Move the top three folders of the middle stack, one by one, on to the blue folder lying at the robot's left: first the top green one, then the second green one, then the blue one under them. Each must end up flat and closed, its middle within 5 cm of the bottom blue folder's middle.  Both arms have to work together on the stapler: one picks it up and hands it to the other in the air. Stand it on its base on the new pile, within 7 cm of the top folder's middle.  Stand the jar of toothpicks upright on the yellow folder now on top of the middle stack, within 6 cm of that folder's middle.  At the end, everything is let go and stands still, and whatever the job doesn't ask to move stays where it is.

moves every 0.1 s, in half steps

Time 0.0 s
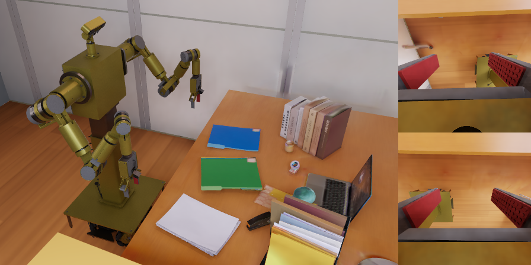C534 R420800567500600499467499406085e376771571 L492801767498600498463498407084e455771794 E500539

R500486500e500486500 L500486500e500486500 B500500499
R499476504e499474503 L501472496e499472496
R501470504e493466505 L501466496e495462498
R499468504e493462505 L499462496e495458498
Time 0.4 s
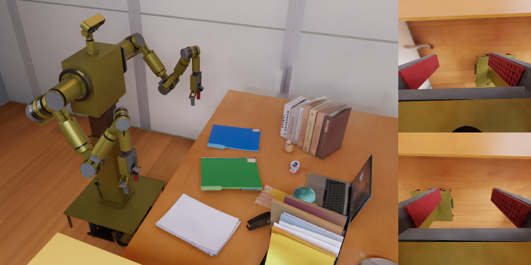C534 R420795567500600498467499406084e376766570 L491796767498600498463498407084e456766794 E500539

R498470505e495466504 L499462496e499462496
R499470503e492466507 L499468496e493462498
R499468503e492462507 L501462496e493458498
R499468504e495464504 L501462496e497460497
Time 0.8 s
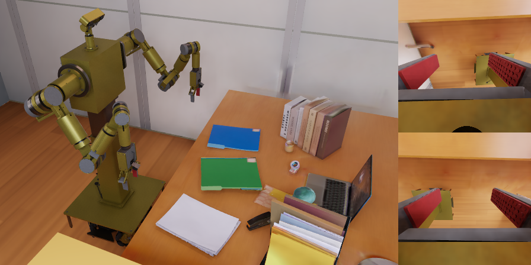C534 R420788567500600498467498406084e376759570 L491789767498600498463497407084e456760794 E500539

R499470504e491464505 L500468494e490462497
R499468504e490462508 L498464494e490458497
R499470504e493464505 L499462496e495460498
R498470505e497466503 L499462496e499462496
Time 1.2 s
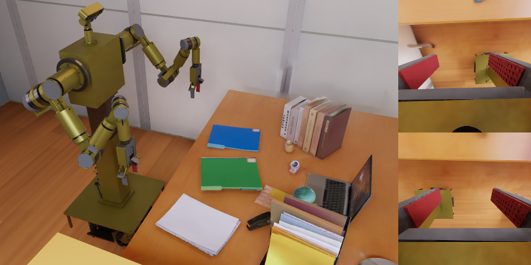C534 R420781567500600498467499406084e376752570 L491782767498600498463498407084e456753794 E500539

R499470503e493466505 L501466496e495464498
R499468504e493462505 L499464496e493460498
R501470504e490462508 L501466496e490460497
R497468503e488460508 L501462496e490456497
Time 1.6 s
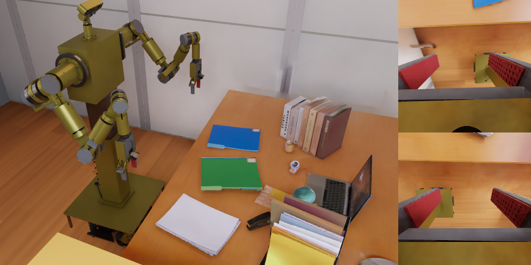C534 R420773567500600498467498406084e377745570 L492774767498600498463498407084e456746794 E500539

R499468503e492462507 L499462496e493458498
R499468504e495464504 L499464496e497460497
R499470504e491464505 L501466496e493462498
R498468505e490462508 L500462494e493458498
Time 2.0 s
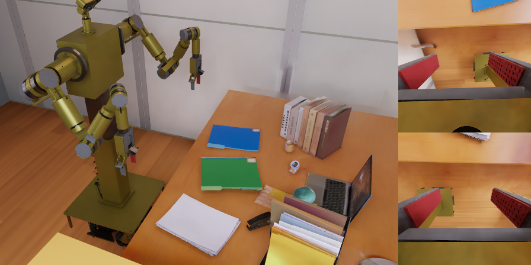C534 R420767567500600498467498406084e376738570 L492768767498600498463497407084e456738794 E500539

R499470504e494464506 L501464496e495460498
R501472504e490464508 L501466496e490460497
R498468505e489460506 L499462496e490456497
R498468505e493462505 L499464496e493460498
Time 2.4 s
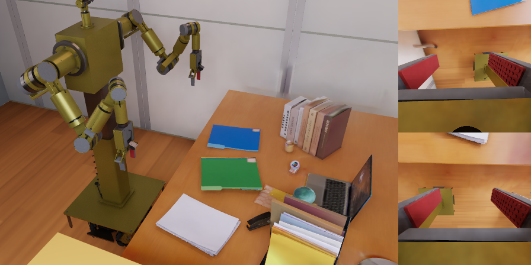C534 R420760567500600498467498406084e376731570 L492761767498600498463498407084e456731794 E500539

R499468503e495464504 L499464496e497462497
R501470502e494464506 L501466496e494462496
R499468504e492462507 L499462496e493458498
R498470505e495464504 L501462496e497460497
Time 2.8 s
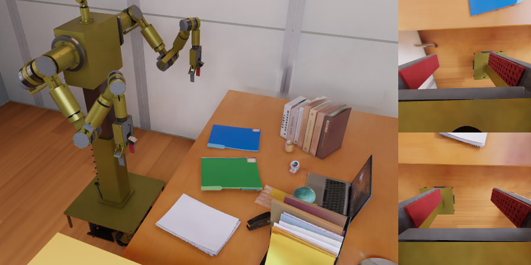C534 R420753567500600498467498406084e376724570 L491754767498600498463498407084e456725794 E500539

R499472504e491464505 L500466494e492460496
R499468504e492460507 L498462494e493458498
R499468504e496462506 L501462496e495460498
R499480503e497478503 L499476496e499474496
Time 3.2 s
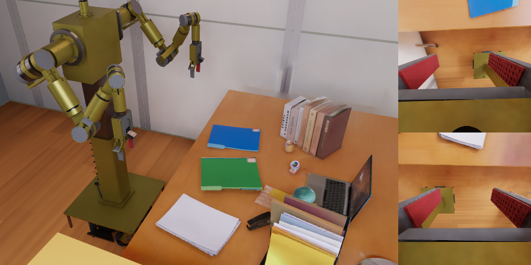C534 R420747567500600498467498406084e376718570 L491748767498600498463498407084e456718794 E500539

R499496504e493492505 L499494496e493490498
R499504504e490496508 L501498496e490492497
R499504503e490496508 L501498496e490492497
R499504504e490496508 L501498496e491492499
R499504504e490496508 L499498496e491492499
Re489494506 Le489492500
Re491494505 Le489492500
Re491494505 Le490492501
Re491494505 Le490492501
B504496504
B507493508
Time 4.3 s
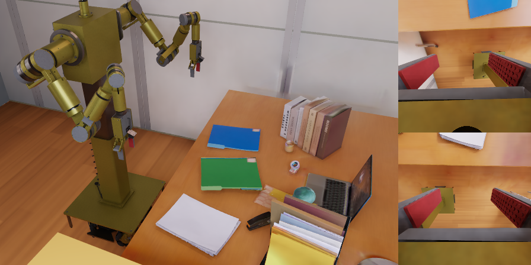C534 R421746567500600498467499406084e377717570 L491747767498600498464497407084e456718794 E500539

B511490511
B514488513
B515487514
B515487515
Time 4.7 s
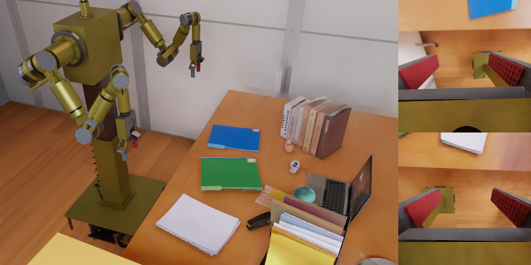C534 R425746565500600498469499405084e381717567 L492747766498600498465497406084e456718792 E500539

B514487515
B514487515
B514487515
B514487515
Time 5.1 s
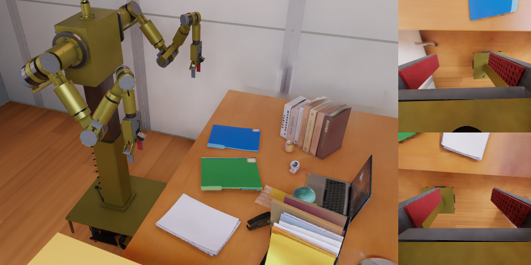C534 R432746562500600498472499404084e388717563 L492747765498600498468497405084e456718790 E500539

B514487515
B514487515
B514487515
B515487515
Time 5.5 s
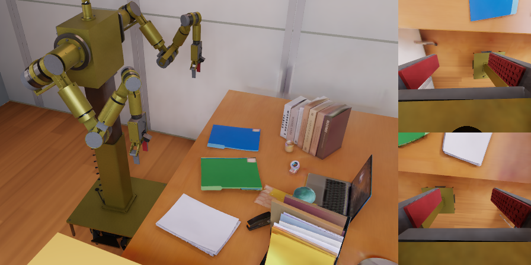C534 R437746560500600498474499403084e393717560 L493747764498600498471497404084e456718789 E500539

B515487515
B515487515
B514487515
B514487515
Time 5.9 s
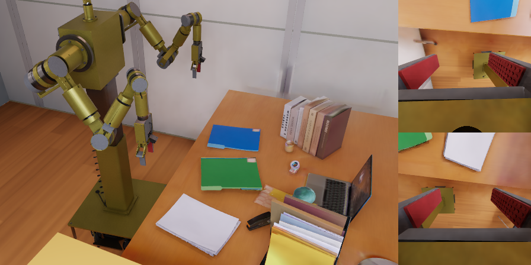C534 R444746557500600498477499403084e400717556 L494747764498600498474497404084e456718787 E500539

B514487514
B514487514
B514487515
B514487515
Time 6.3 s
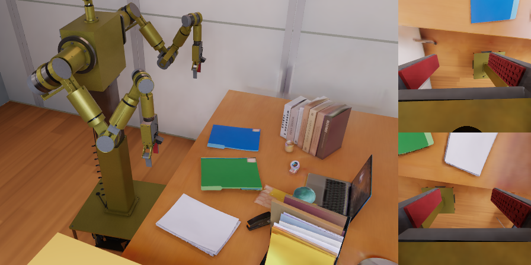C534 R450746555501600498480499402084e406717552 L494747763498600498476497403084e456718785 E500539

B514487515
B514487515
B514487515
B514487515
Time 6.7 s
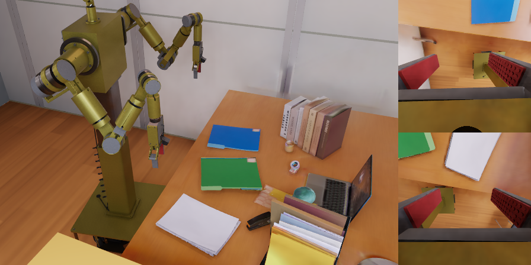C534 R456746553501600498482499402084e413717549 L495747762498600498479497402084e456718783 E500539

B514487515
B515487515
B515487515
B515487515
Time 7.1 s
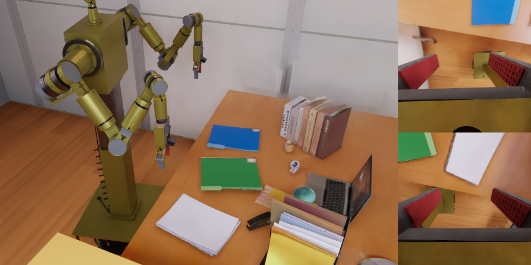C534 R463746552501600498485499401084e419717547 L495747762498600498482497402084e456718781 E500539

B514487515
B514487515
B514487515
B514487515
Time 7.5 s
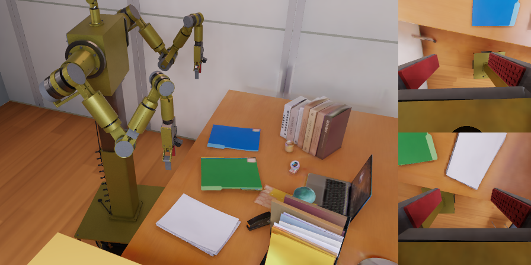C534 R469746550501600498488499401084e426717544 L496747761498600498484497401084e456718780 E500539

B514487515
B514487514
B514487514
B514487515
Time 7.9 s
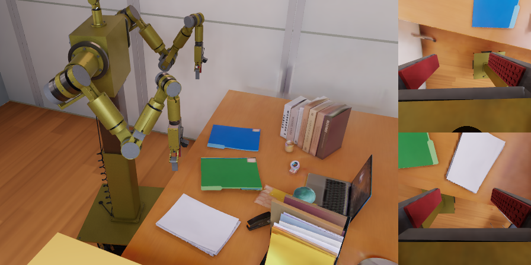C534 R476746549501600498490499400084e432717542 L496747760498600498487497401084e456718778 E500539

B514487515
B514487515
B514487515
B514487515
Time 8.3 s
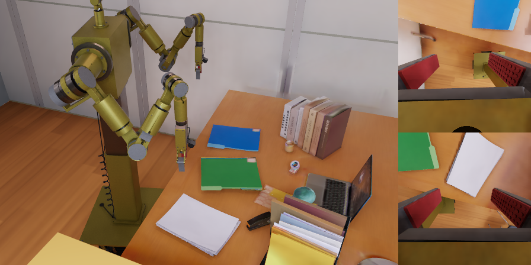C534 R482746548501600498493499400084e439717539 L497747760498600498490497401084e456718776 E500539

B514487515
B514487515
B514487515
B514487515
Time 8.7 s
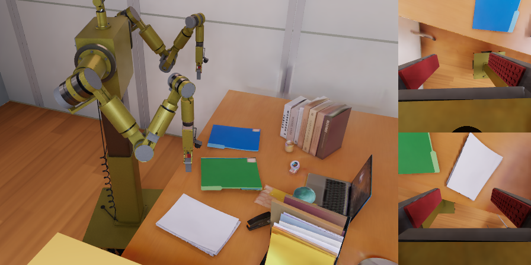C534 R489746547501600498496499400084e446717537 L498747759498600498493497400084e456718775 E500539

B514487515
B514487515
B514487515
B514487515
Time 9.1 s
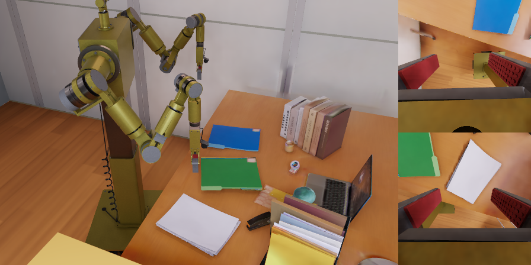C534 R495746546501600498499499400084e453717535 L498747759499600498495497400084e456718773 E500539

B514487514
B514487515
B514487514
B514487515
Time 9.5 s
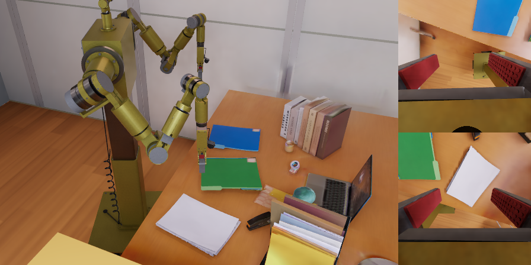C534 R501746546501600499501499400084e459717534 L499747758499600498498497400084e457718771 E500539

B514486515
B514486515
B514486515
B514487515
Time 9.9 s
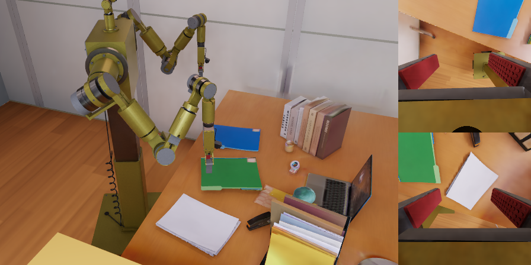C534 R508746545501600499504499400084e466717532 L500747757499600497501497400084e457718769 E500539

B514487515
B514487515
B514487515
B514487515
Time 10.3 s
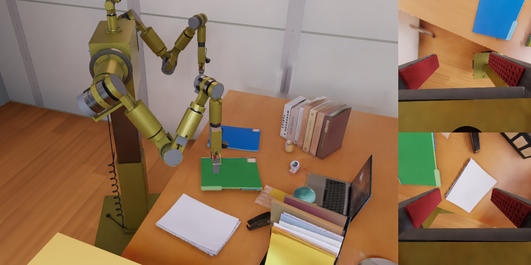C534 R514746545501600499507499400084e473717531 L500747757499600497503497400084e457718768 E500539

B514487515
B514487515
B514487515
B514487515
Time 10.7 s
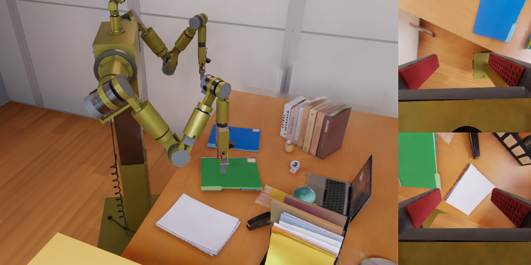C534 R521746545501600499510499400084e481717530 L501747757499600497506497400084e458718766 E500539

B514487515
B514487515
B514487515
B514487515
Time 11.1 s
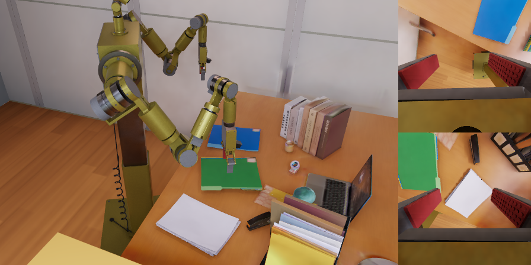C534 R528746546501600499513499401084e488717529 L502747756499600497509497400084e458718765 E500539

B514487515
B514487515
B514487515
B514486514
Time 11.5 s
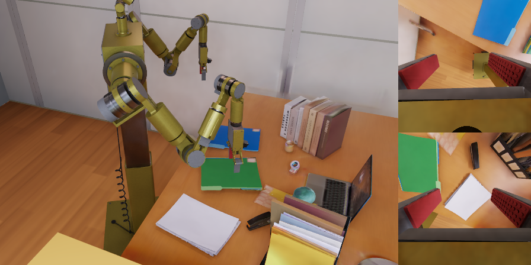C534 R534746546501600499515499401084e494717528 L503747756499600497512497401084e459718763 E500539

B514486515
B514486515
B514487515
B514487515
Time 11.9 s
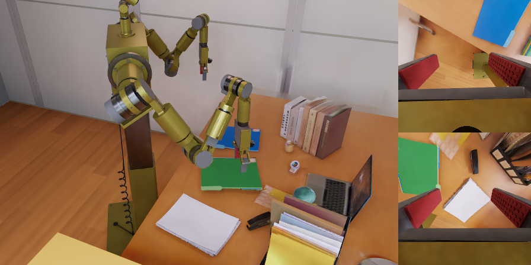C534 R540746547501600499518499402084e501717528 L503747756499600497514497401084e460718762 E500539

B513487515
B513487515
B513487515
B510490511
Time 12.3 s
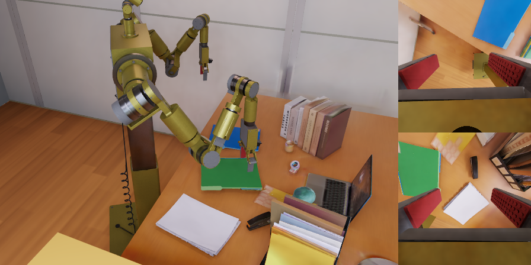C534 R548746547501600499521499402084e508717527 L504747755499600497517497402084e460718760 E500539

B507493507
hold
hold
hold
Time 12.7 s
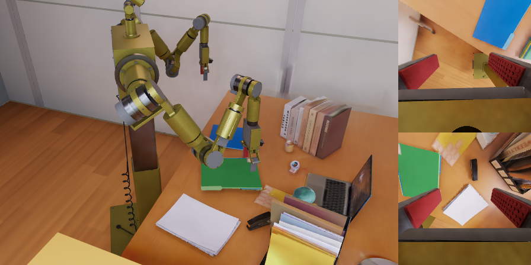C534 R550746548501600499522499402084e511717527 L505747755499600497518497402084e460718759 E500541

hold
hold
E500576
E500576
E500533
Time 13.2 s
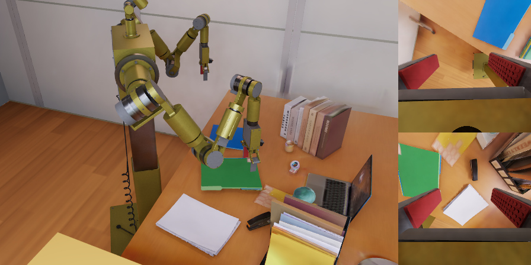C534 R550746548501600499522499402084e511717527 L504747755499600497518497402084e460718759 E500554

hold
hold
hold
R501512515504504499484 L501508484496498499500
R504526528509506498484 L501518467492496500500
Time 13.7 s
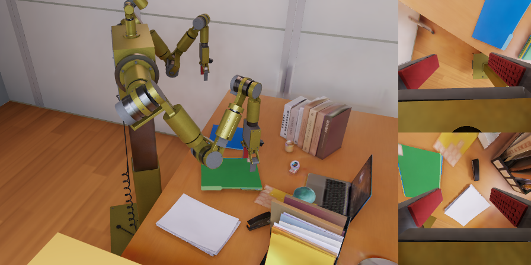C534 R550748550501600501520501402074e509719528 L505747753500600496519496402084e460719758 E500554

R509552555516512499472 L502534435484490501500
R512572576523518499486 L499550410478486499500
R512584588525520497478e441550510 L500558398476486499500e462546457
R513588593526522495486e433550514 L499562393475486501500e456544458
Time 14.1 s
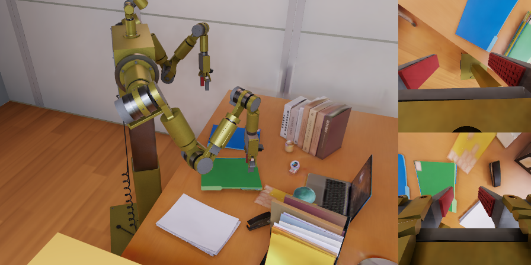C534 R553760565505599516509516402046e501726530 L506756737502598482528483406084e456726750 E500554

R511590590525522497477 L498566395475488501500
R511592592527522498488 L499568393476490499500
R510590594527522498478 L498572397476490497500
R509590592527520498488 L495574401475488494500
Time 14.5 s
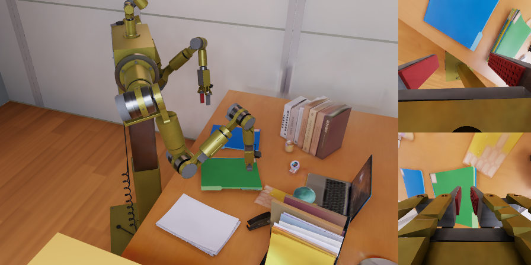C534 R558781588513592537492538408012e484737536 L507773712507593463536463414084e441736738 E500554

R509586590525520497484 L493578402475488491500
R508584584525520499494 L490580404476488489500
R505560562518514500500 L484572404475486484484e376532469
R500540539510508500500e478508489 L480566406476484480484e361524472
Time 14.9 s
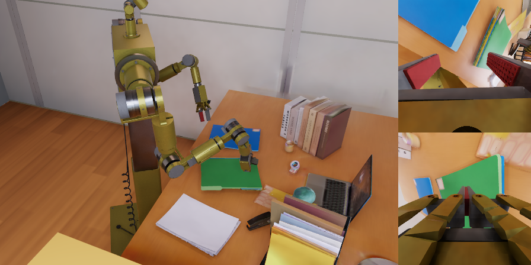C534 R560796603520585548482552416000e473741540 L507787691523582447538443427073e417743728 E500554

R500518518504504499500e495504474 L465550406478480471469
R498508502 L457532405479474463483
L445522402478470460473e281430436
R498496500 L439516403478468460485e299420473
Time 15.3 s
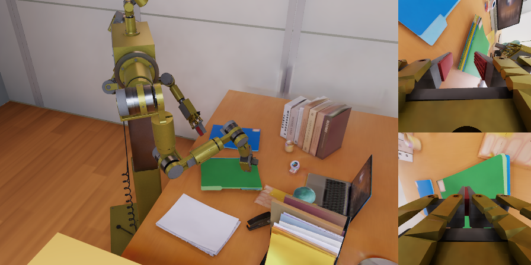C534 R561797604521585549481552417000e472739537 L502792672558560445529422445034e378736713 E500554

Re507498479 L429524403482472470491
Re507498477 L428526400486474481500
L428526407490478498500
L424530410495484513500e457434417
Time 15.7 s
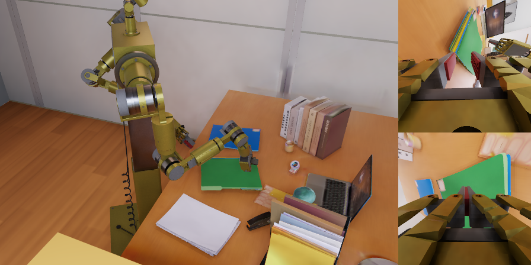C534 R560797605521585549481552417000e473739535 L488798652573549452529415457029e356722703 E500554

L449520436497488514500e475450437
L463512455498494510500
L483504482
Re505498487 L495500495
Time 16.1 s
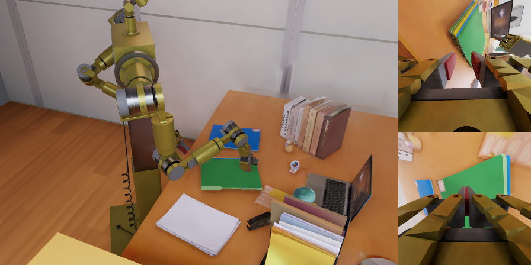C534 R561797605521585549481552417000e473739535 L482800644572553455536416459029e353715694 E500554

Re505498487
hold
hold
hold
R513504507
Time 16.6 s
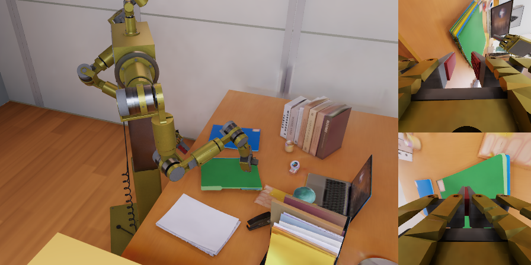C534 R561798605521585548481552417000e475738534 L482800644572553455536416459029e353715694 E500554

R524508513
R545514526
R563522538
R567524541502498500500
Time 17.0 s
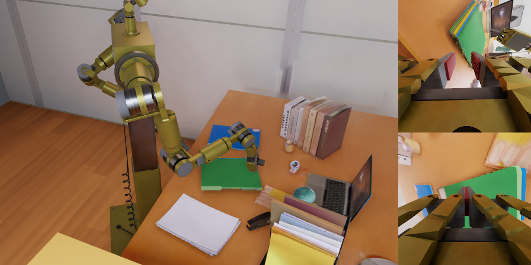C534 R571803610520585549481552417000e482735537 L482800644572553454536416459029e353715694 E500554

R561526540e570464517
R533520528
R503518515
R478514507
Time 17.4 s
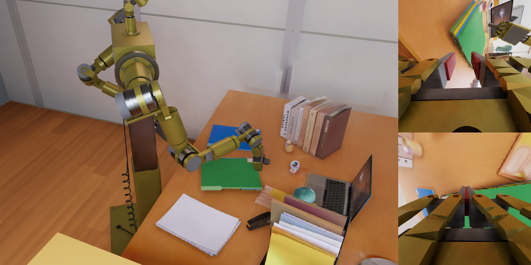C534 R576806616520584550482553417000e489732540 L482800644572553455536416459029e353715694 E500554

R463512502
R469510499
R480508500e490506481
R490502500e500500484
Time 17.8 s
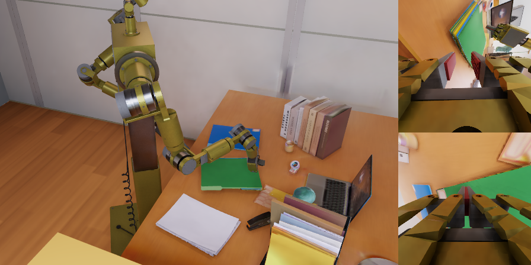C534 R571808617520584550482553417000e485734539 L482800644572553455536416459029e353715694 E500554

R497502497
hold
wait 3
R500502500
R500504500
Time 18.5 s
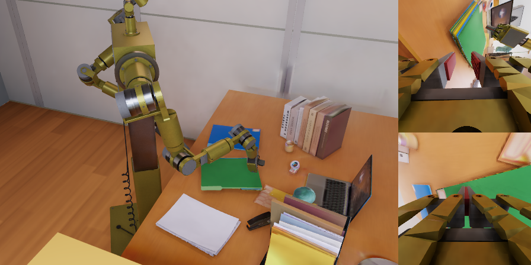C534 R571808617520584550482553417000e485734538 L482800644572553455536416459029e353715694 E500554

R500504500
R500504498
R500504500
R500506500e506496489
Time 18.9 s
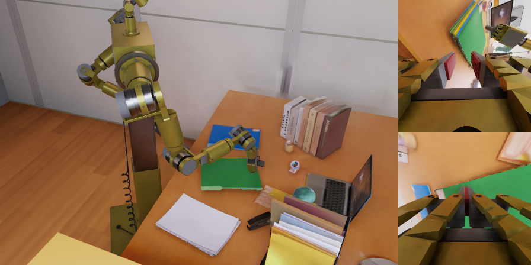C534 R571809616520584550482553417000e485734538 L482800644572553455536416459029e353715694 E500554

R500506500e509496488
R501504496
R500504500
R500504500
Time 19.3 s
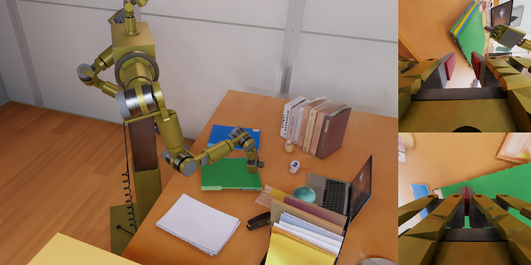C534 R570811616520584550482553417000e486734536 L482800644572553455536416459029e353715694 E500554

R500504500
R500504500
R500504500
R500504500
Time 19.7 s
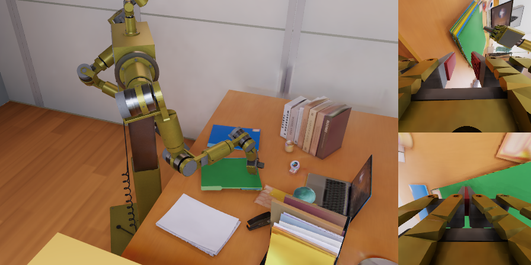C534 R570812616520585549481553417000e486734536 L482800644572553455536416459029e353715694 E500554

R500504500
R500504500
R500504500
R500506500
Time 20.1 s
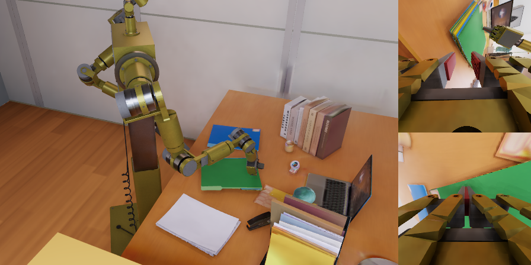C534 R570813616520585549481553417000e486734536 L482800644572553455536416459029e353715694 E500554

R500504500
hold
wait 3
R500502500
R500504500
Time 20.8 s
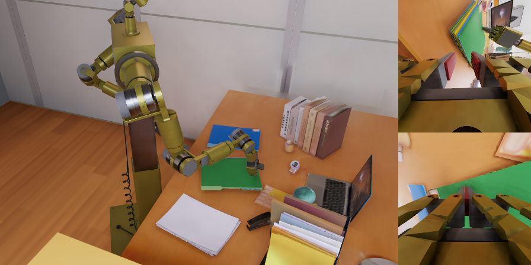C534 R570814616520585549482553417000e486734536 L482800644572553455536416459029e353715694 E500554

R500500500
R500500500
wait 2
R502494500 L494504499
R506490499 L490510500
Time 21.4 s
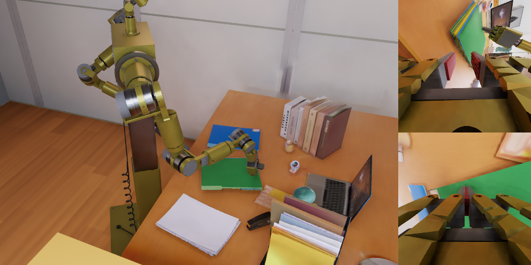C534 R571813616520584550482553417000e487734536 L482801644572552455536416460029e353715694 E500554

R535488499 L482518500500498500500
R560488499 L476524499
R576490500500498500500 L478522497500498500500
R580496501 L484514499
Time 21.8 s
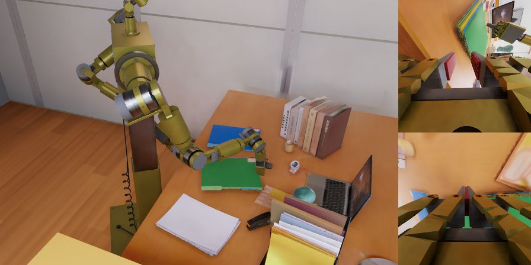C534 R580813616519585549482552417000e496728538 L478804644573552456536416460029e352715697 E500554

R549498500 L492506500
R512502501
R485508501
R473510500
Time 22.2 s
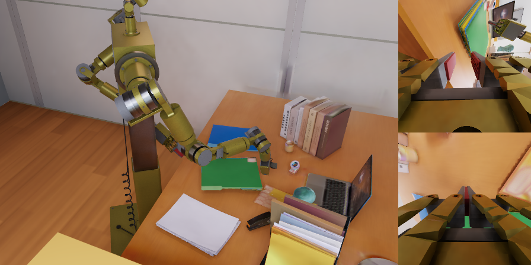C534 R585813617520584550482553417000e500725540 L477805644573552456536416460029e351716697 E500554

R476510499
R482508498
R485504501
R485500501
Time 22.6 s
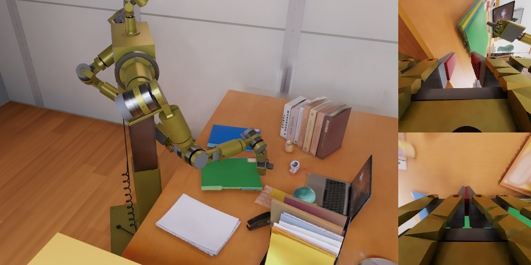C534 R581814617520584550482554417000e496728539 L477805644573552456536416460029e351716698 E500554

R476500499
R467500499 Le498504510
R461502500 Le497504512
R457502501
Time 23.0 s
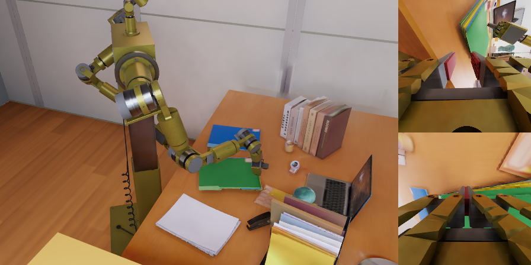C534 R575814617520584550482554417000e490732537 L476806644573553456537416460029e351716699 E500554

R457502499
R459502499e469516483
R471502500e481510486
R480502500
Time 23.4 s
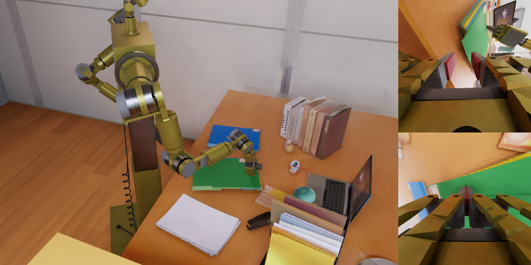C534 R567814617520584550482554417000e485735534 L476806644573553456537416460029e351716699 E500554

R494496501
R502492500
R506478489
R509466479
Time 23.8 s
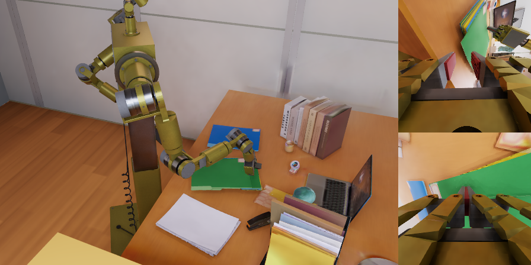C534 R567813616519585550483553417000e484735534 L476806644573553456537416460029e351716699 E500554

R510464445
R508468416
R505474393
R502480380
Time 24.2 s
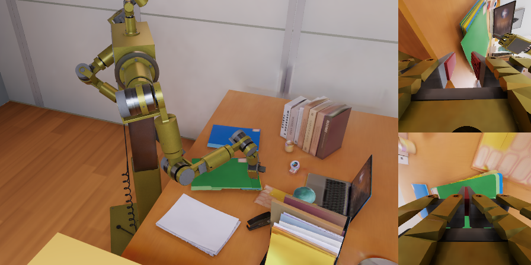C534 R569804598519584550483553417000e483734521 L476806644573553456537416460029e351716699 E500554

R502482382
R503484386
R502488416
R502492443
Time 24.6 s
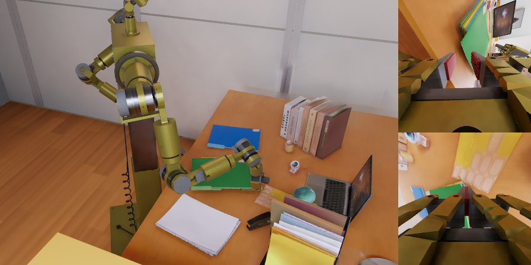C534 R569801577520584550482553417000e481732508 L476806644573553456537416460029e351716699 E500554

R500496473
R502498490e497502503
R500500500e498504510
hold
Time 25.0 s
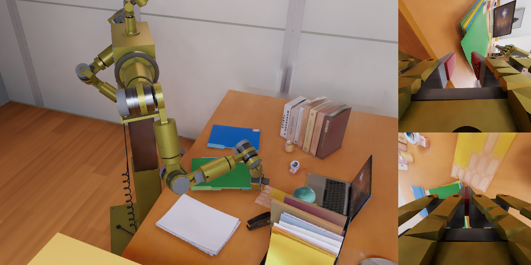C534 R569801575519584550482553417000e480732508 L476806644573553456537416460029e351716699 E500554

hold
hold
L512504501
L524510501
L545518502
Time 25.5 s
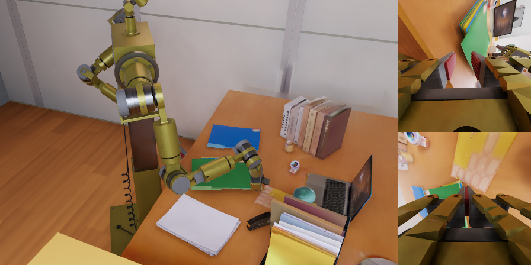C534 R569801576519584550482553417000e480732508 L479808644573553456536416459029e354718699 E500554

L559526503502502500500
L560526497
L554526487
L538520486500500500495e540524503
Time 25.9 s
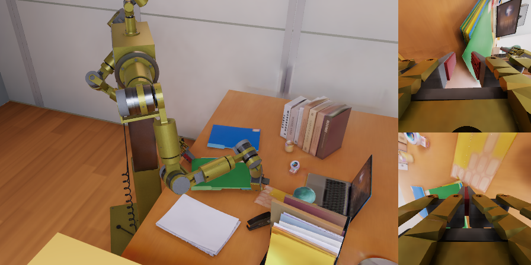C534 R569801576519584550482553417000e480732508 L490814643572554456537417459029e364725698 E500554

L527514488500500500495e530518504
L512504490499504496487
L505494495495502493492
L502482500491502486489
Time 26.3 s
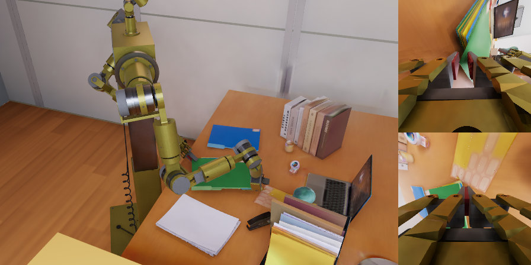C534 R569801575519584550482553417000e480732508 L493813641574549454533414462014e368729703 E500554

L500470498484504478495
L496462499481506473494
L496458499480508471500
L496456499480508471493e558532607
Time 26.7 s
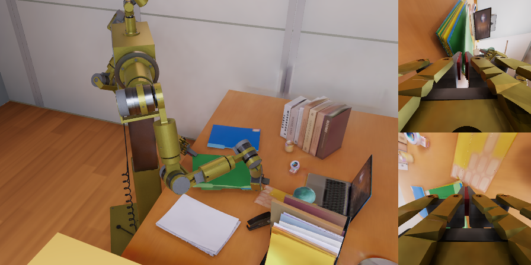C534 R569801576519584550483553417000e480732508 L494804641580525446513404475004e373736724 E500554

L498456500482506471500e562524579
L498468500488504481500
L498480500492504488500
L498488500497502493500
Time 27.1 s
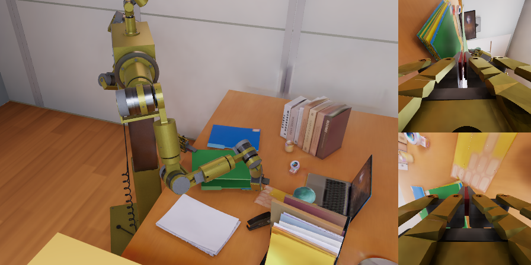C534 R569801575519584550482553417000e480732508 L493798641581509442500401484002e382740734 E500554

hold
hold
hold
hold
L504498517
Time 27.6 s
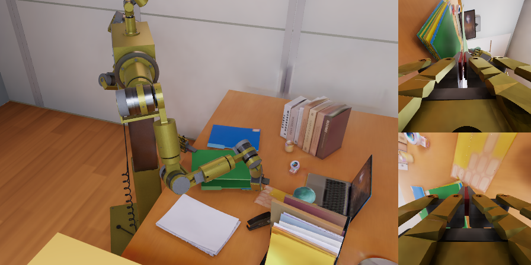C534 R569801575519584550482553417000e480732508 L493798641581509442500401484002e382740736 E500554

L508498537
L515498573500498500499
L521496603
L523496618500498500499
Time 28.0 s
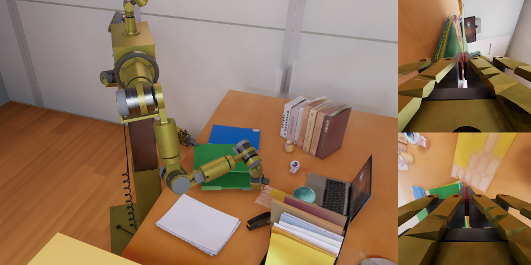C534 R569801575519584550482553417000e480732508 L496797657581509443500401484002e382738747 E500554

L526496622
R503500507 L528498625502496500499
R506500511 L530498625e516476569
R520506539 L533504622500498500499
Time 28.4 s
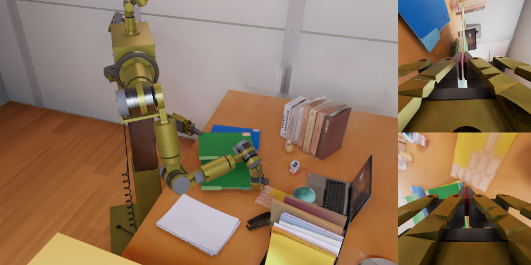C534 R569802577519585550482553417000e481732510 L503797684583509444501401485002e386734763 E500554

R533512566 L539508619500498498499
R545516596 L544510618502496498499
R552518611498498500500 L545510620
R554518618 L544512618
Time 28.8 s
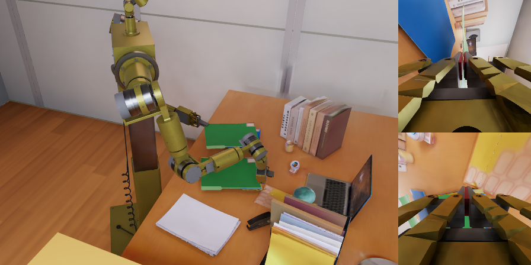C534 R577806593519585549482552417000e490731522 L510799705584509446501401485002e394730773 E500554

R555518616 L545512614502498500499
R545520596 L538522590503496503499
R536522577 L532530568505498503499
R519518545 L523540536505498505499
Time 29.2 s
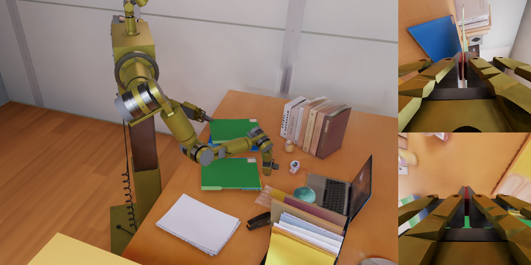C534 R587812613519585549482552417000e502723538 L518804727585512448503402482002e404728778 E500554

R507512522 L515548514505498507499
R503506507 L510538502503498507499
L506524501503500505499
L502510500
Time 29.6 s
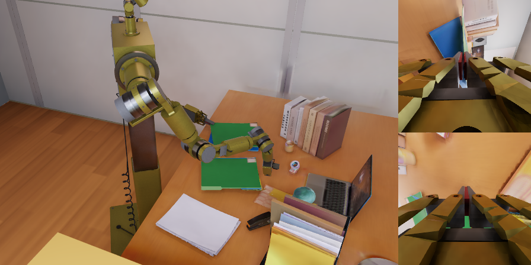C534 R588813616519585549482552416000e504722541 L520812728585517449507402480002e409730775 E500554

hold
hold
hold
L500500500500500500514
L500500500500500500512
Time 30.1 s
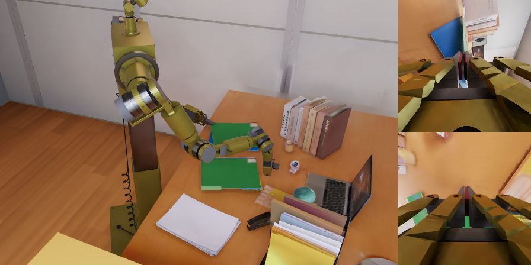C534 R588813616519585549482552416000e504722541 L520812729585517449507402480007e409730774 E500554

L500498500500500500510
hold
hold
hold
hold
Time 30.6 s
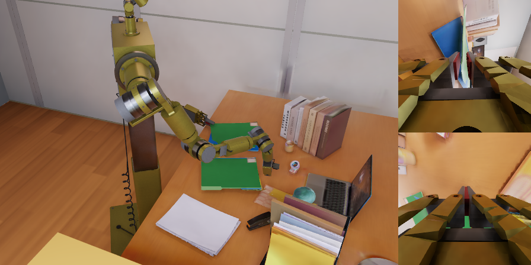C534 R588813616519585549482552416000e504722541 L520812729584517449508402480012e409730775 E500554

R500500500 L500500500503498503507
R498500500 L498502500505498507507
R490502500 L494502501510498519509
R484504500 L491506504518496529506
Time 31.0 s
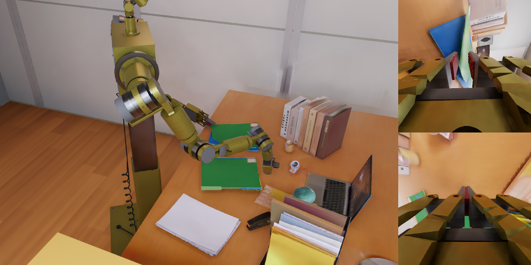C534 R588812617520585550483553417000e503723541 L521813728583528452518405474020e403727779 E500554

R474508498 L472496508515496524505
R469510499 L459494511510498519500
R474510498 L445488508500500508500
R482506500 L440476501493502496500
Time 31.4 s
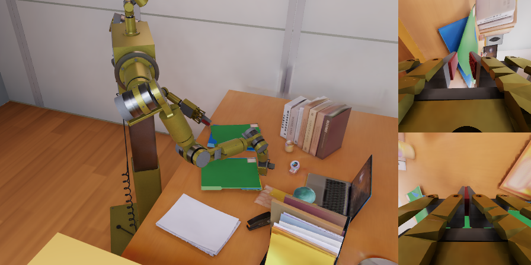C534 R583814617519585550483553417000e499726539 L514811729581538455526408470022e393722784 E500554

R486502499 L450466467483504494500
R486500499 L465454435475504493500
R475502501 L467464409484504497500
R465502501 L464478392496504501500
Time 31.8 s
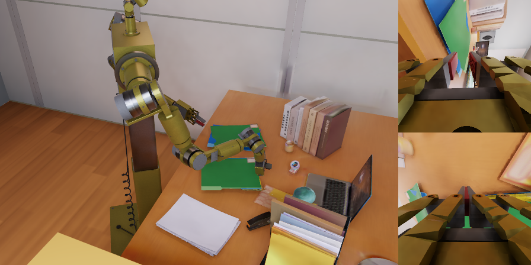C534 R579814617519585550483553417000e495729538 L504804716581529448522404481022e386722782 E500554

R459502499 L458488382503502507505
R457502499 L454500382508500508505
R459502499 L452500381510500508505
R459502499 L452500381510500510500
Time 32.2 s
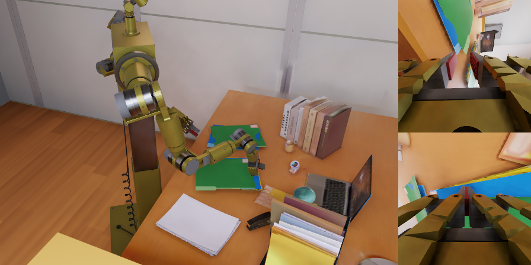C534 R570814617519585550483553417000e487733536 L494805690578537449527407474026e370727762 E500554

R469502499 L454500383508498508500
R480502500 L454500383510498508500
R494496499 L454500383510500510500
R500494500 L455500386510500510500
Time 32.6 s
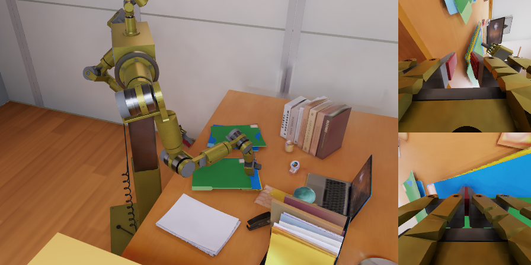C534 R567814617519585550483553417000e484735535 L486806668576544452531411467026e357728733 E500554

R506478489 L456502392510500508500
R509466479 L457502396510498508500
R510464445 L467502425507498508500
R506466415 L477502454505498505500
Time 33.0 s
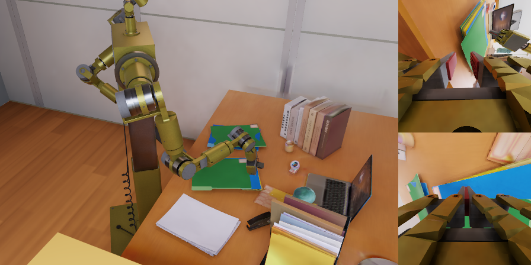C534 R569808609519585549483552416000e485735529 L477806645574552456536415461026e351718703 E500554

R507472393 L487502483
R502478380 L496500501
R502480382 L499500506
R503482386 L499500506
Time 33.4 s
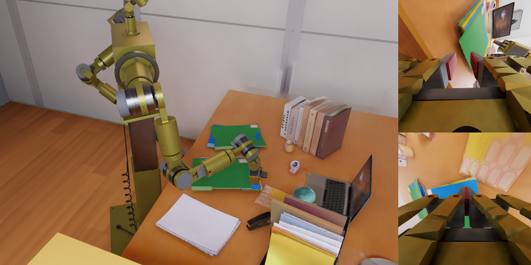C534 R569803586519585549484552416000e482734515 L477806643574552457537415461026e352717699 E500554

R502486416 L496500507
R500492445 L496500507
R500496473 L499500504
R500500490
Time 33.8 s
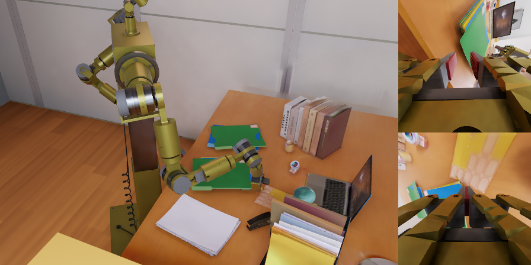C534 R569801575519585549483552416000e480732508 L477806643574552457537416461026e352717699 E500554

hold
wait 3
L512504503500502500500
L523510505
L546518506500504500500
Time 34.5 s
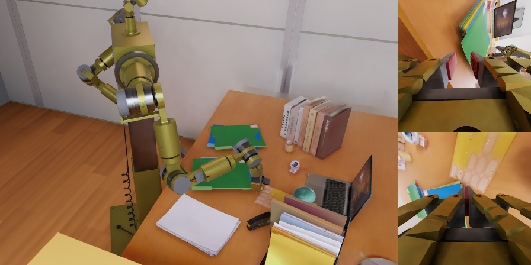C534 R569802575519585549483552416000e480732508 L480808644573553456537416459026e354719701 E500554

L562524507498506500500
L563526502
L555526492
L540522486
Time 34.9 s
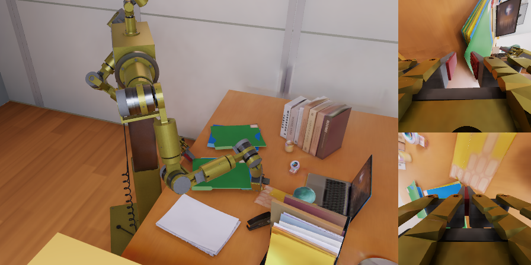C534 R569802575519585549483552416000e480732508 L490814644571553454535416458026e364728703 E500554

L532516486
L516506491498502498489
L500500500500500500500
L500500500500500500504
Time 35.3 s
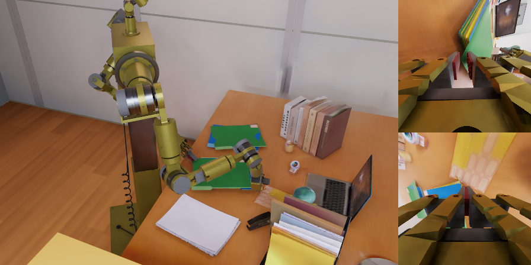C534 R569802575519585549483552416000e480732508 L492815643571552453535416459015e367729703 E500554

L504498499498500500513
L500500498500500500509
hold
hold
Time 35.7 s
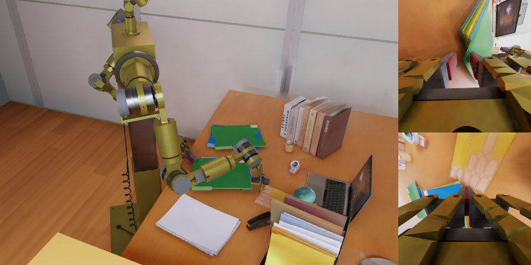C534 R569802575519585549483552416000e480732508 L492816642571552453535416459025e367729703 E500554

hold
L502498500
L504498499
L507498497
L509496496
L509492498500500498491
L509490498499500496491
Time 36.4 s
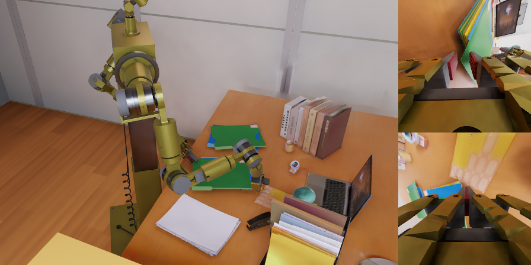C534 R569802575519585549483552416000e480732508 L494815642572552453534415459019e368730704 E500554

L503482497490502488487
L500472498484504480495
L496466501481506473494
L498456500478506469500
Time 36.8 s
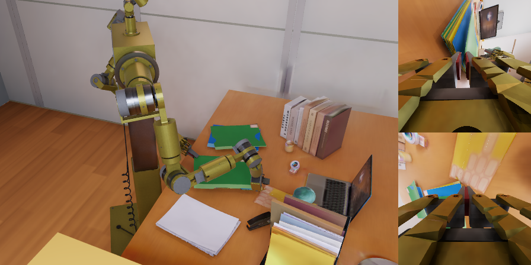C534 R569801575519585549483552416000e480732508 L495806641579532447518406471006e372735720 E500554

L498456500480508471494
L498456500481508473500
L498466500486506481500
L498478498492504488500
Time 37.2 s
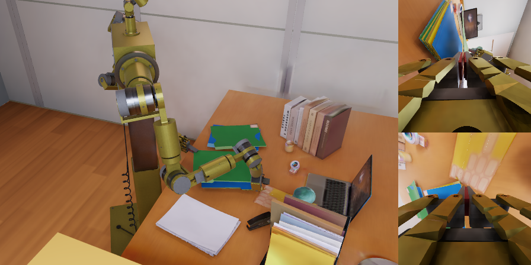C534 R569801575519585549483552416000e480732508 L495799641580512441502402482002e381740734 E500554

L500488498497500493500e507502497
hold
hold
hold
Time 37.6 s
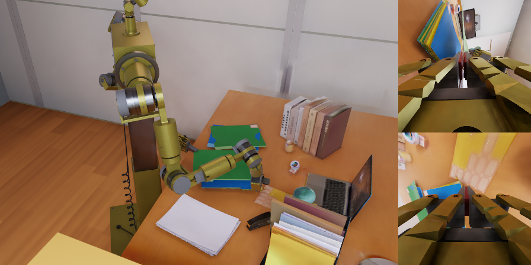C534 R569802575519585549483552416000e480732508 L495798642580509441499401483002e382740735 E500554

hold
L502500519
L506498536
L513498570500498500499
L517496598
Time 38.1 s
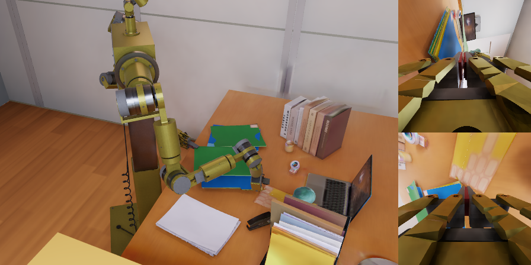C534 R569802575519585549483552416000e480732508 L496798652580509441500401484002e382739742 E500554

L520496615500498500499
L521498619500496500499
R502498502 L523498620
R503500507 L523498620502496498499
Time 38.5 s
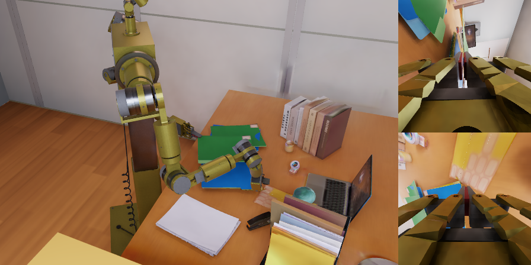C534 R569802575519585549483552416000e481732509 L501797677582509443500401485002e384735758 E500554

R511504533502500498500 L529504619
R518510559 L534508616500496500499
R525514590 L540510617
R533516610 L540510615502498500499
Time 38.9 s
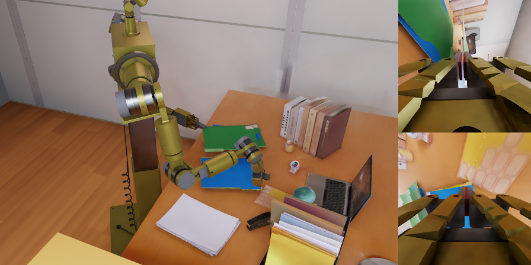C534 R573805589519585550483553417000e485732517 L508798701583509445501401485002e391731770 E500554

R535516620 L542510616502496498499
R535516620 L541510613
R529518602 L537520594503498503499
R525518583 L532528577505498505499
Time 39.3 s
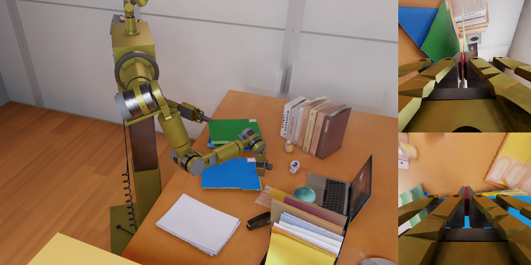C534 R579809611519584550483553417000e494730533 L516802723584510448502401484002e401729776 E500554

R514516550 L523536544505498505499
R507512524 L519544518507498508499
R502506509 L511534505505498507499
L506522501
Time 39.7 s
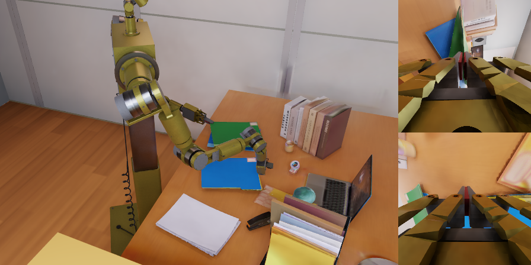C534 R581812616519585550483553417000e497728538 L519809728585516449507402480002e406729776 E500554

L502510500
hold
hold
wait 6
L500500500500500500514
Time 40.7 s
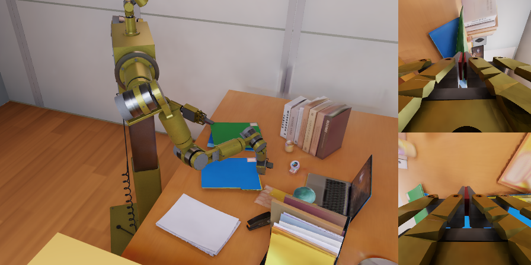C534 R581812616519585550483553417000e497728538 L519811729585516450507402480002e407730775 E500554

L500500500500500500512
L498500500503500505516
L498502500505498507509
R500500498 L493502503511498517509
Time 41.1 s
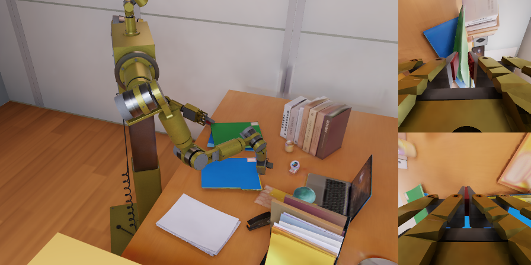C534 R581812616519585550483553417000e497728538 L520811728584521451511403478018e404729776 E500554

R502500498 L489506504518496529506
L474496509515496526505
L459492509510498521500
L447488507502502509500
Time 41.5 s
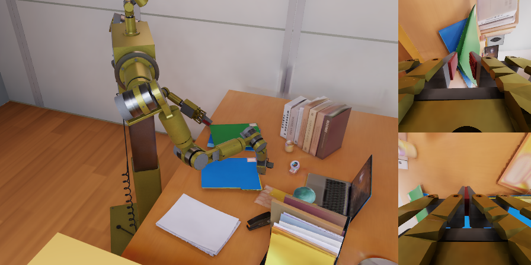C534 R581812616519585550483553417000e497728538 L515810729581538455526408470022e393722783 E500554

L440480501494506499500
R502500500 L454474467482512498500
L473462435474516496500
L498470407481514504495
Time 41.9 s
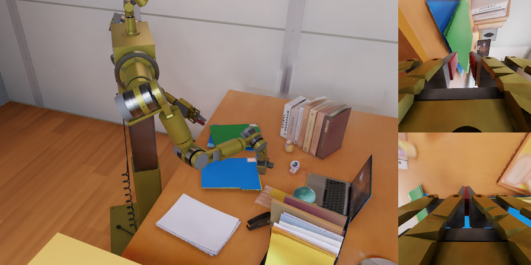C534 R581812616519585550483553417000e497728538 L506805721577531444524405481022e392719787 E500554

R502500500 L514482388489510514495
R500500500500502500500 L525488378496504520492
R498502500 L525498377503500525500
R487504501 L526496373503498525494
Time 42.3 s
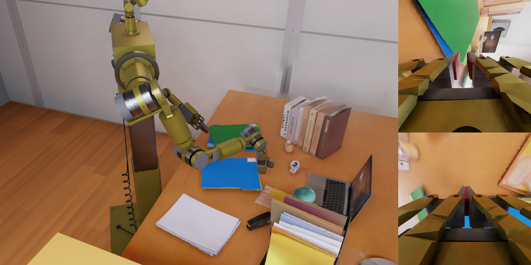C534 R582811616520584550483553417000e496728538 L511805696570542442538410481013e394726778 E500554

R477506501 L527496375503498525500
R469510499 L527496375503498525500
R464512498 L529494375503498525500
R471510500 L529494375503498525492
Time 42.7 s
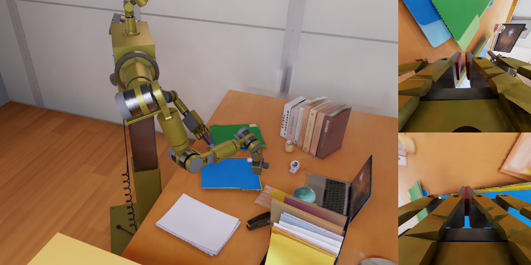C534 R576813617520584550483554417000e491731537 L515807670560557444556420478006e395739750 E500554

R480510500 L531492378503498525492
R492506500 L525500397502500521500
R498506500 L521506414502500517500
L509512451502500511500e531500443
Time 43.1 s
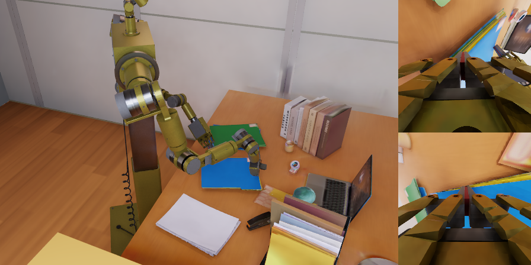C534 R573815617520584550483553417000e489732536 L520809649552566445567429478000e405743729 E500554

R500502500 L508506481
L498506500
L497502503
L497500505
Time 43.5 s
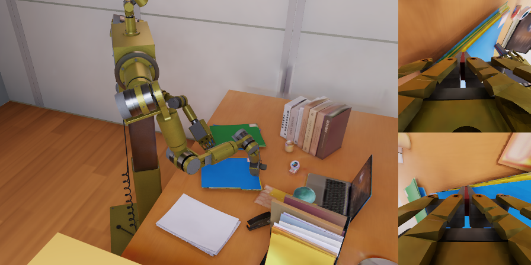C534 R573815617520584550482553417000e489732536 L521810647551566445568430478000e406743726 E500554

L497498505
L497498505
L495500505
L497500503
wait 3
L500500502502500502500
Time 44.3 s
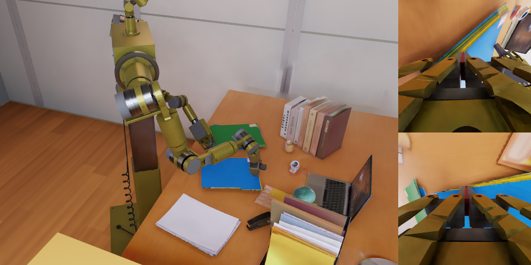C534 R573815617520584550482553417000e489732536 L521810648551567446568430478000e406743726 E500554

L500502502
L502502502
L501502504e508500520
L501502504e509500523
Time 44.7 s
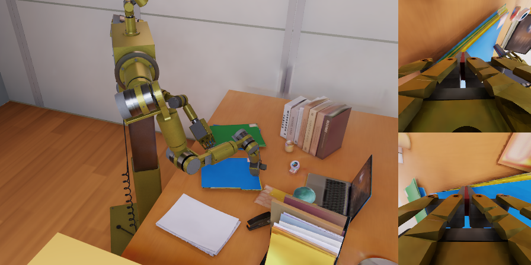C534 R573815617520584550482553417000e489732536 L521810648551567446568430478000e407743727 E500554

L499504506
L499504504
L500506502
L500506500
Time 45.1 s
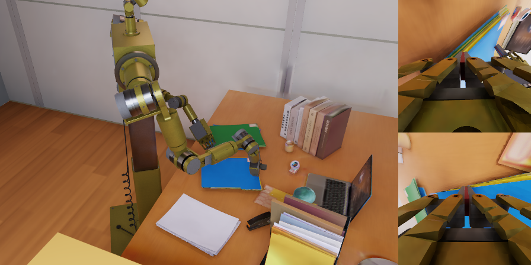C534 R573815617520584550482553417000e489732536 L521811648551567446568430478000e407743728 E500554

L500506500
L498504500
L500500500
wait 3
L500502500
L500504500
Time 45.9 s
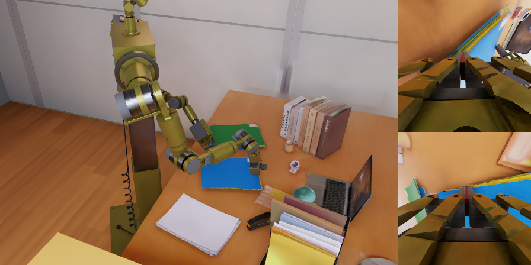C534 R574815617520584550482553417000e489732536 L521811648551567446568430478000e408743728 E500554

L500500500
L500500500
hold
L500498500
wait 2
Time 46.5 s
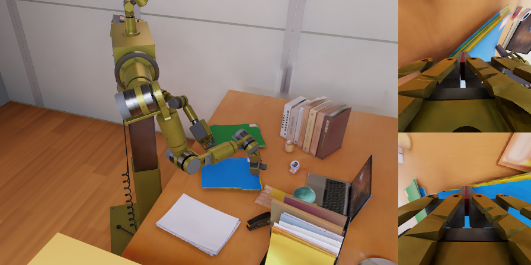C534 R574815617520584550483553417000e489732536 L521811648551567446568430478000e408743728 E500554

hold
R498500500
R496502499
R488502499
R480502500
R469502499
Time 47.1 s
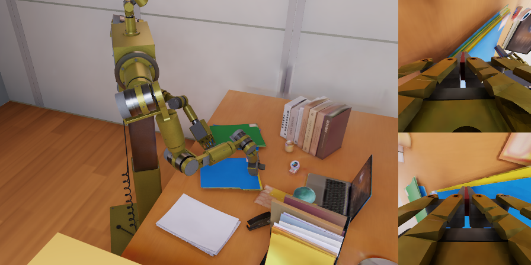C534 R571815617521584550483554417000e486734536 L521811648551567446568430478000e408743729 E500554

R463502500 Le505500513
R459504499 Le505500515
R461502500
R463502500
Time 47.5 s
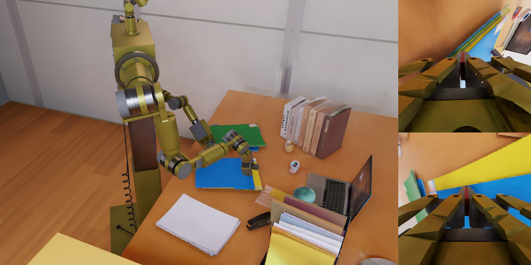C534 R564815617521584550483554418000e480737534 L521811648551567446568430478000e408743730 E500554

R464502498
R472502498
R482502500
R492496500 L499492504
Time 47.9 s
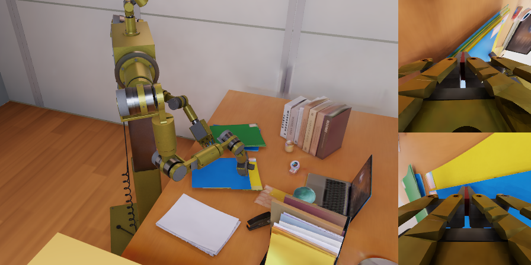C534 R559815617520584550483554418000e476738533 L521811648551567446568430478000e408743730 E500554

R498492500 L498482510
R505478489 L481474512503500495514
R509464479 L465468511504502491509
R518462445 L426482500508502483517e402492497
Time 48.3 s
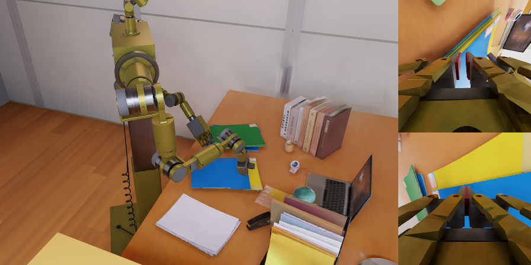C534 R559811613520584550483553417000e476738530 L517805651555565448563427475009e400742731 E500554

R523466415 L401492495511502476509
R528470391 L378502486513504476516
R530474382 L376502485514504474511
R532478382 L376506485513504476512
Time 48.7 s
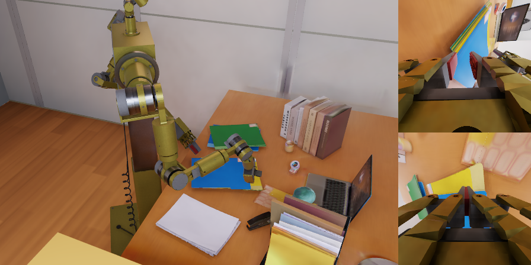C534 R564805591520584550483553417000e477736517 L494805649566558452546418465025e370735723 E500554

R529478387 L382508487513504476507
R522482417 L412508491510502484505
R514490444 L440508495506500493500
R507494475 L474500498
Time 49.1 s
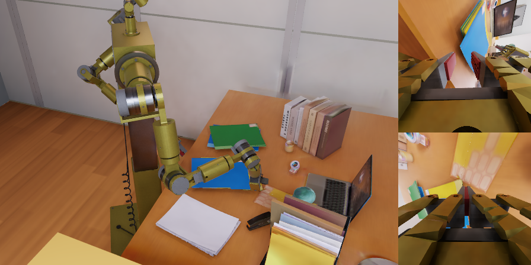C534 R568802576520584550483553417000e479733508 L478806647572553455536416459029e353722712 E500554

R502498492 L492500498
hold
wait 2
L512506501
L523510499
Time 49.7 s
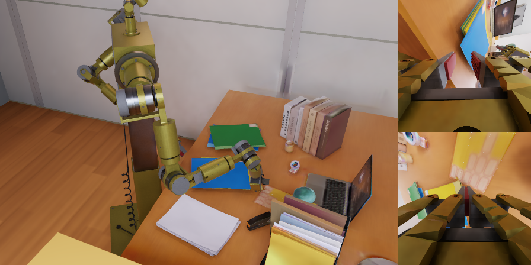C534 R569801575520584550482553417000e479732507 L478807647571553455536416459029e354723711 E500554

L542518495
L555526492
L554526487
L549524484
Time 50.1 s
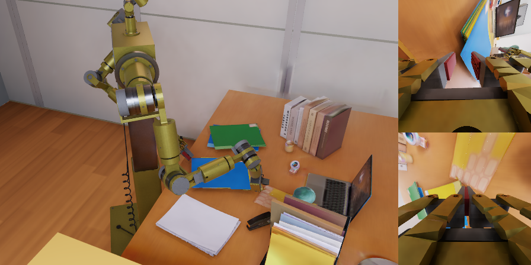C534 R569801575520584550482553417000e479732507 L488812645571553455536417458029e362728709 E500554

L536520485498500498494
L525514487498500498494
L512502492498500498487
L505490497495500495492
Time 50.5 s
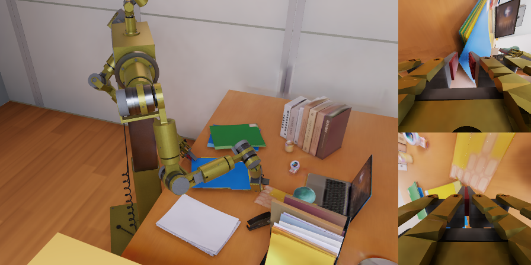C534 R569801575520584550482553417000e479732507 L492814643573551454534415460017e367730707 E500554

L500480500489502485490
L500470500484504478500
L500464502481504473495
L500456502478504471500
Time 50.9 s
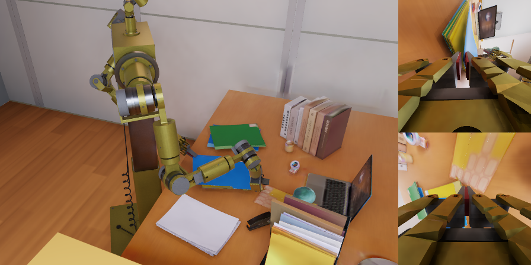C534 R569801575520584550482553417000e479732507 L493806642579530447517406472005e368731710 E500554

L500456502479504473494
L500456502483504474500
L500468502488504481500e525518534
L502480500490502490500e521516533
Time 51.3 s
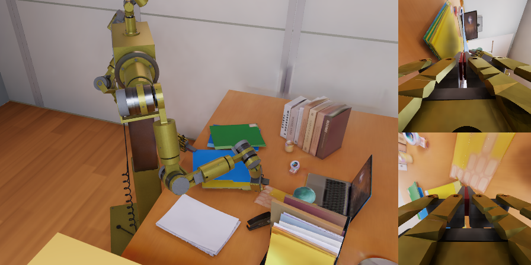C534 R569801575520584550482553417000e479732507 L493798643581511442501401483001e372735715 E500554

L500488498495502495500
hold
hold
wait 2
L504500517
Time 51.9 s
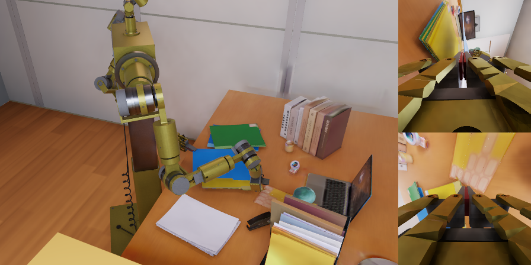C534 R569801575520584550482553417000e479732507 L493797643581509442500401484001e373735718 E500554

L506498536
L511498570500498500500
L518498596
L521498611502498500500
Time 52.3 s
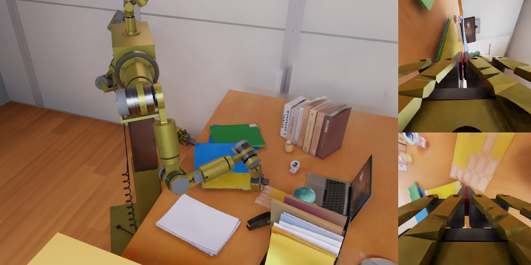C534 R569801575520584550482553417000e479732507 L496797658581509442500401484001e373736728 E500554

L521496617502496498500
L523498620e512496587
L525500618e519494590
L530502617500498500500
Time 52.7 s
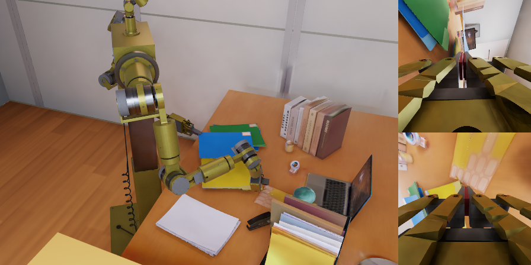C534 R569801575520584550483553417000e479732507 L500797681582509444500401484001e375736743 E500554

L532506614
L536508614502498500500
L542508616
L543510614502498500500
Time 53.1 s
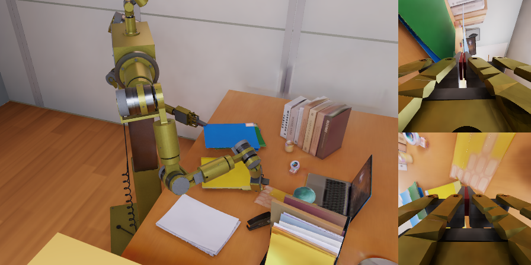C534 R569801575520584550483553417000e479732507 L508798705583509445500401484001e383735756 E500554

L543510614502496500500
L539516601
L537522586502498502500e562492542
L529530555505498505500e547494529
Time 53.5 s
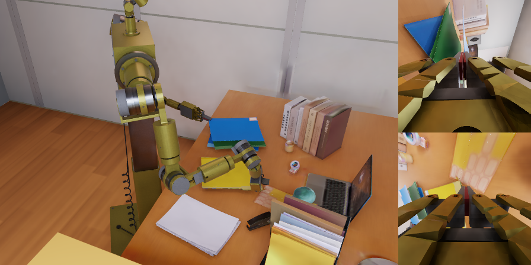C534 R569801575520584550483553417000e479732507 L516802726585510448502401484001e395734766 E500554

L519540527507498508500
L512532511505498507500
L507522504503500505500
L504510501
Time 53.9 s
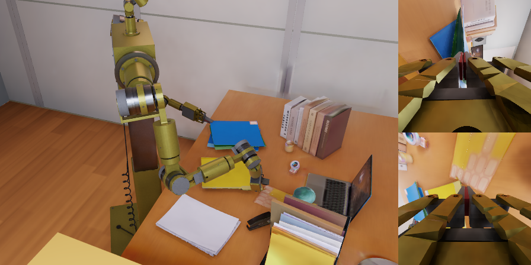C534 R569801575520584550483553417000e479732507 L518809731584517449507402480001e400734767 E500554

hold
hold
hold
hold
R503500507501506504514 L500498500500500500514
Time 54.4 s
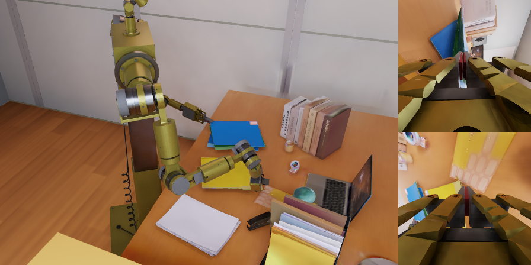C534 R569802575520584550481553417000e479733508 L519809731584517449507402480001e400734767 E500554

R503500513502516509509 L498500500500500500513
R505498526507532516515 L498500500503498505518
R506498538512542521507 L498500500505498507509
R509498545514548521513 L492502500511498517509
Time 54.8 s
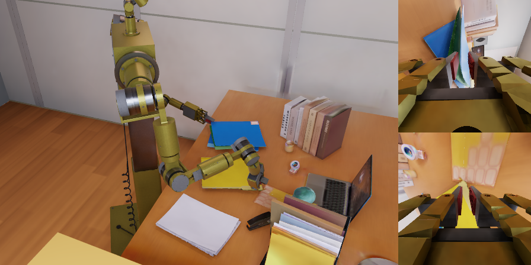C534 R570801581522584550454554429014e478735516 L520809730584522450511403477018e396732768 E500554

R508498547513552523510 L489506504518496529505
R508498549513552525514 L472496508515496524505
R508498549513550523509 L457494511511498517500
R508498549513550523514 L445494509502504509500
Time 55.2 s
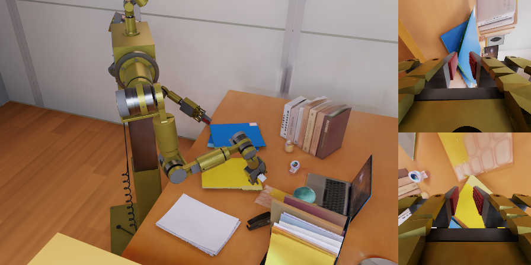C534 R572801591526584548422547460028e476738531 L514809731580539454526409469022e386726775 E500554

R508498549515552526510 L440484503494510499500
R508496549515552526514 L455478482484522497500
R508498549513552523510 L472470457476534497500
R508498549513552523514e500494547 L500458443479530510510
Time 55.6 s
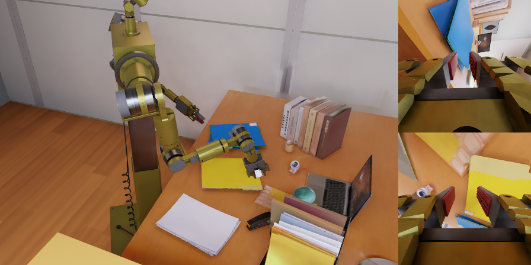C534 R574801600528584546405532500043e475737547 L504804725571532437522405477023e390720784 E500554

R506498548513552525510e505492534 L517454434484520525510
R509498545511550525514 L527444422495506540514
R508498549513550523510 L534444419505494552509
R508498547513548523511e508486539 L535434416506492557512
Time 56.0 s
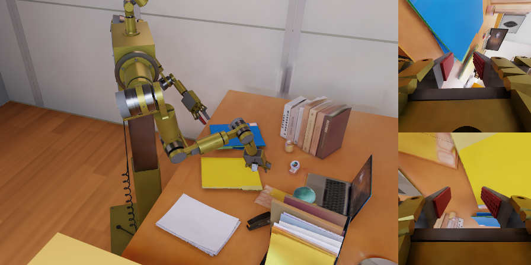C534 R576801609529586542409512540057e475734557 L510794709556551435554418481038e405708798 E500554

R507498544513546523506e513488523 L535434416510492557508e672402548
R505498522506524511500 L526456459508498528506
R501498515503512505500 L507460430505496550509e596490482
R503498515503516507500e509502488 L520444408506492565508
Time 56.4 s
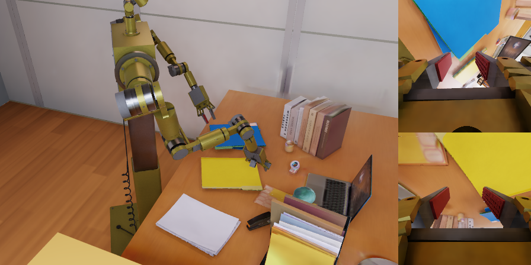C534 R577801614530587540418501558060e477733559 L516787700539572443579442481047e430698800 E500554

R501498513503510505500e515506469 L535418389504492564512e657516420
L548418402506490557508e660508396
L547428410504488554509
Re512504466 L543432415505490552506
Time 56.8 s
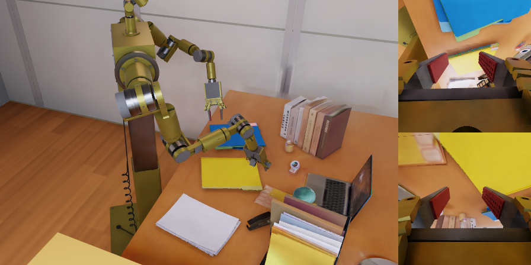C534 R578801615530587540420500560060e479734556 L523773681507585448598485487057e461699780 E500554

Re518506455 L532448437504494538500e592494387
R499502494 L524464456503496523500e549514408
L510484473499496512500
Re511502478 L504492489
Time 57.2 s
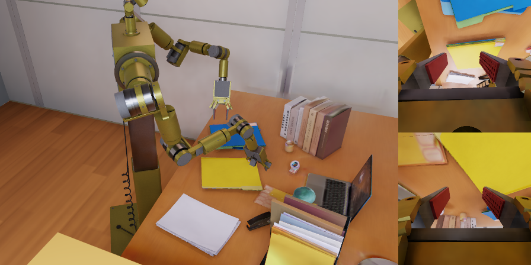C534 R578801614530587540420500560060e480734551 L527767672494586450599500489059e474698764 E500554

Re511502476
hold
hold
hold
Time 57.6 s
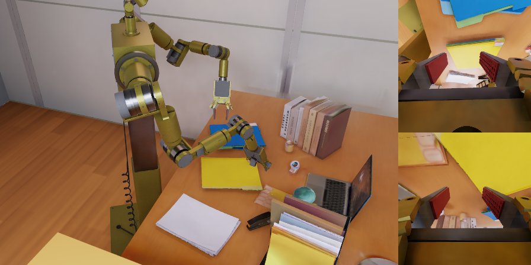C534 R578801614530587540420500560060e481734549 L528767672494586450599500489059e474698764 E500554

hold
hold
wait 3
B501500495
B501499489
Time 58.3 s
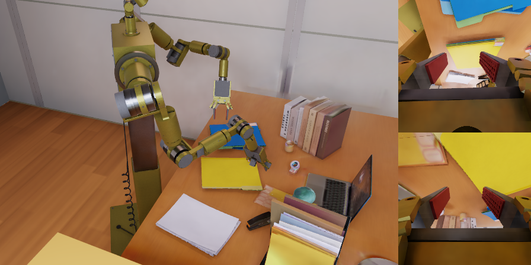C534 R578801614530587540420500560060e481734549 L528767672494586450599500489059e474698763 E500554

B502499484
B503498481
B503498479
B503498479
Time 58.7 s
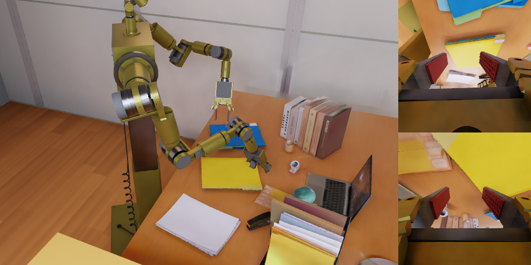C534 R578801609531587539422500562060e479734547 L529767668493586450599500486059e478698762 E500554

B503498479
B503498479
B504498479
B504498478
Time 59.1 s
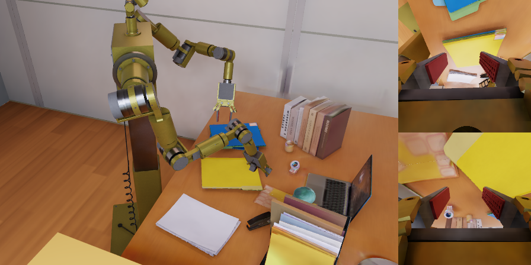C534 R578801603533587538424500565060e477734545 L532767664491586450598500482059e484698759 E500554

B503498478
B503498478
B503498478
B503498479
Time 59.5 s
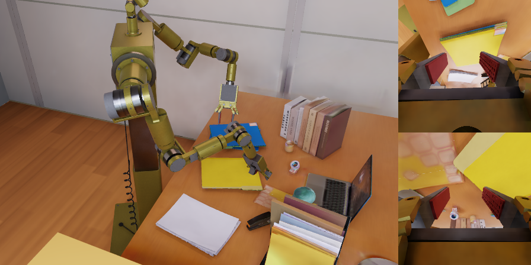C534 R577801597534587536427500568060e474734543 L534767660489586451598500478059e490698757 E500554

B503498479
B503498479
B503497479
B503497478
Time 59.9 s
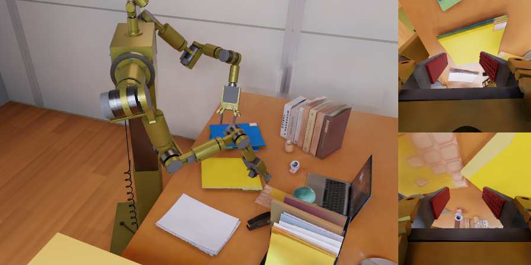C534 R576801591536587535430500571060e471734541 L535767655487586451597500474059e496698754 E500554

B503497478
B503498478
B503498478
B503498478
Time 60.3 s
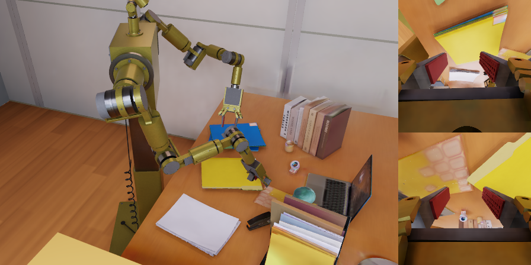C534 R576801585537587534432500574060e469734539 L537767651485586451596500471059e501698751 E500554

B503497479
B503497479
B503497479
B503498478
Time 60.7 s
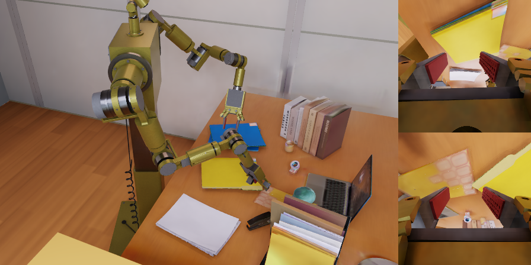C534 R574801578538587532436500577060e465734537 L539767646483586452594500467059e507698748 E500554

B503498478
B504498478
B504497478
B504497479
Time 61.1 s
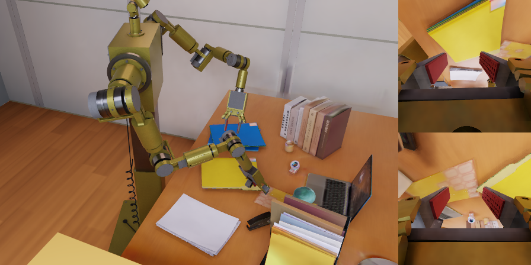C534 R573801573540587531438500579060e463734535 L540767642482586453593500463059e512698745 E500554

B503497479
B503497479
B503498479
B503498478
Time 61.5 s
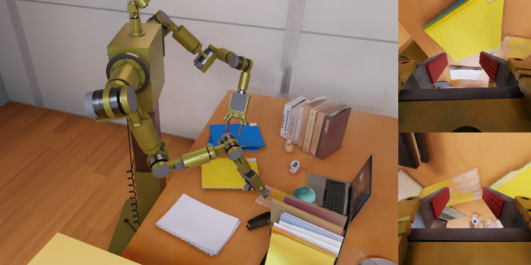C534 R571801566541587529442500581060e460734533 L541767637479586454591500459059e517698740 E500554

B503498478
B503497478
B503497478
B503497479
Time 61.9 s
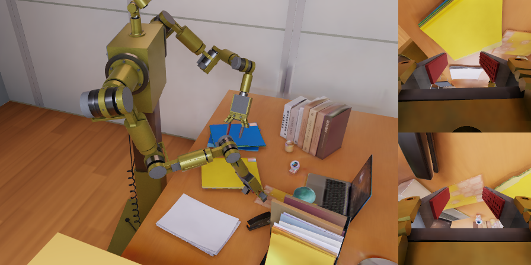C534 R569801560542587527445500584060e456734532 L542767632478586455590500456059e522698736 E500554

B503498479
B503498479
B503498479
B503497478
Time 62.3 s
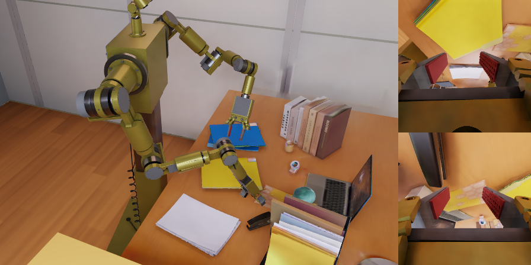C534 R567801555543587525448500586060e453734531 L543767627476586455588500452059e527698732 E500554

B503497478
B504497478
B504498478
B504498478
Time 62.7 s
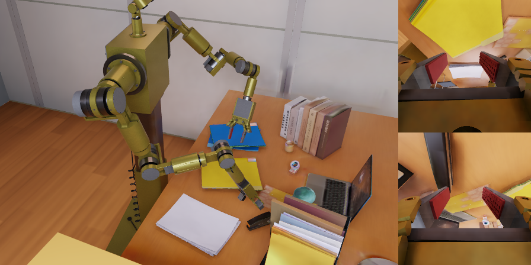C534 R565801549544587524452500588060e450734529 L543767622474586456586500449059e532698728 E500554

B503498479
B503498479
B503497479
B503497479
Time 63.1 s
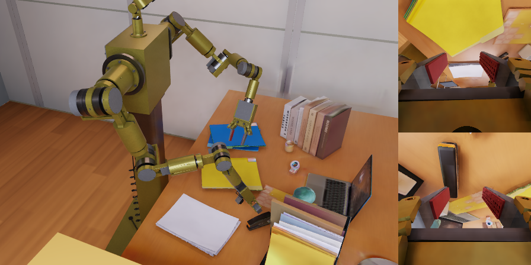C534 R562801543545587522455500590060e447734528 L543767617472586457584500445059e536698724 E500554

B503497478
B503498478
B503498478
B504498478
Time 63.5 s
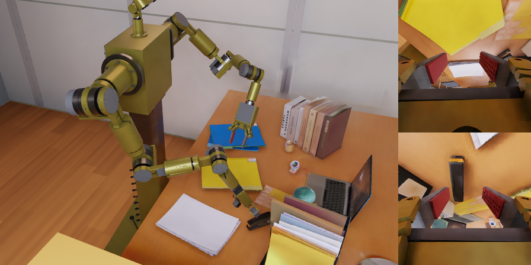C534 R559801537546587520459500591060e443734527 L544767612471586459581500442059e541698719 E500554

B504498478
B504498479
B503497479
B503497479
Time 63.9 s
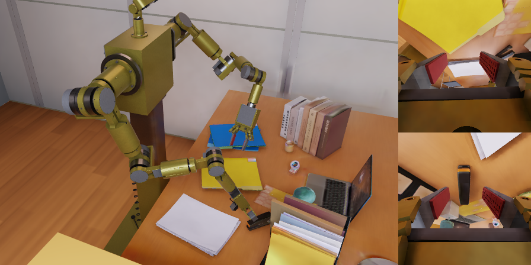C534 R557801532546587518463500593060e440734526 L544767607469586460579500439059e545698714 E500554

B502498484
B502499490
B502499494
hold
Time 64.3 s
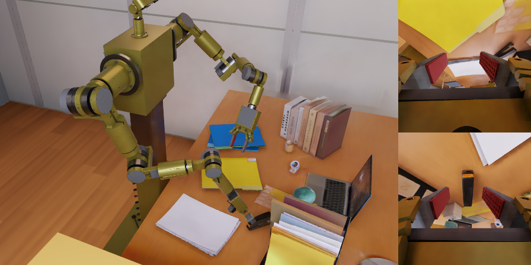C534 R555801529547587517465500594060e438734526 L543767605468586460578500437059e547698711 E500554

hold
hold
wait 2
R504508505
R507516508
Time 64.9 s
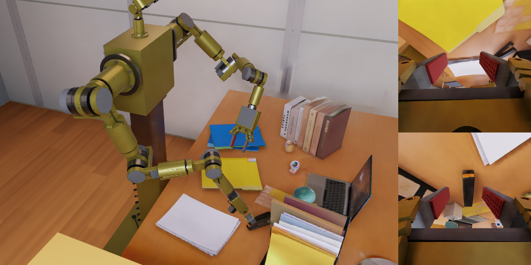C534 R555802529547587517465500594060e438734525 L543767605468586460578500437059e547698711 E500554

R514534514e507496474
R521548518e513492467
R523554511
R527550509
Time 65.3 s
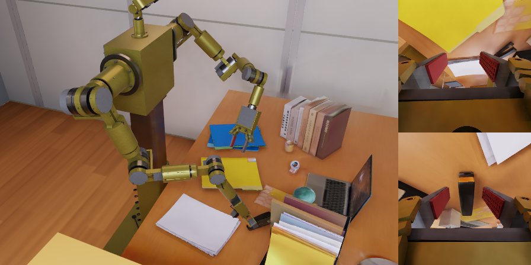C534 R559813532547587517465500594060e441733522 L543767604468586461578500437059e547698711 E500554

R520536508500498500485
R512522504500498500485e515488477
R507510502500500500464e507494478
R500504496498500501479
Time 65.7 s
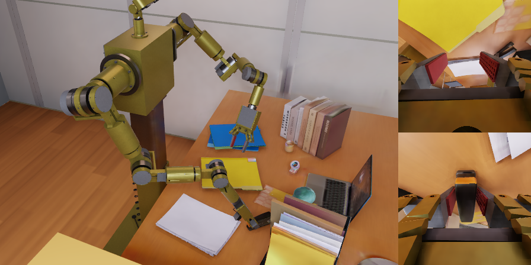C534 R562817533547587518464500593032e444731520 L543767604468586461578500437059e547698711 E500554

R500498500500500500487
R501498502500500500491
R500500500500500500491
R500500500500500500492
hold
R500496500
R494478502
R489460504e486504480
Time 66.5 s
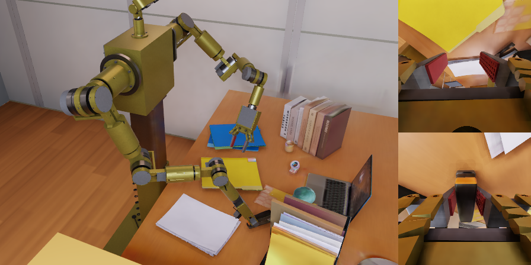C534 R562815534547586518465500593030e444731520 L543767604468586461578500437059e547698711 E500554

R486438507e482506475
R479424506
R485438506
R491458503
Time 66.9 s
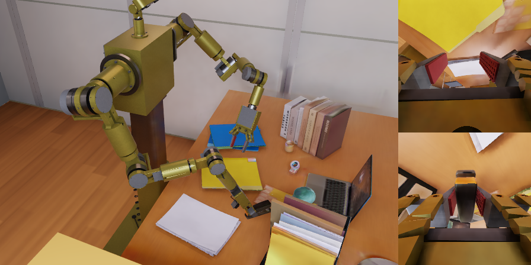C534 R558800536547586518464500593030e441732516 L543767604468586461578500437059e547698711 E500554

R494480502
R498494501
Re501498491
hold
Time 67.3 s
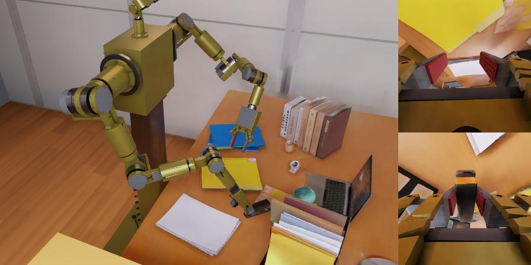C534 R557799535547587518465500593030e440733516 L543767604468586461578500437059e547698711 E500554

hold
hold
hold
R496488512
R492478524
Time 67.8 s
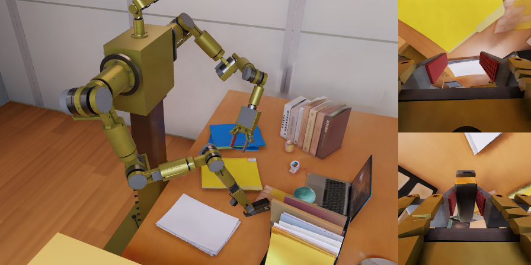C534 R557797537547586518465500594030e440733516 L543767604468586461578500437059e547698711 E500554

R483462551500496500490
R473450570
R468456587500486500490e494504507
R464470599500476500490e497502497
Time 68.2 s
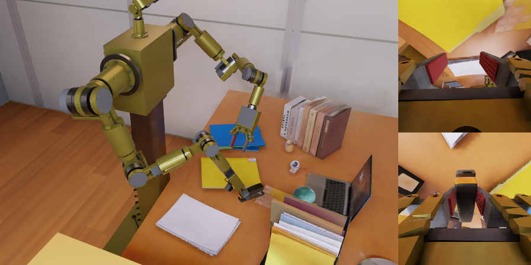C534 R551789552545587521458500591030e439734520 L543767604468586461578500437059e547698711 E500554

R459482601500470500490
R458488605502466499490
R458492605500466500490
R458492605500466500490
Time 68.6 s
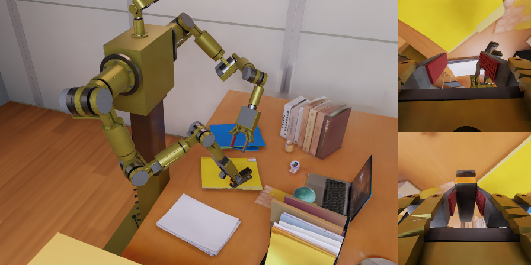C534 R543787571540587530440501580030e439734521 L543767604468586461578500437059e547698711 E500554

R460490600500466500490e516492503
R463490595500468500490e520490503
R472494568499476498490
R481496546500486500490
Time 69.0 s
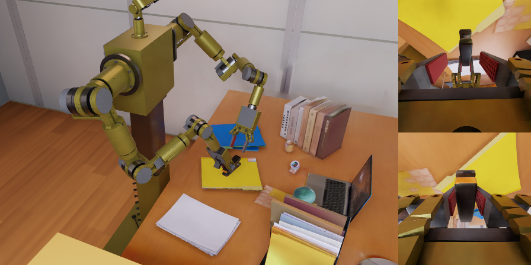C534 R534786592532587538423500563030e442733523 L543767604468586461578500437059e547698711 E500554

R491500521500494500490
R498498507
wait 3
L496510501
L494520500
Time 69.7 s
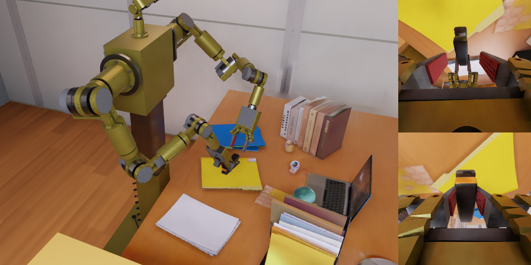C534 R534785594531587539422500562030e443733524 L544767604468586460578500437059e547699711 E500554

L490540497e469548490
L486554497e456564486
L475558486
L479556482
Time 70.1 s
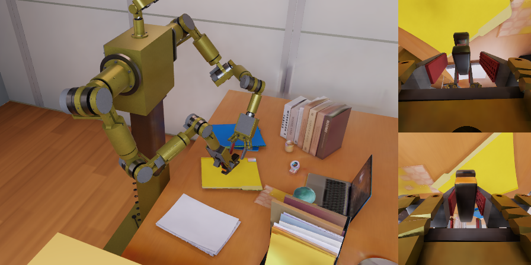C534 R534785594531587539421500562030e443733524 L542779603469586460578500438059e541708709 E500554

L483546483
L486536484e464538479
L490520491500500500474e466534483
L491508493498498501474
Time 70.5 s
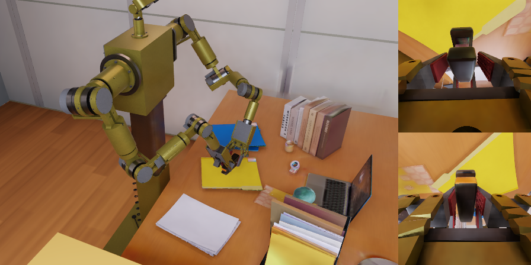C534 R534785594531587539422500562030e443733524 L539785600469586460578500438042e536714705 E500554

L497502499500498500469
L498502501500500500488
L500500500500500500489
L500500500500500500490
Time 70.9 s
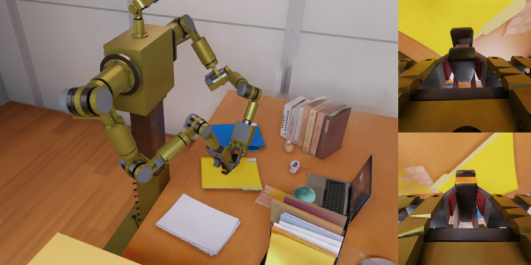C534 R534786594531587539422500562030e443733524 L539785600469586460578499438032e535714705 E500554

hold
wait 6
R500500500500500500514
R500500500500500500509
R500500500500500500507
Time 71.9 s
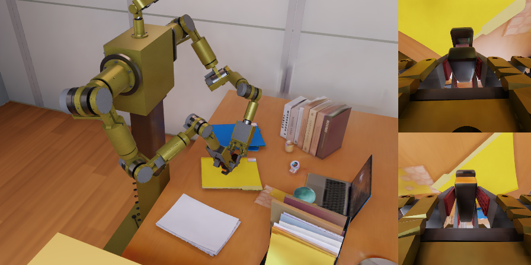C534 R534786594531587539422500562038e443733524 L539785600469586460578499438032e535714705 E500554

hold
hold
hold
R500500500500500500517
R500500500500500500517
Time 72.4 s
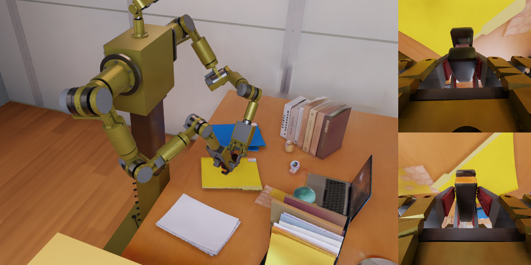C534 R534786594531587539422500562047e443733524 L539785600469586460578499438032e535714705 E500554

R491496488500500500518
R483492478500500500508 L501498502
R478492453500500500505 L510500515e491510503
R473492433501502502500 L521500528e492510512
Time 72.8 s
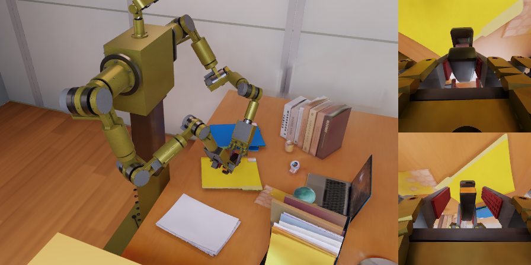C534 R531783587532586539421501562058e440734519 L540786602469586460578499438032e534715707 E500554

R486504411499506503500 L529502555500494500490
R498514398498508501500 L534506579500490500490
R506522391496510501500 L528514603500484500490
R511526387497510503500e476498464 L521516614500476500490
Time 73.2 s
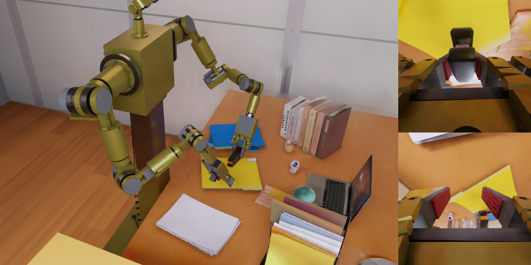C534 R530786565532588536425500566058e434734509 L546787619473586457584499445032e532719722 E500554

R510524391499510503500e481498471 L516520622503474501490
R510522396499510503500 L515520625503474501490e443520611
R507516423498506501500 L517520624500474500490e434516608
R504510449498506501500 L514520623500474500490
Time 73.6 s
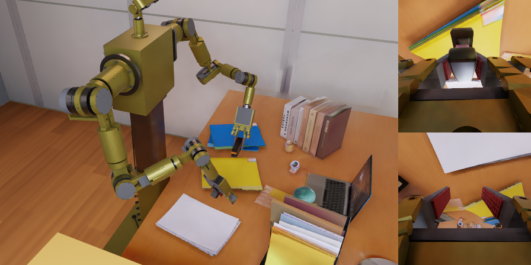C534 R532791547533588533429500570058e430733503 L551791645482586453593499462032e520722746 E500554

R502506476 L512520624500474500490
R502500495 L513520625500474500490
L513520625503474501490
L514520623503474501490e423486569
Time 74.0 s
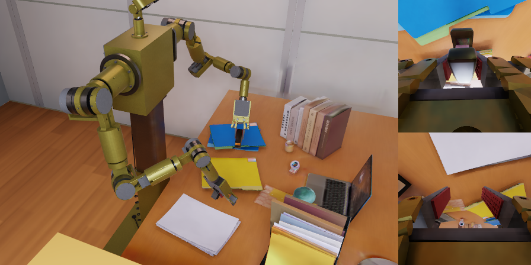C534 R532791545533588533430500571058e430733502 L555795670492586450598499482032e506719766 E500554

L514520623501474502490e417488559
L512520624501472502490
L513520619502474499490
L511524614502476499490
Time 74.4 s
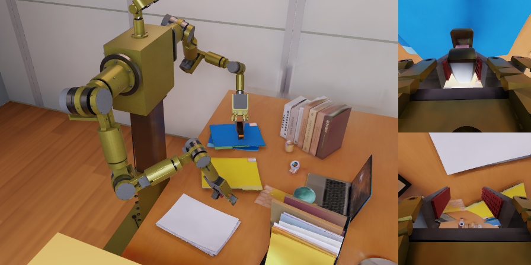C534 R532791545533589533430500571058e430733502 L558798695502586449600499501032e491716776 E500554

L508536585501484502490e454502509
L505544560501490502490e472512493
L505542530
L501540515
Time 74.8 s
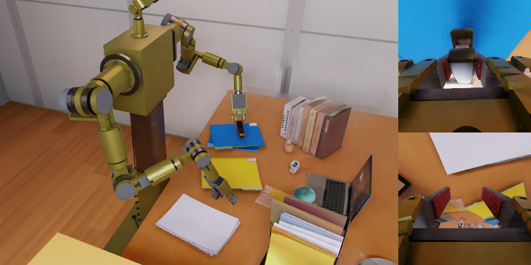C534 R532791546533589533429500571058e431733502 L559806707505587450600499507032e485716777 E500554

L500528504
L500518500
L500508500
hold
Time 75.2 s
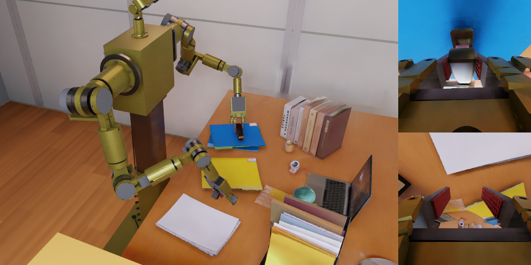C534 R532791546533589533429500571058e431733502 L558811707504587450600500508032e485717776 E500554

hold
hold
L500498500500500500514
L500498500500500500510
L500500500500500500508
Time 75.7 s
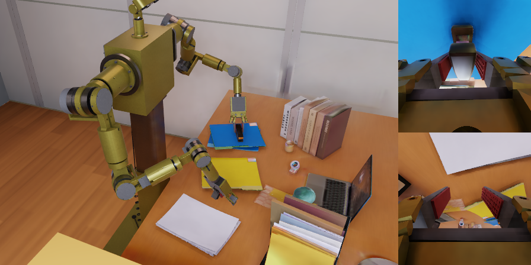C534 R532791546533589533429500571058e431733502 L558811707504587450600500508040e485717776 E500554

hold
hold
hold
L500498500500500500516
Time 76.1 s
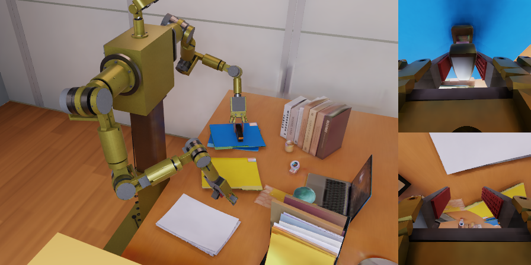C534 R532791546533589533429500571058e431733502 L558811707504587450600500508042e485717776 E500554

L500496500500500500516
L501478502500500500517
L500458504500500500508
L506442504503504497507
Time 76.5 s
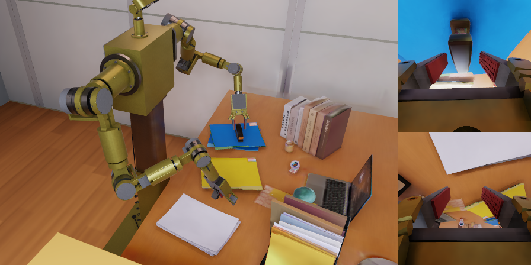C534 R532791546533589533429500571058e431733502 L559805707505586450600499507059e486716777 E500554

L509432501506508493500
L527450488518520485505
L542472476528530477500e552502485
L553484463532536471500e565512469
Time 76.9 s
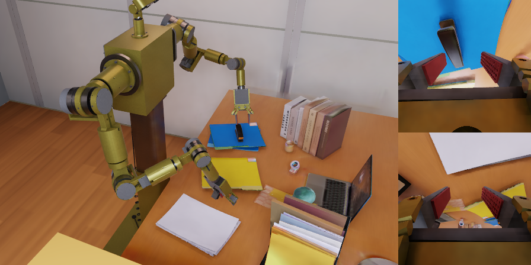C534 R532791546533589533429500571058e431733502 L565797705508593464599487489063e493714777 E500554

L559492457534540470500
L561496456536542470500
L562494455537542467500
L559494452537542467505e557526434
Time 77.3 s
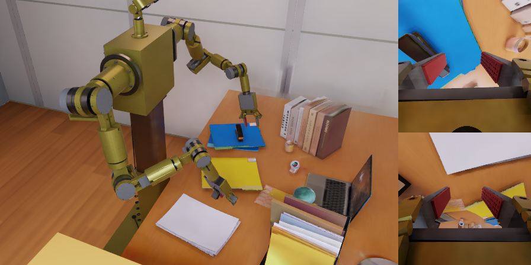C534 R532791546533589533429500571058e431733502 L577797697523596486585473454064e508716768 E500554

L561494452536540470505e549526431
L559496452536540470505
L560496454535542468500
L558496455536540470500
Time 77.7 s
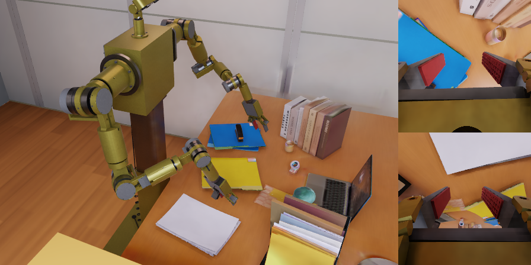C534 R532791546533589533429500571058e431733502 L590797688543590502559473424067e517721755 E500554

L558496455538540469500
L560494454538540469505
L558496455536540470505e497526446
L559500457534540470500e484530452
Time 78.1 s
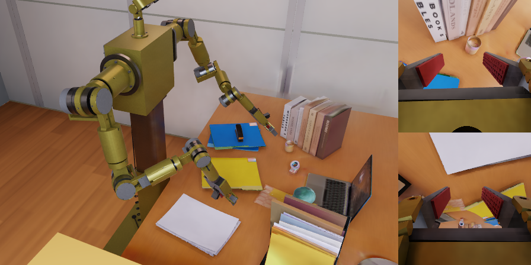C534 R532791546533588533429500571058e431733502 L604795679566575508528486405070e521724743 E500554

L554508461533536473500
L555520475525526480500
L555532486517516487500e485520465
L541530495508506493500e472526470
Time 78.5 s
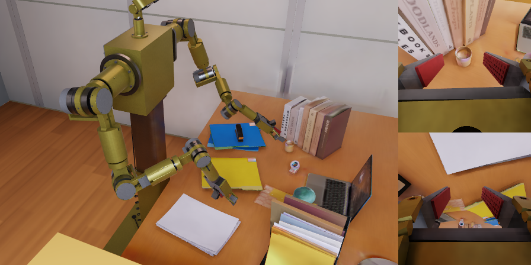C534 R532791546533588533429500571058e431733502 L616800675576564507509500400070e519727737 E500554

L522530501
L512514504
hold
hold
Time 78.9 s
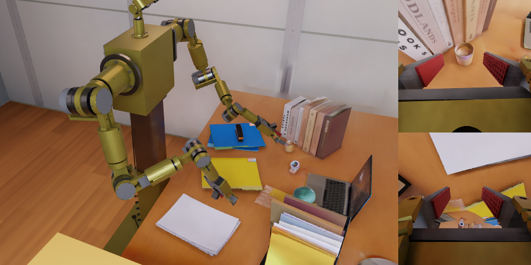C534 R532791546533588533429500571058e431733502 L617804676576565508510501400070e518729734 E500554

hold
L506508500
L515514499
L529528502
L539536502e500506470
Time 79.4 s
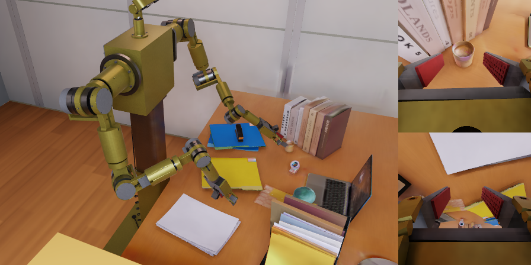C534 R532791546533588533429500571058e431733502 L621809675576565508510501400070e519728732 E500554

L544538505e501504463
L544540505
L540532504
L531524503
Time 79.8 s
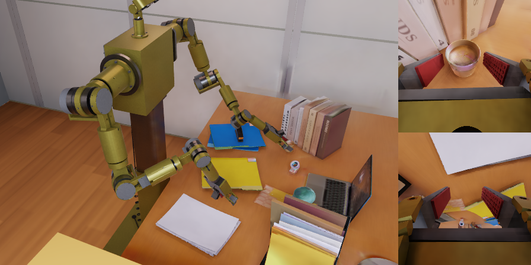C534 R532791546533588533429500571058e431733502 L630817676576565508510501400070e521728725 E500554

L518512502500500500474
L508502499500500500474
L502500499500500500475
L500498500500500500489
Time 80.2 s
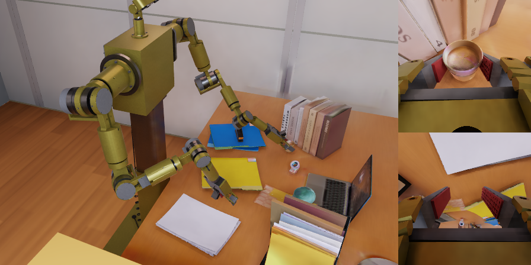C534 R532791546533588533429500571058e431733502 L631818676576565508510501400050e521728724 E500554

L491480499500500500489
L482462498500500500489
L473444495
L466430500
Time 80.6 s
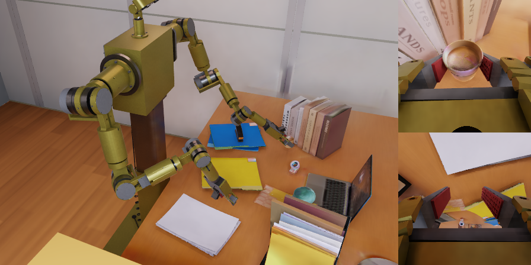C534 R532791546533588533430500571058e431733502 L628807675576564507510500400050e520728728 E500554

L473444497
L482464498
L491484499
L497496499e491506499
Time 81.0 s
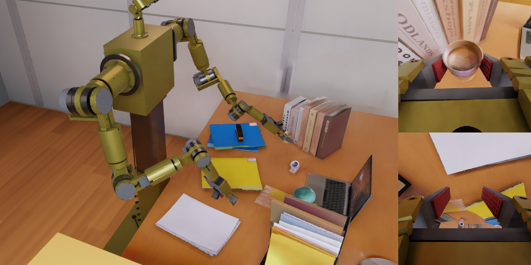C534 R532791546533588533430500571058e431733502 L625800675576564507510500400050e519728732 E500554

Le492504496
hold
hold
hold
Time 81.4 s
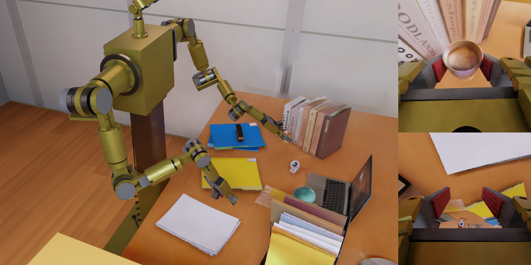C534 R532791546533588533429500571058e431733502 L625801676576564508510500401050e518728733 E500554

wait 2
L485496489500508500490
L469494480500514500490
L438494461501528502490
L415490444500540500490
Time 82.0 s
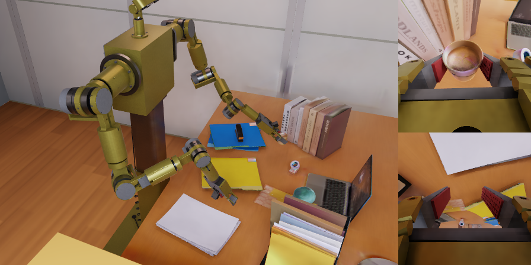C534 R532791545533588533430500571058e430733502 L618799669576565498498500400050e516729737 E500554

L400492439500544500490e454504566
L396494439501546502490e454502560
L393500437501548502490
L395504437500548500490
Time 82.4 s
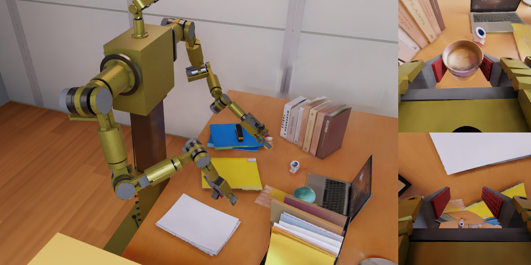C534 R532791545533588533430500571058e430733502 L594798653570564469459500409050e509728752 E500554

L394508435500548500490e471492543
L395510437500550500490e470494535
L393510438501548502490
L394510439503548501490
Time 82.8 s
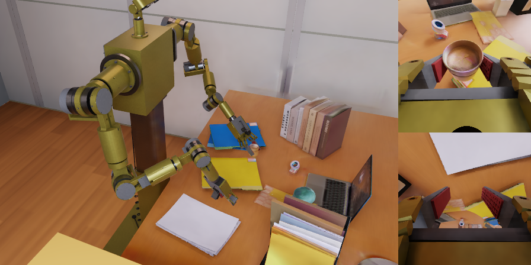C534 R532791545533588533430500571058e431733502 L570800639553565446428500430050e506725759 E500554

L396508434500550500490e502490512
L396508434500550500490e503496503
L401510437498546501490
L404512438498544501490
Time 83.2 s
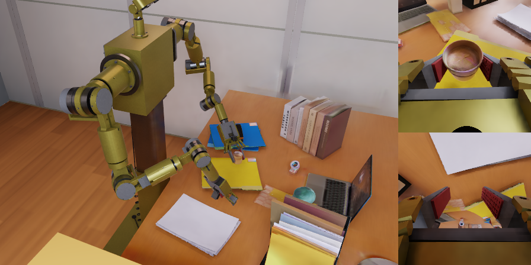C534 R532791546533588533429500571058e431733502 L550801626532564431410499457050e508724760 E500554

L429524454502532499490
L446532465502520499490e486522475
L472538483500510500490e459532481
L484538491
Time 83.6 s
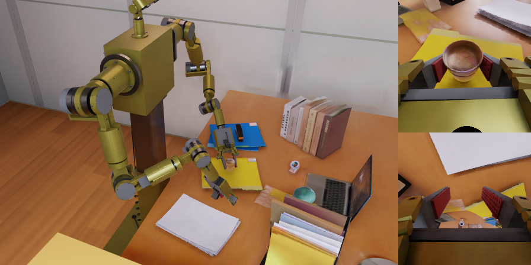C534 R532791545533588533430500571058e431733502 L539809619520565427403501474050e508726755 E500554

L496528500
L497516499
L500506500e483508496
L500502500e487506499
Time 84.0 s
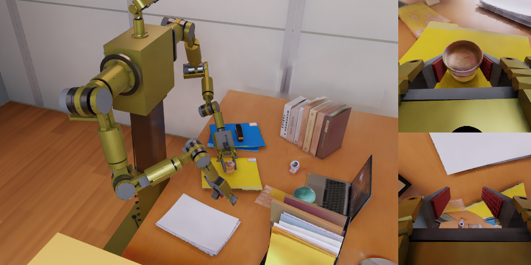C534 R532791545533588533430500571058e431733502 L539812619520565427403501474050e505728754 E500554

hold
hold
hold
L500498500500500500514
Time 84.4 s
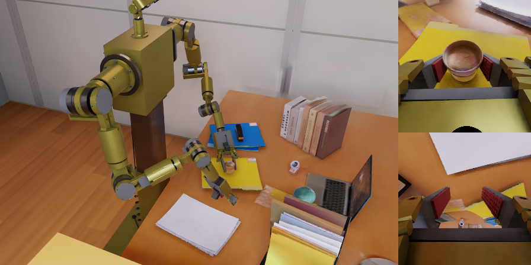C534 R532791545533588533430500571058e431733502 L539812619520565427403501474050e505729754 E500554

L500500500500500500508
L500500500500500500506
hold
hold
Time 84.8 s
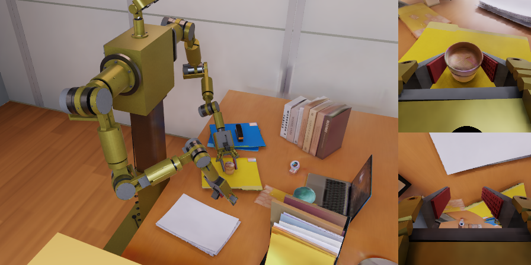C534 R532791545533588533430500571058e431733502 L539812619520565427403501474057e505729754 E500554

hold
L500500500500500500514
L501498502500500500514
L497492514500500500515
L491486527500500500507e476496526
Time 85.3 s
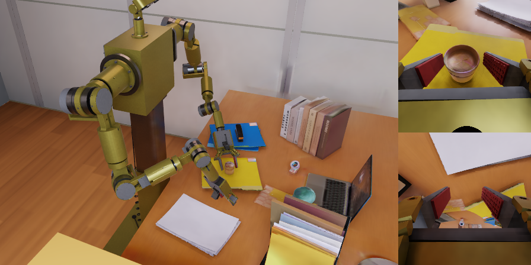C534 R532791545533588533430500571058e430733502 L538811619520564426403500474070e504729754 E500554

L487478545497498499505e460490547
L483472558494498500500
L482472565490500495500
L482470565483500496500
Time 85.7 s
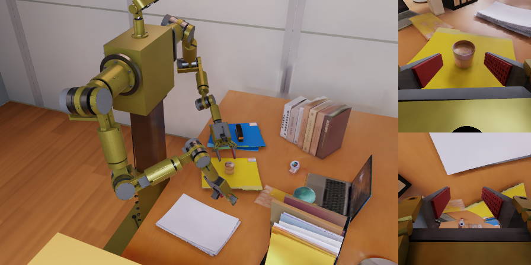C534 R532791545533588533430500571058e430733502 L536804631522559422404501473074e493725766 E500554

L482482549486500497500
L490490536490498497500
L494494517
L498500505
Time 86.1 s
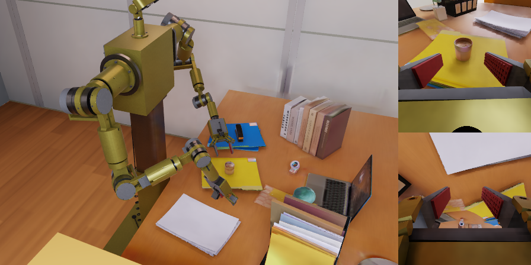C534 R532791546533588533429500571058e431733502 L533803638523554419404500473074e484723772 E500554

hold
hold
hold
hold
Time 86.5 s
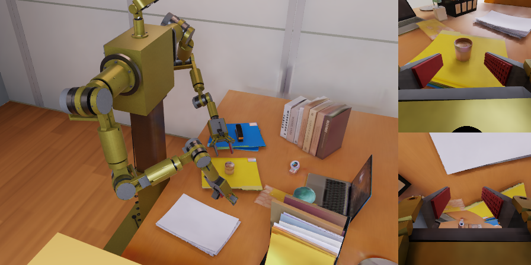C534 R532791546533588533429500571058e431733502 L533803638523554419404500473074e484723772 E500554

hold
hold
hold
hold
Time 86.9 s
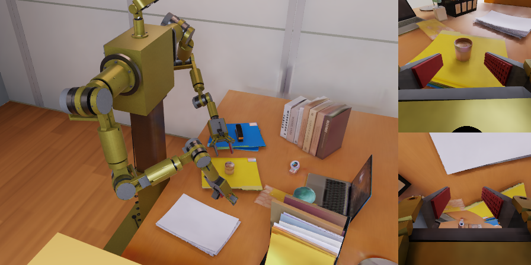C534 R532791546533588533429500571058e431733502 L533803638523554419404500473074e484723772 E500554

hold
hold
hold
hold
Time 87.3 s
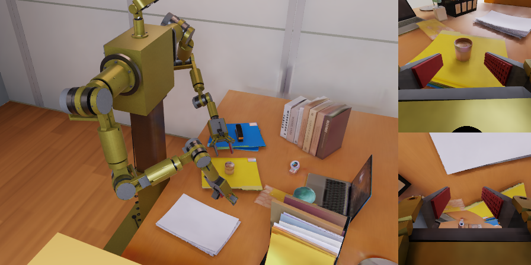C534 R532791546533588533429500571058e431733502 L533803638523554419404500473074e484723772 E500554

done
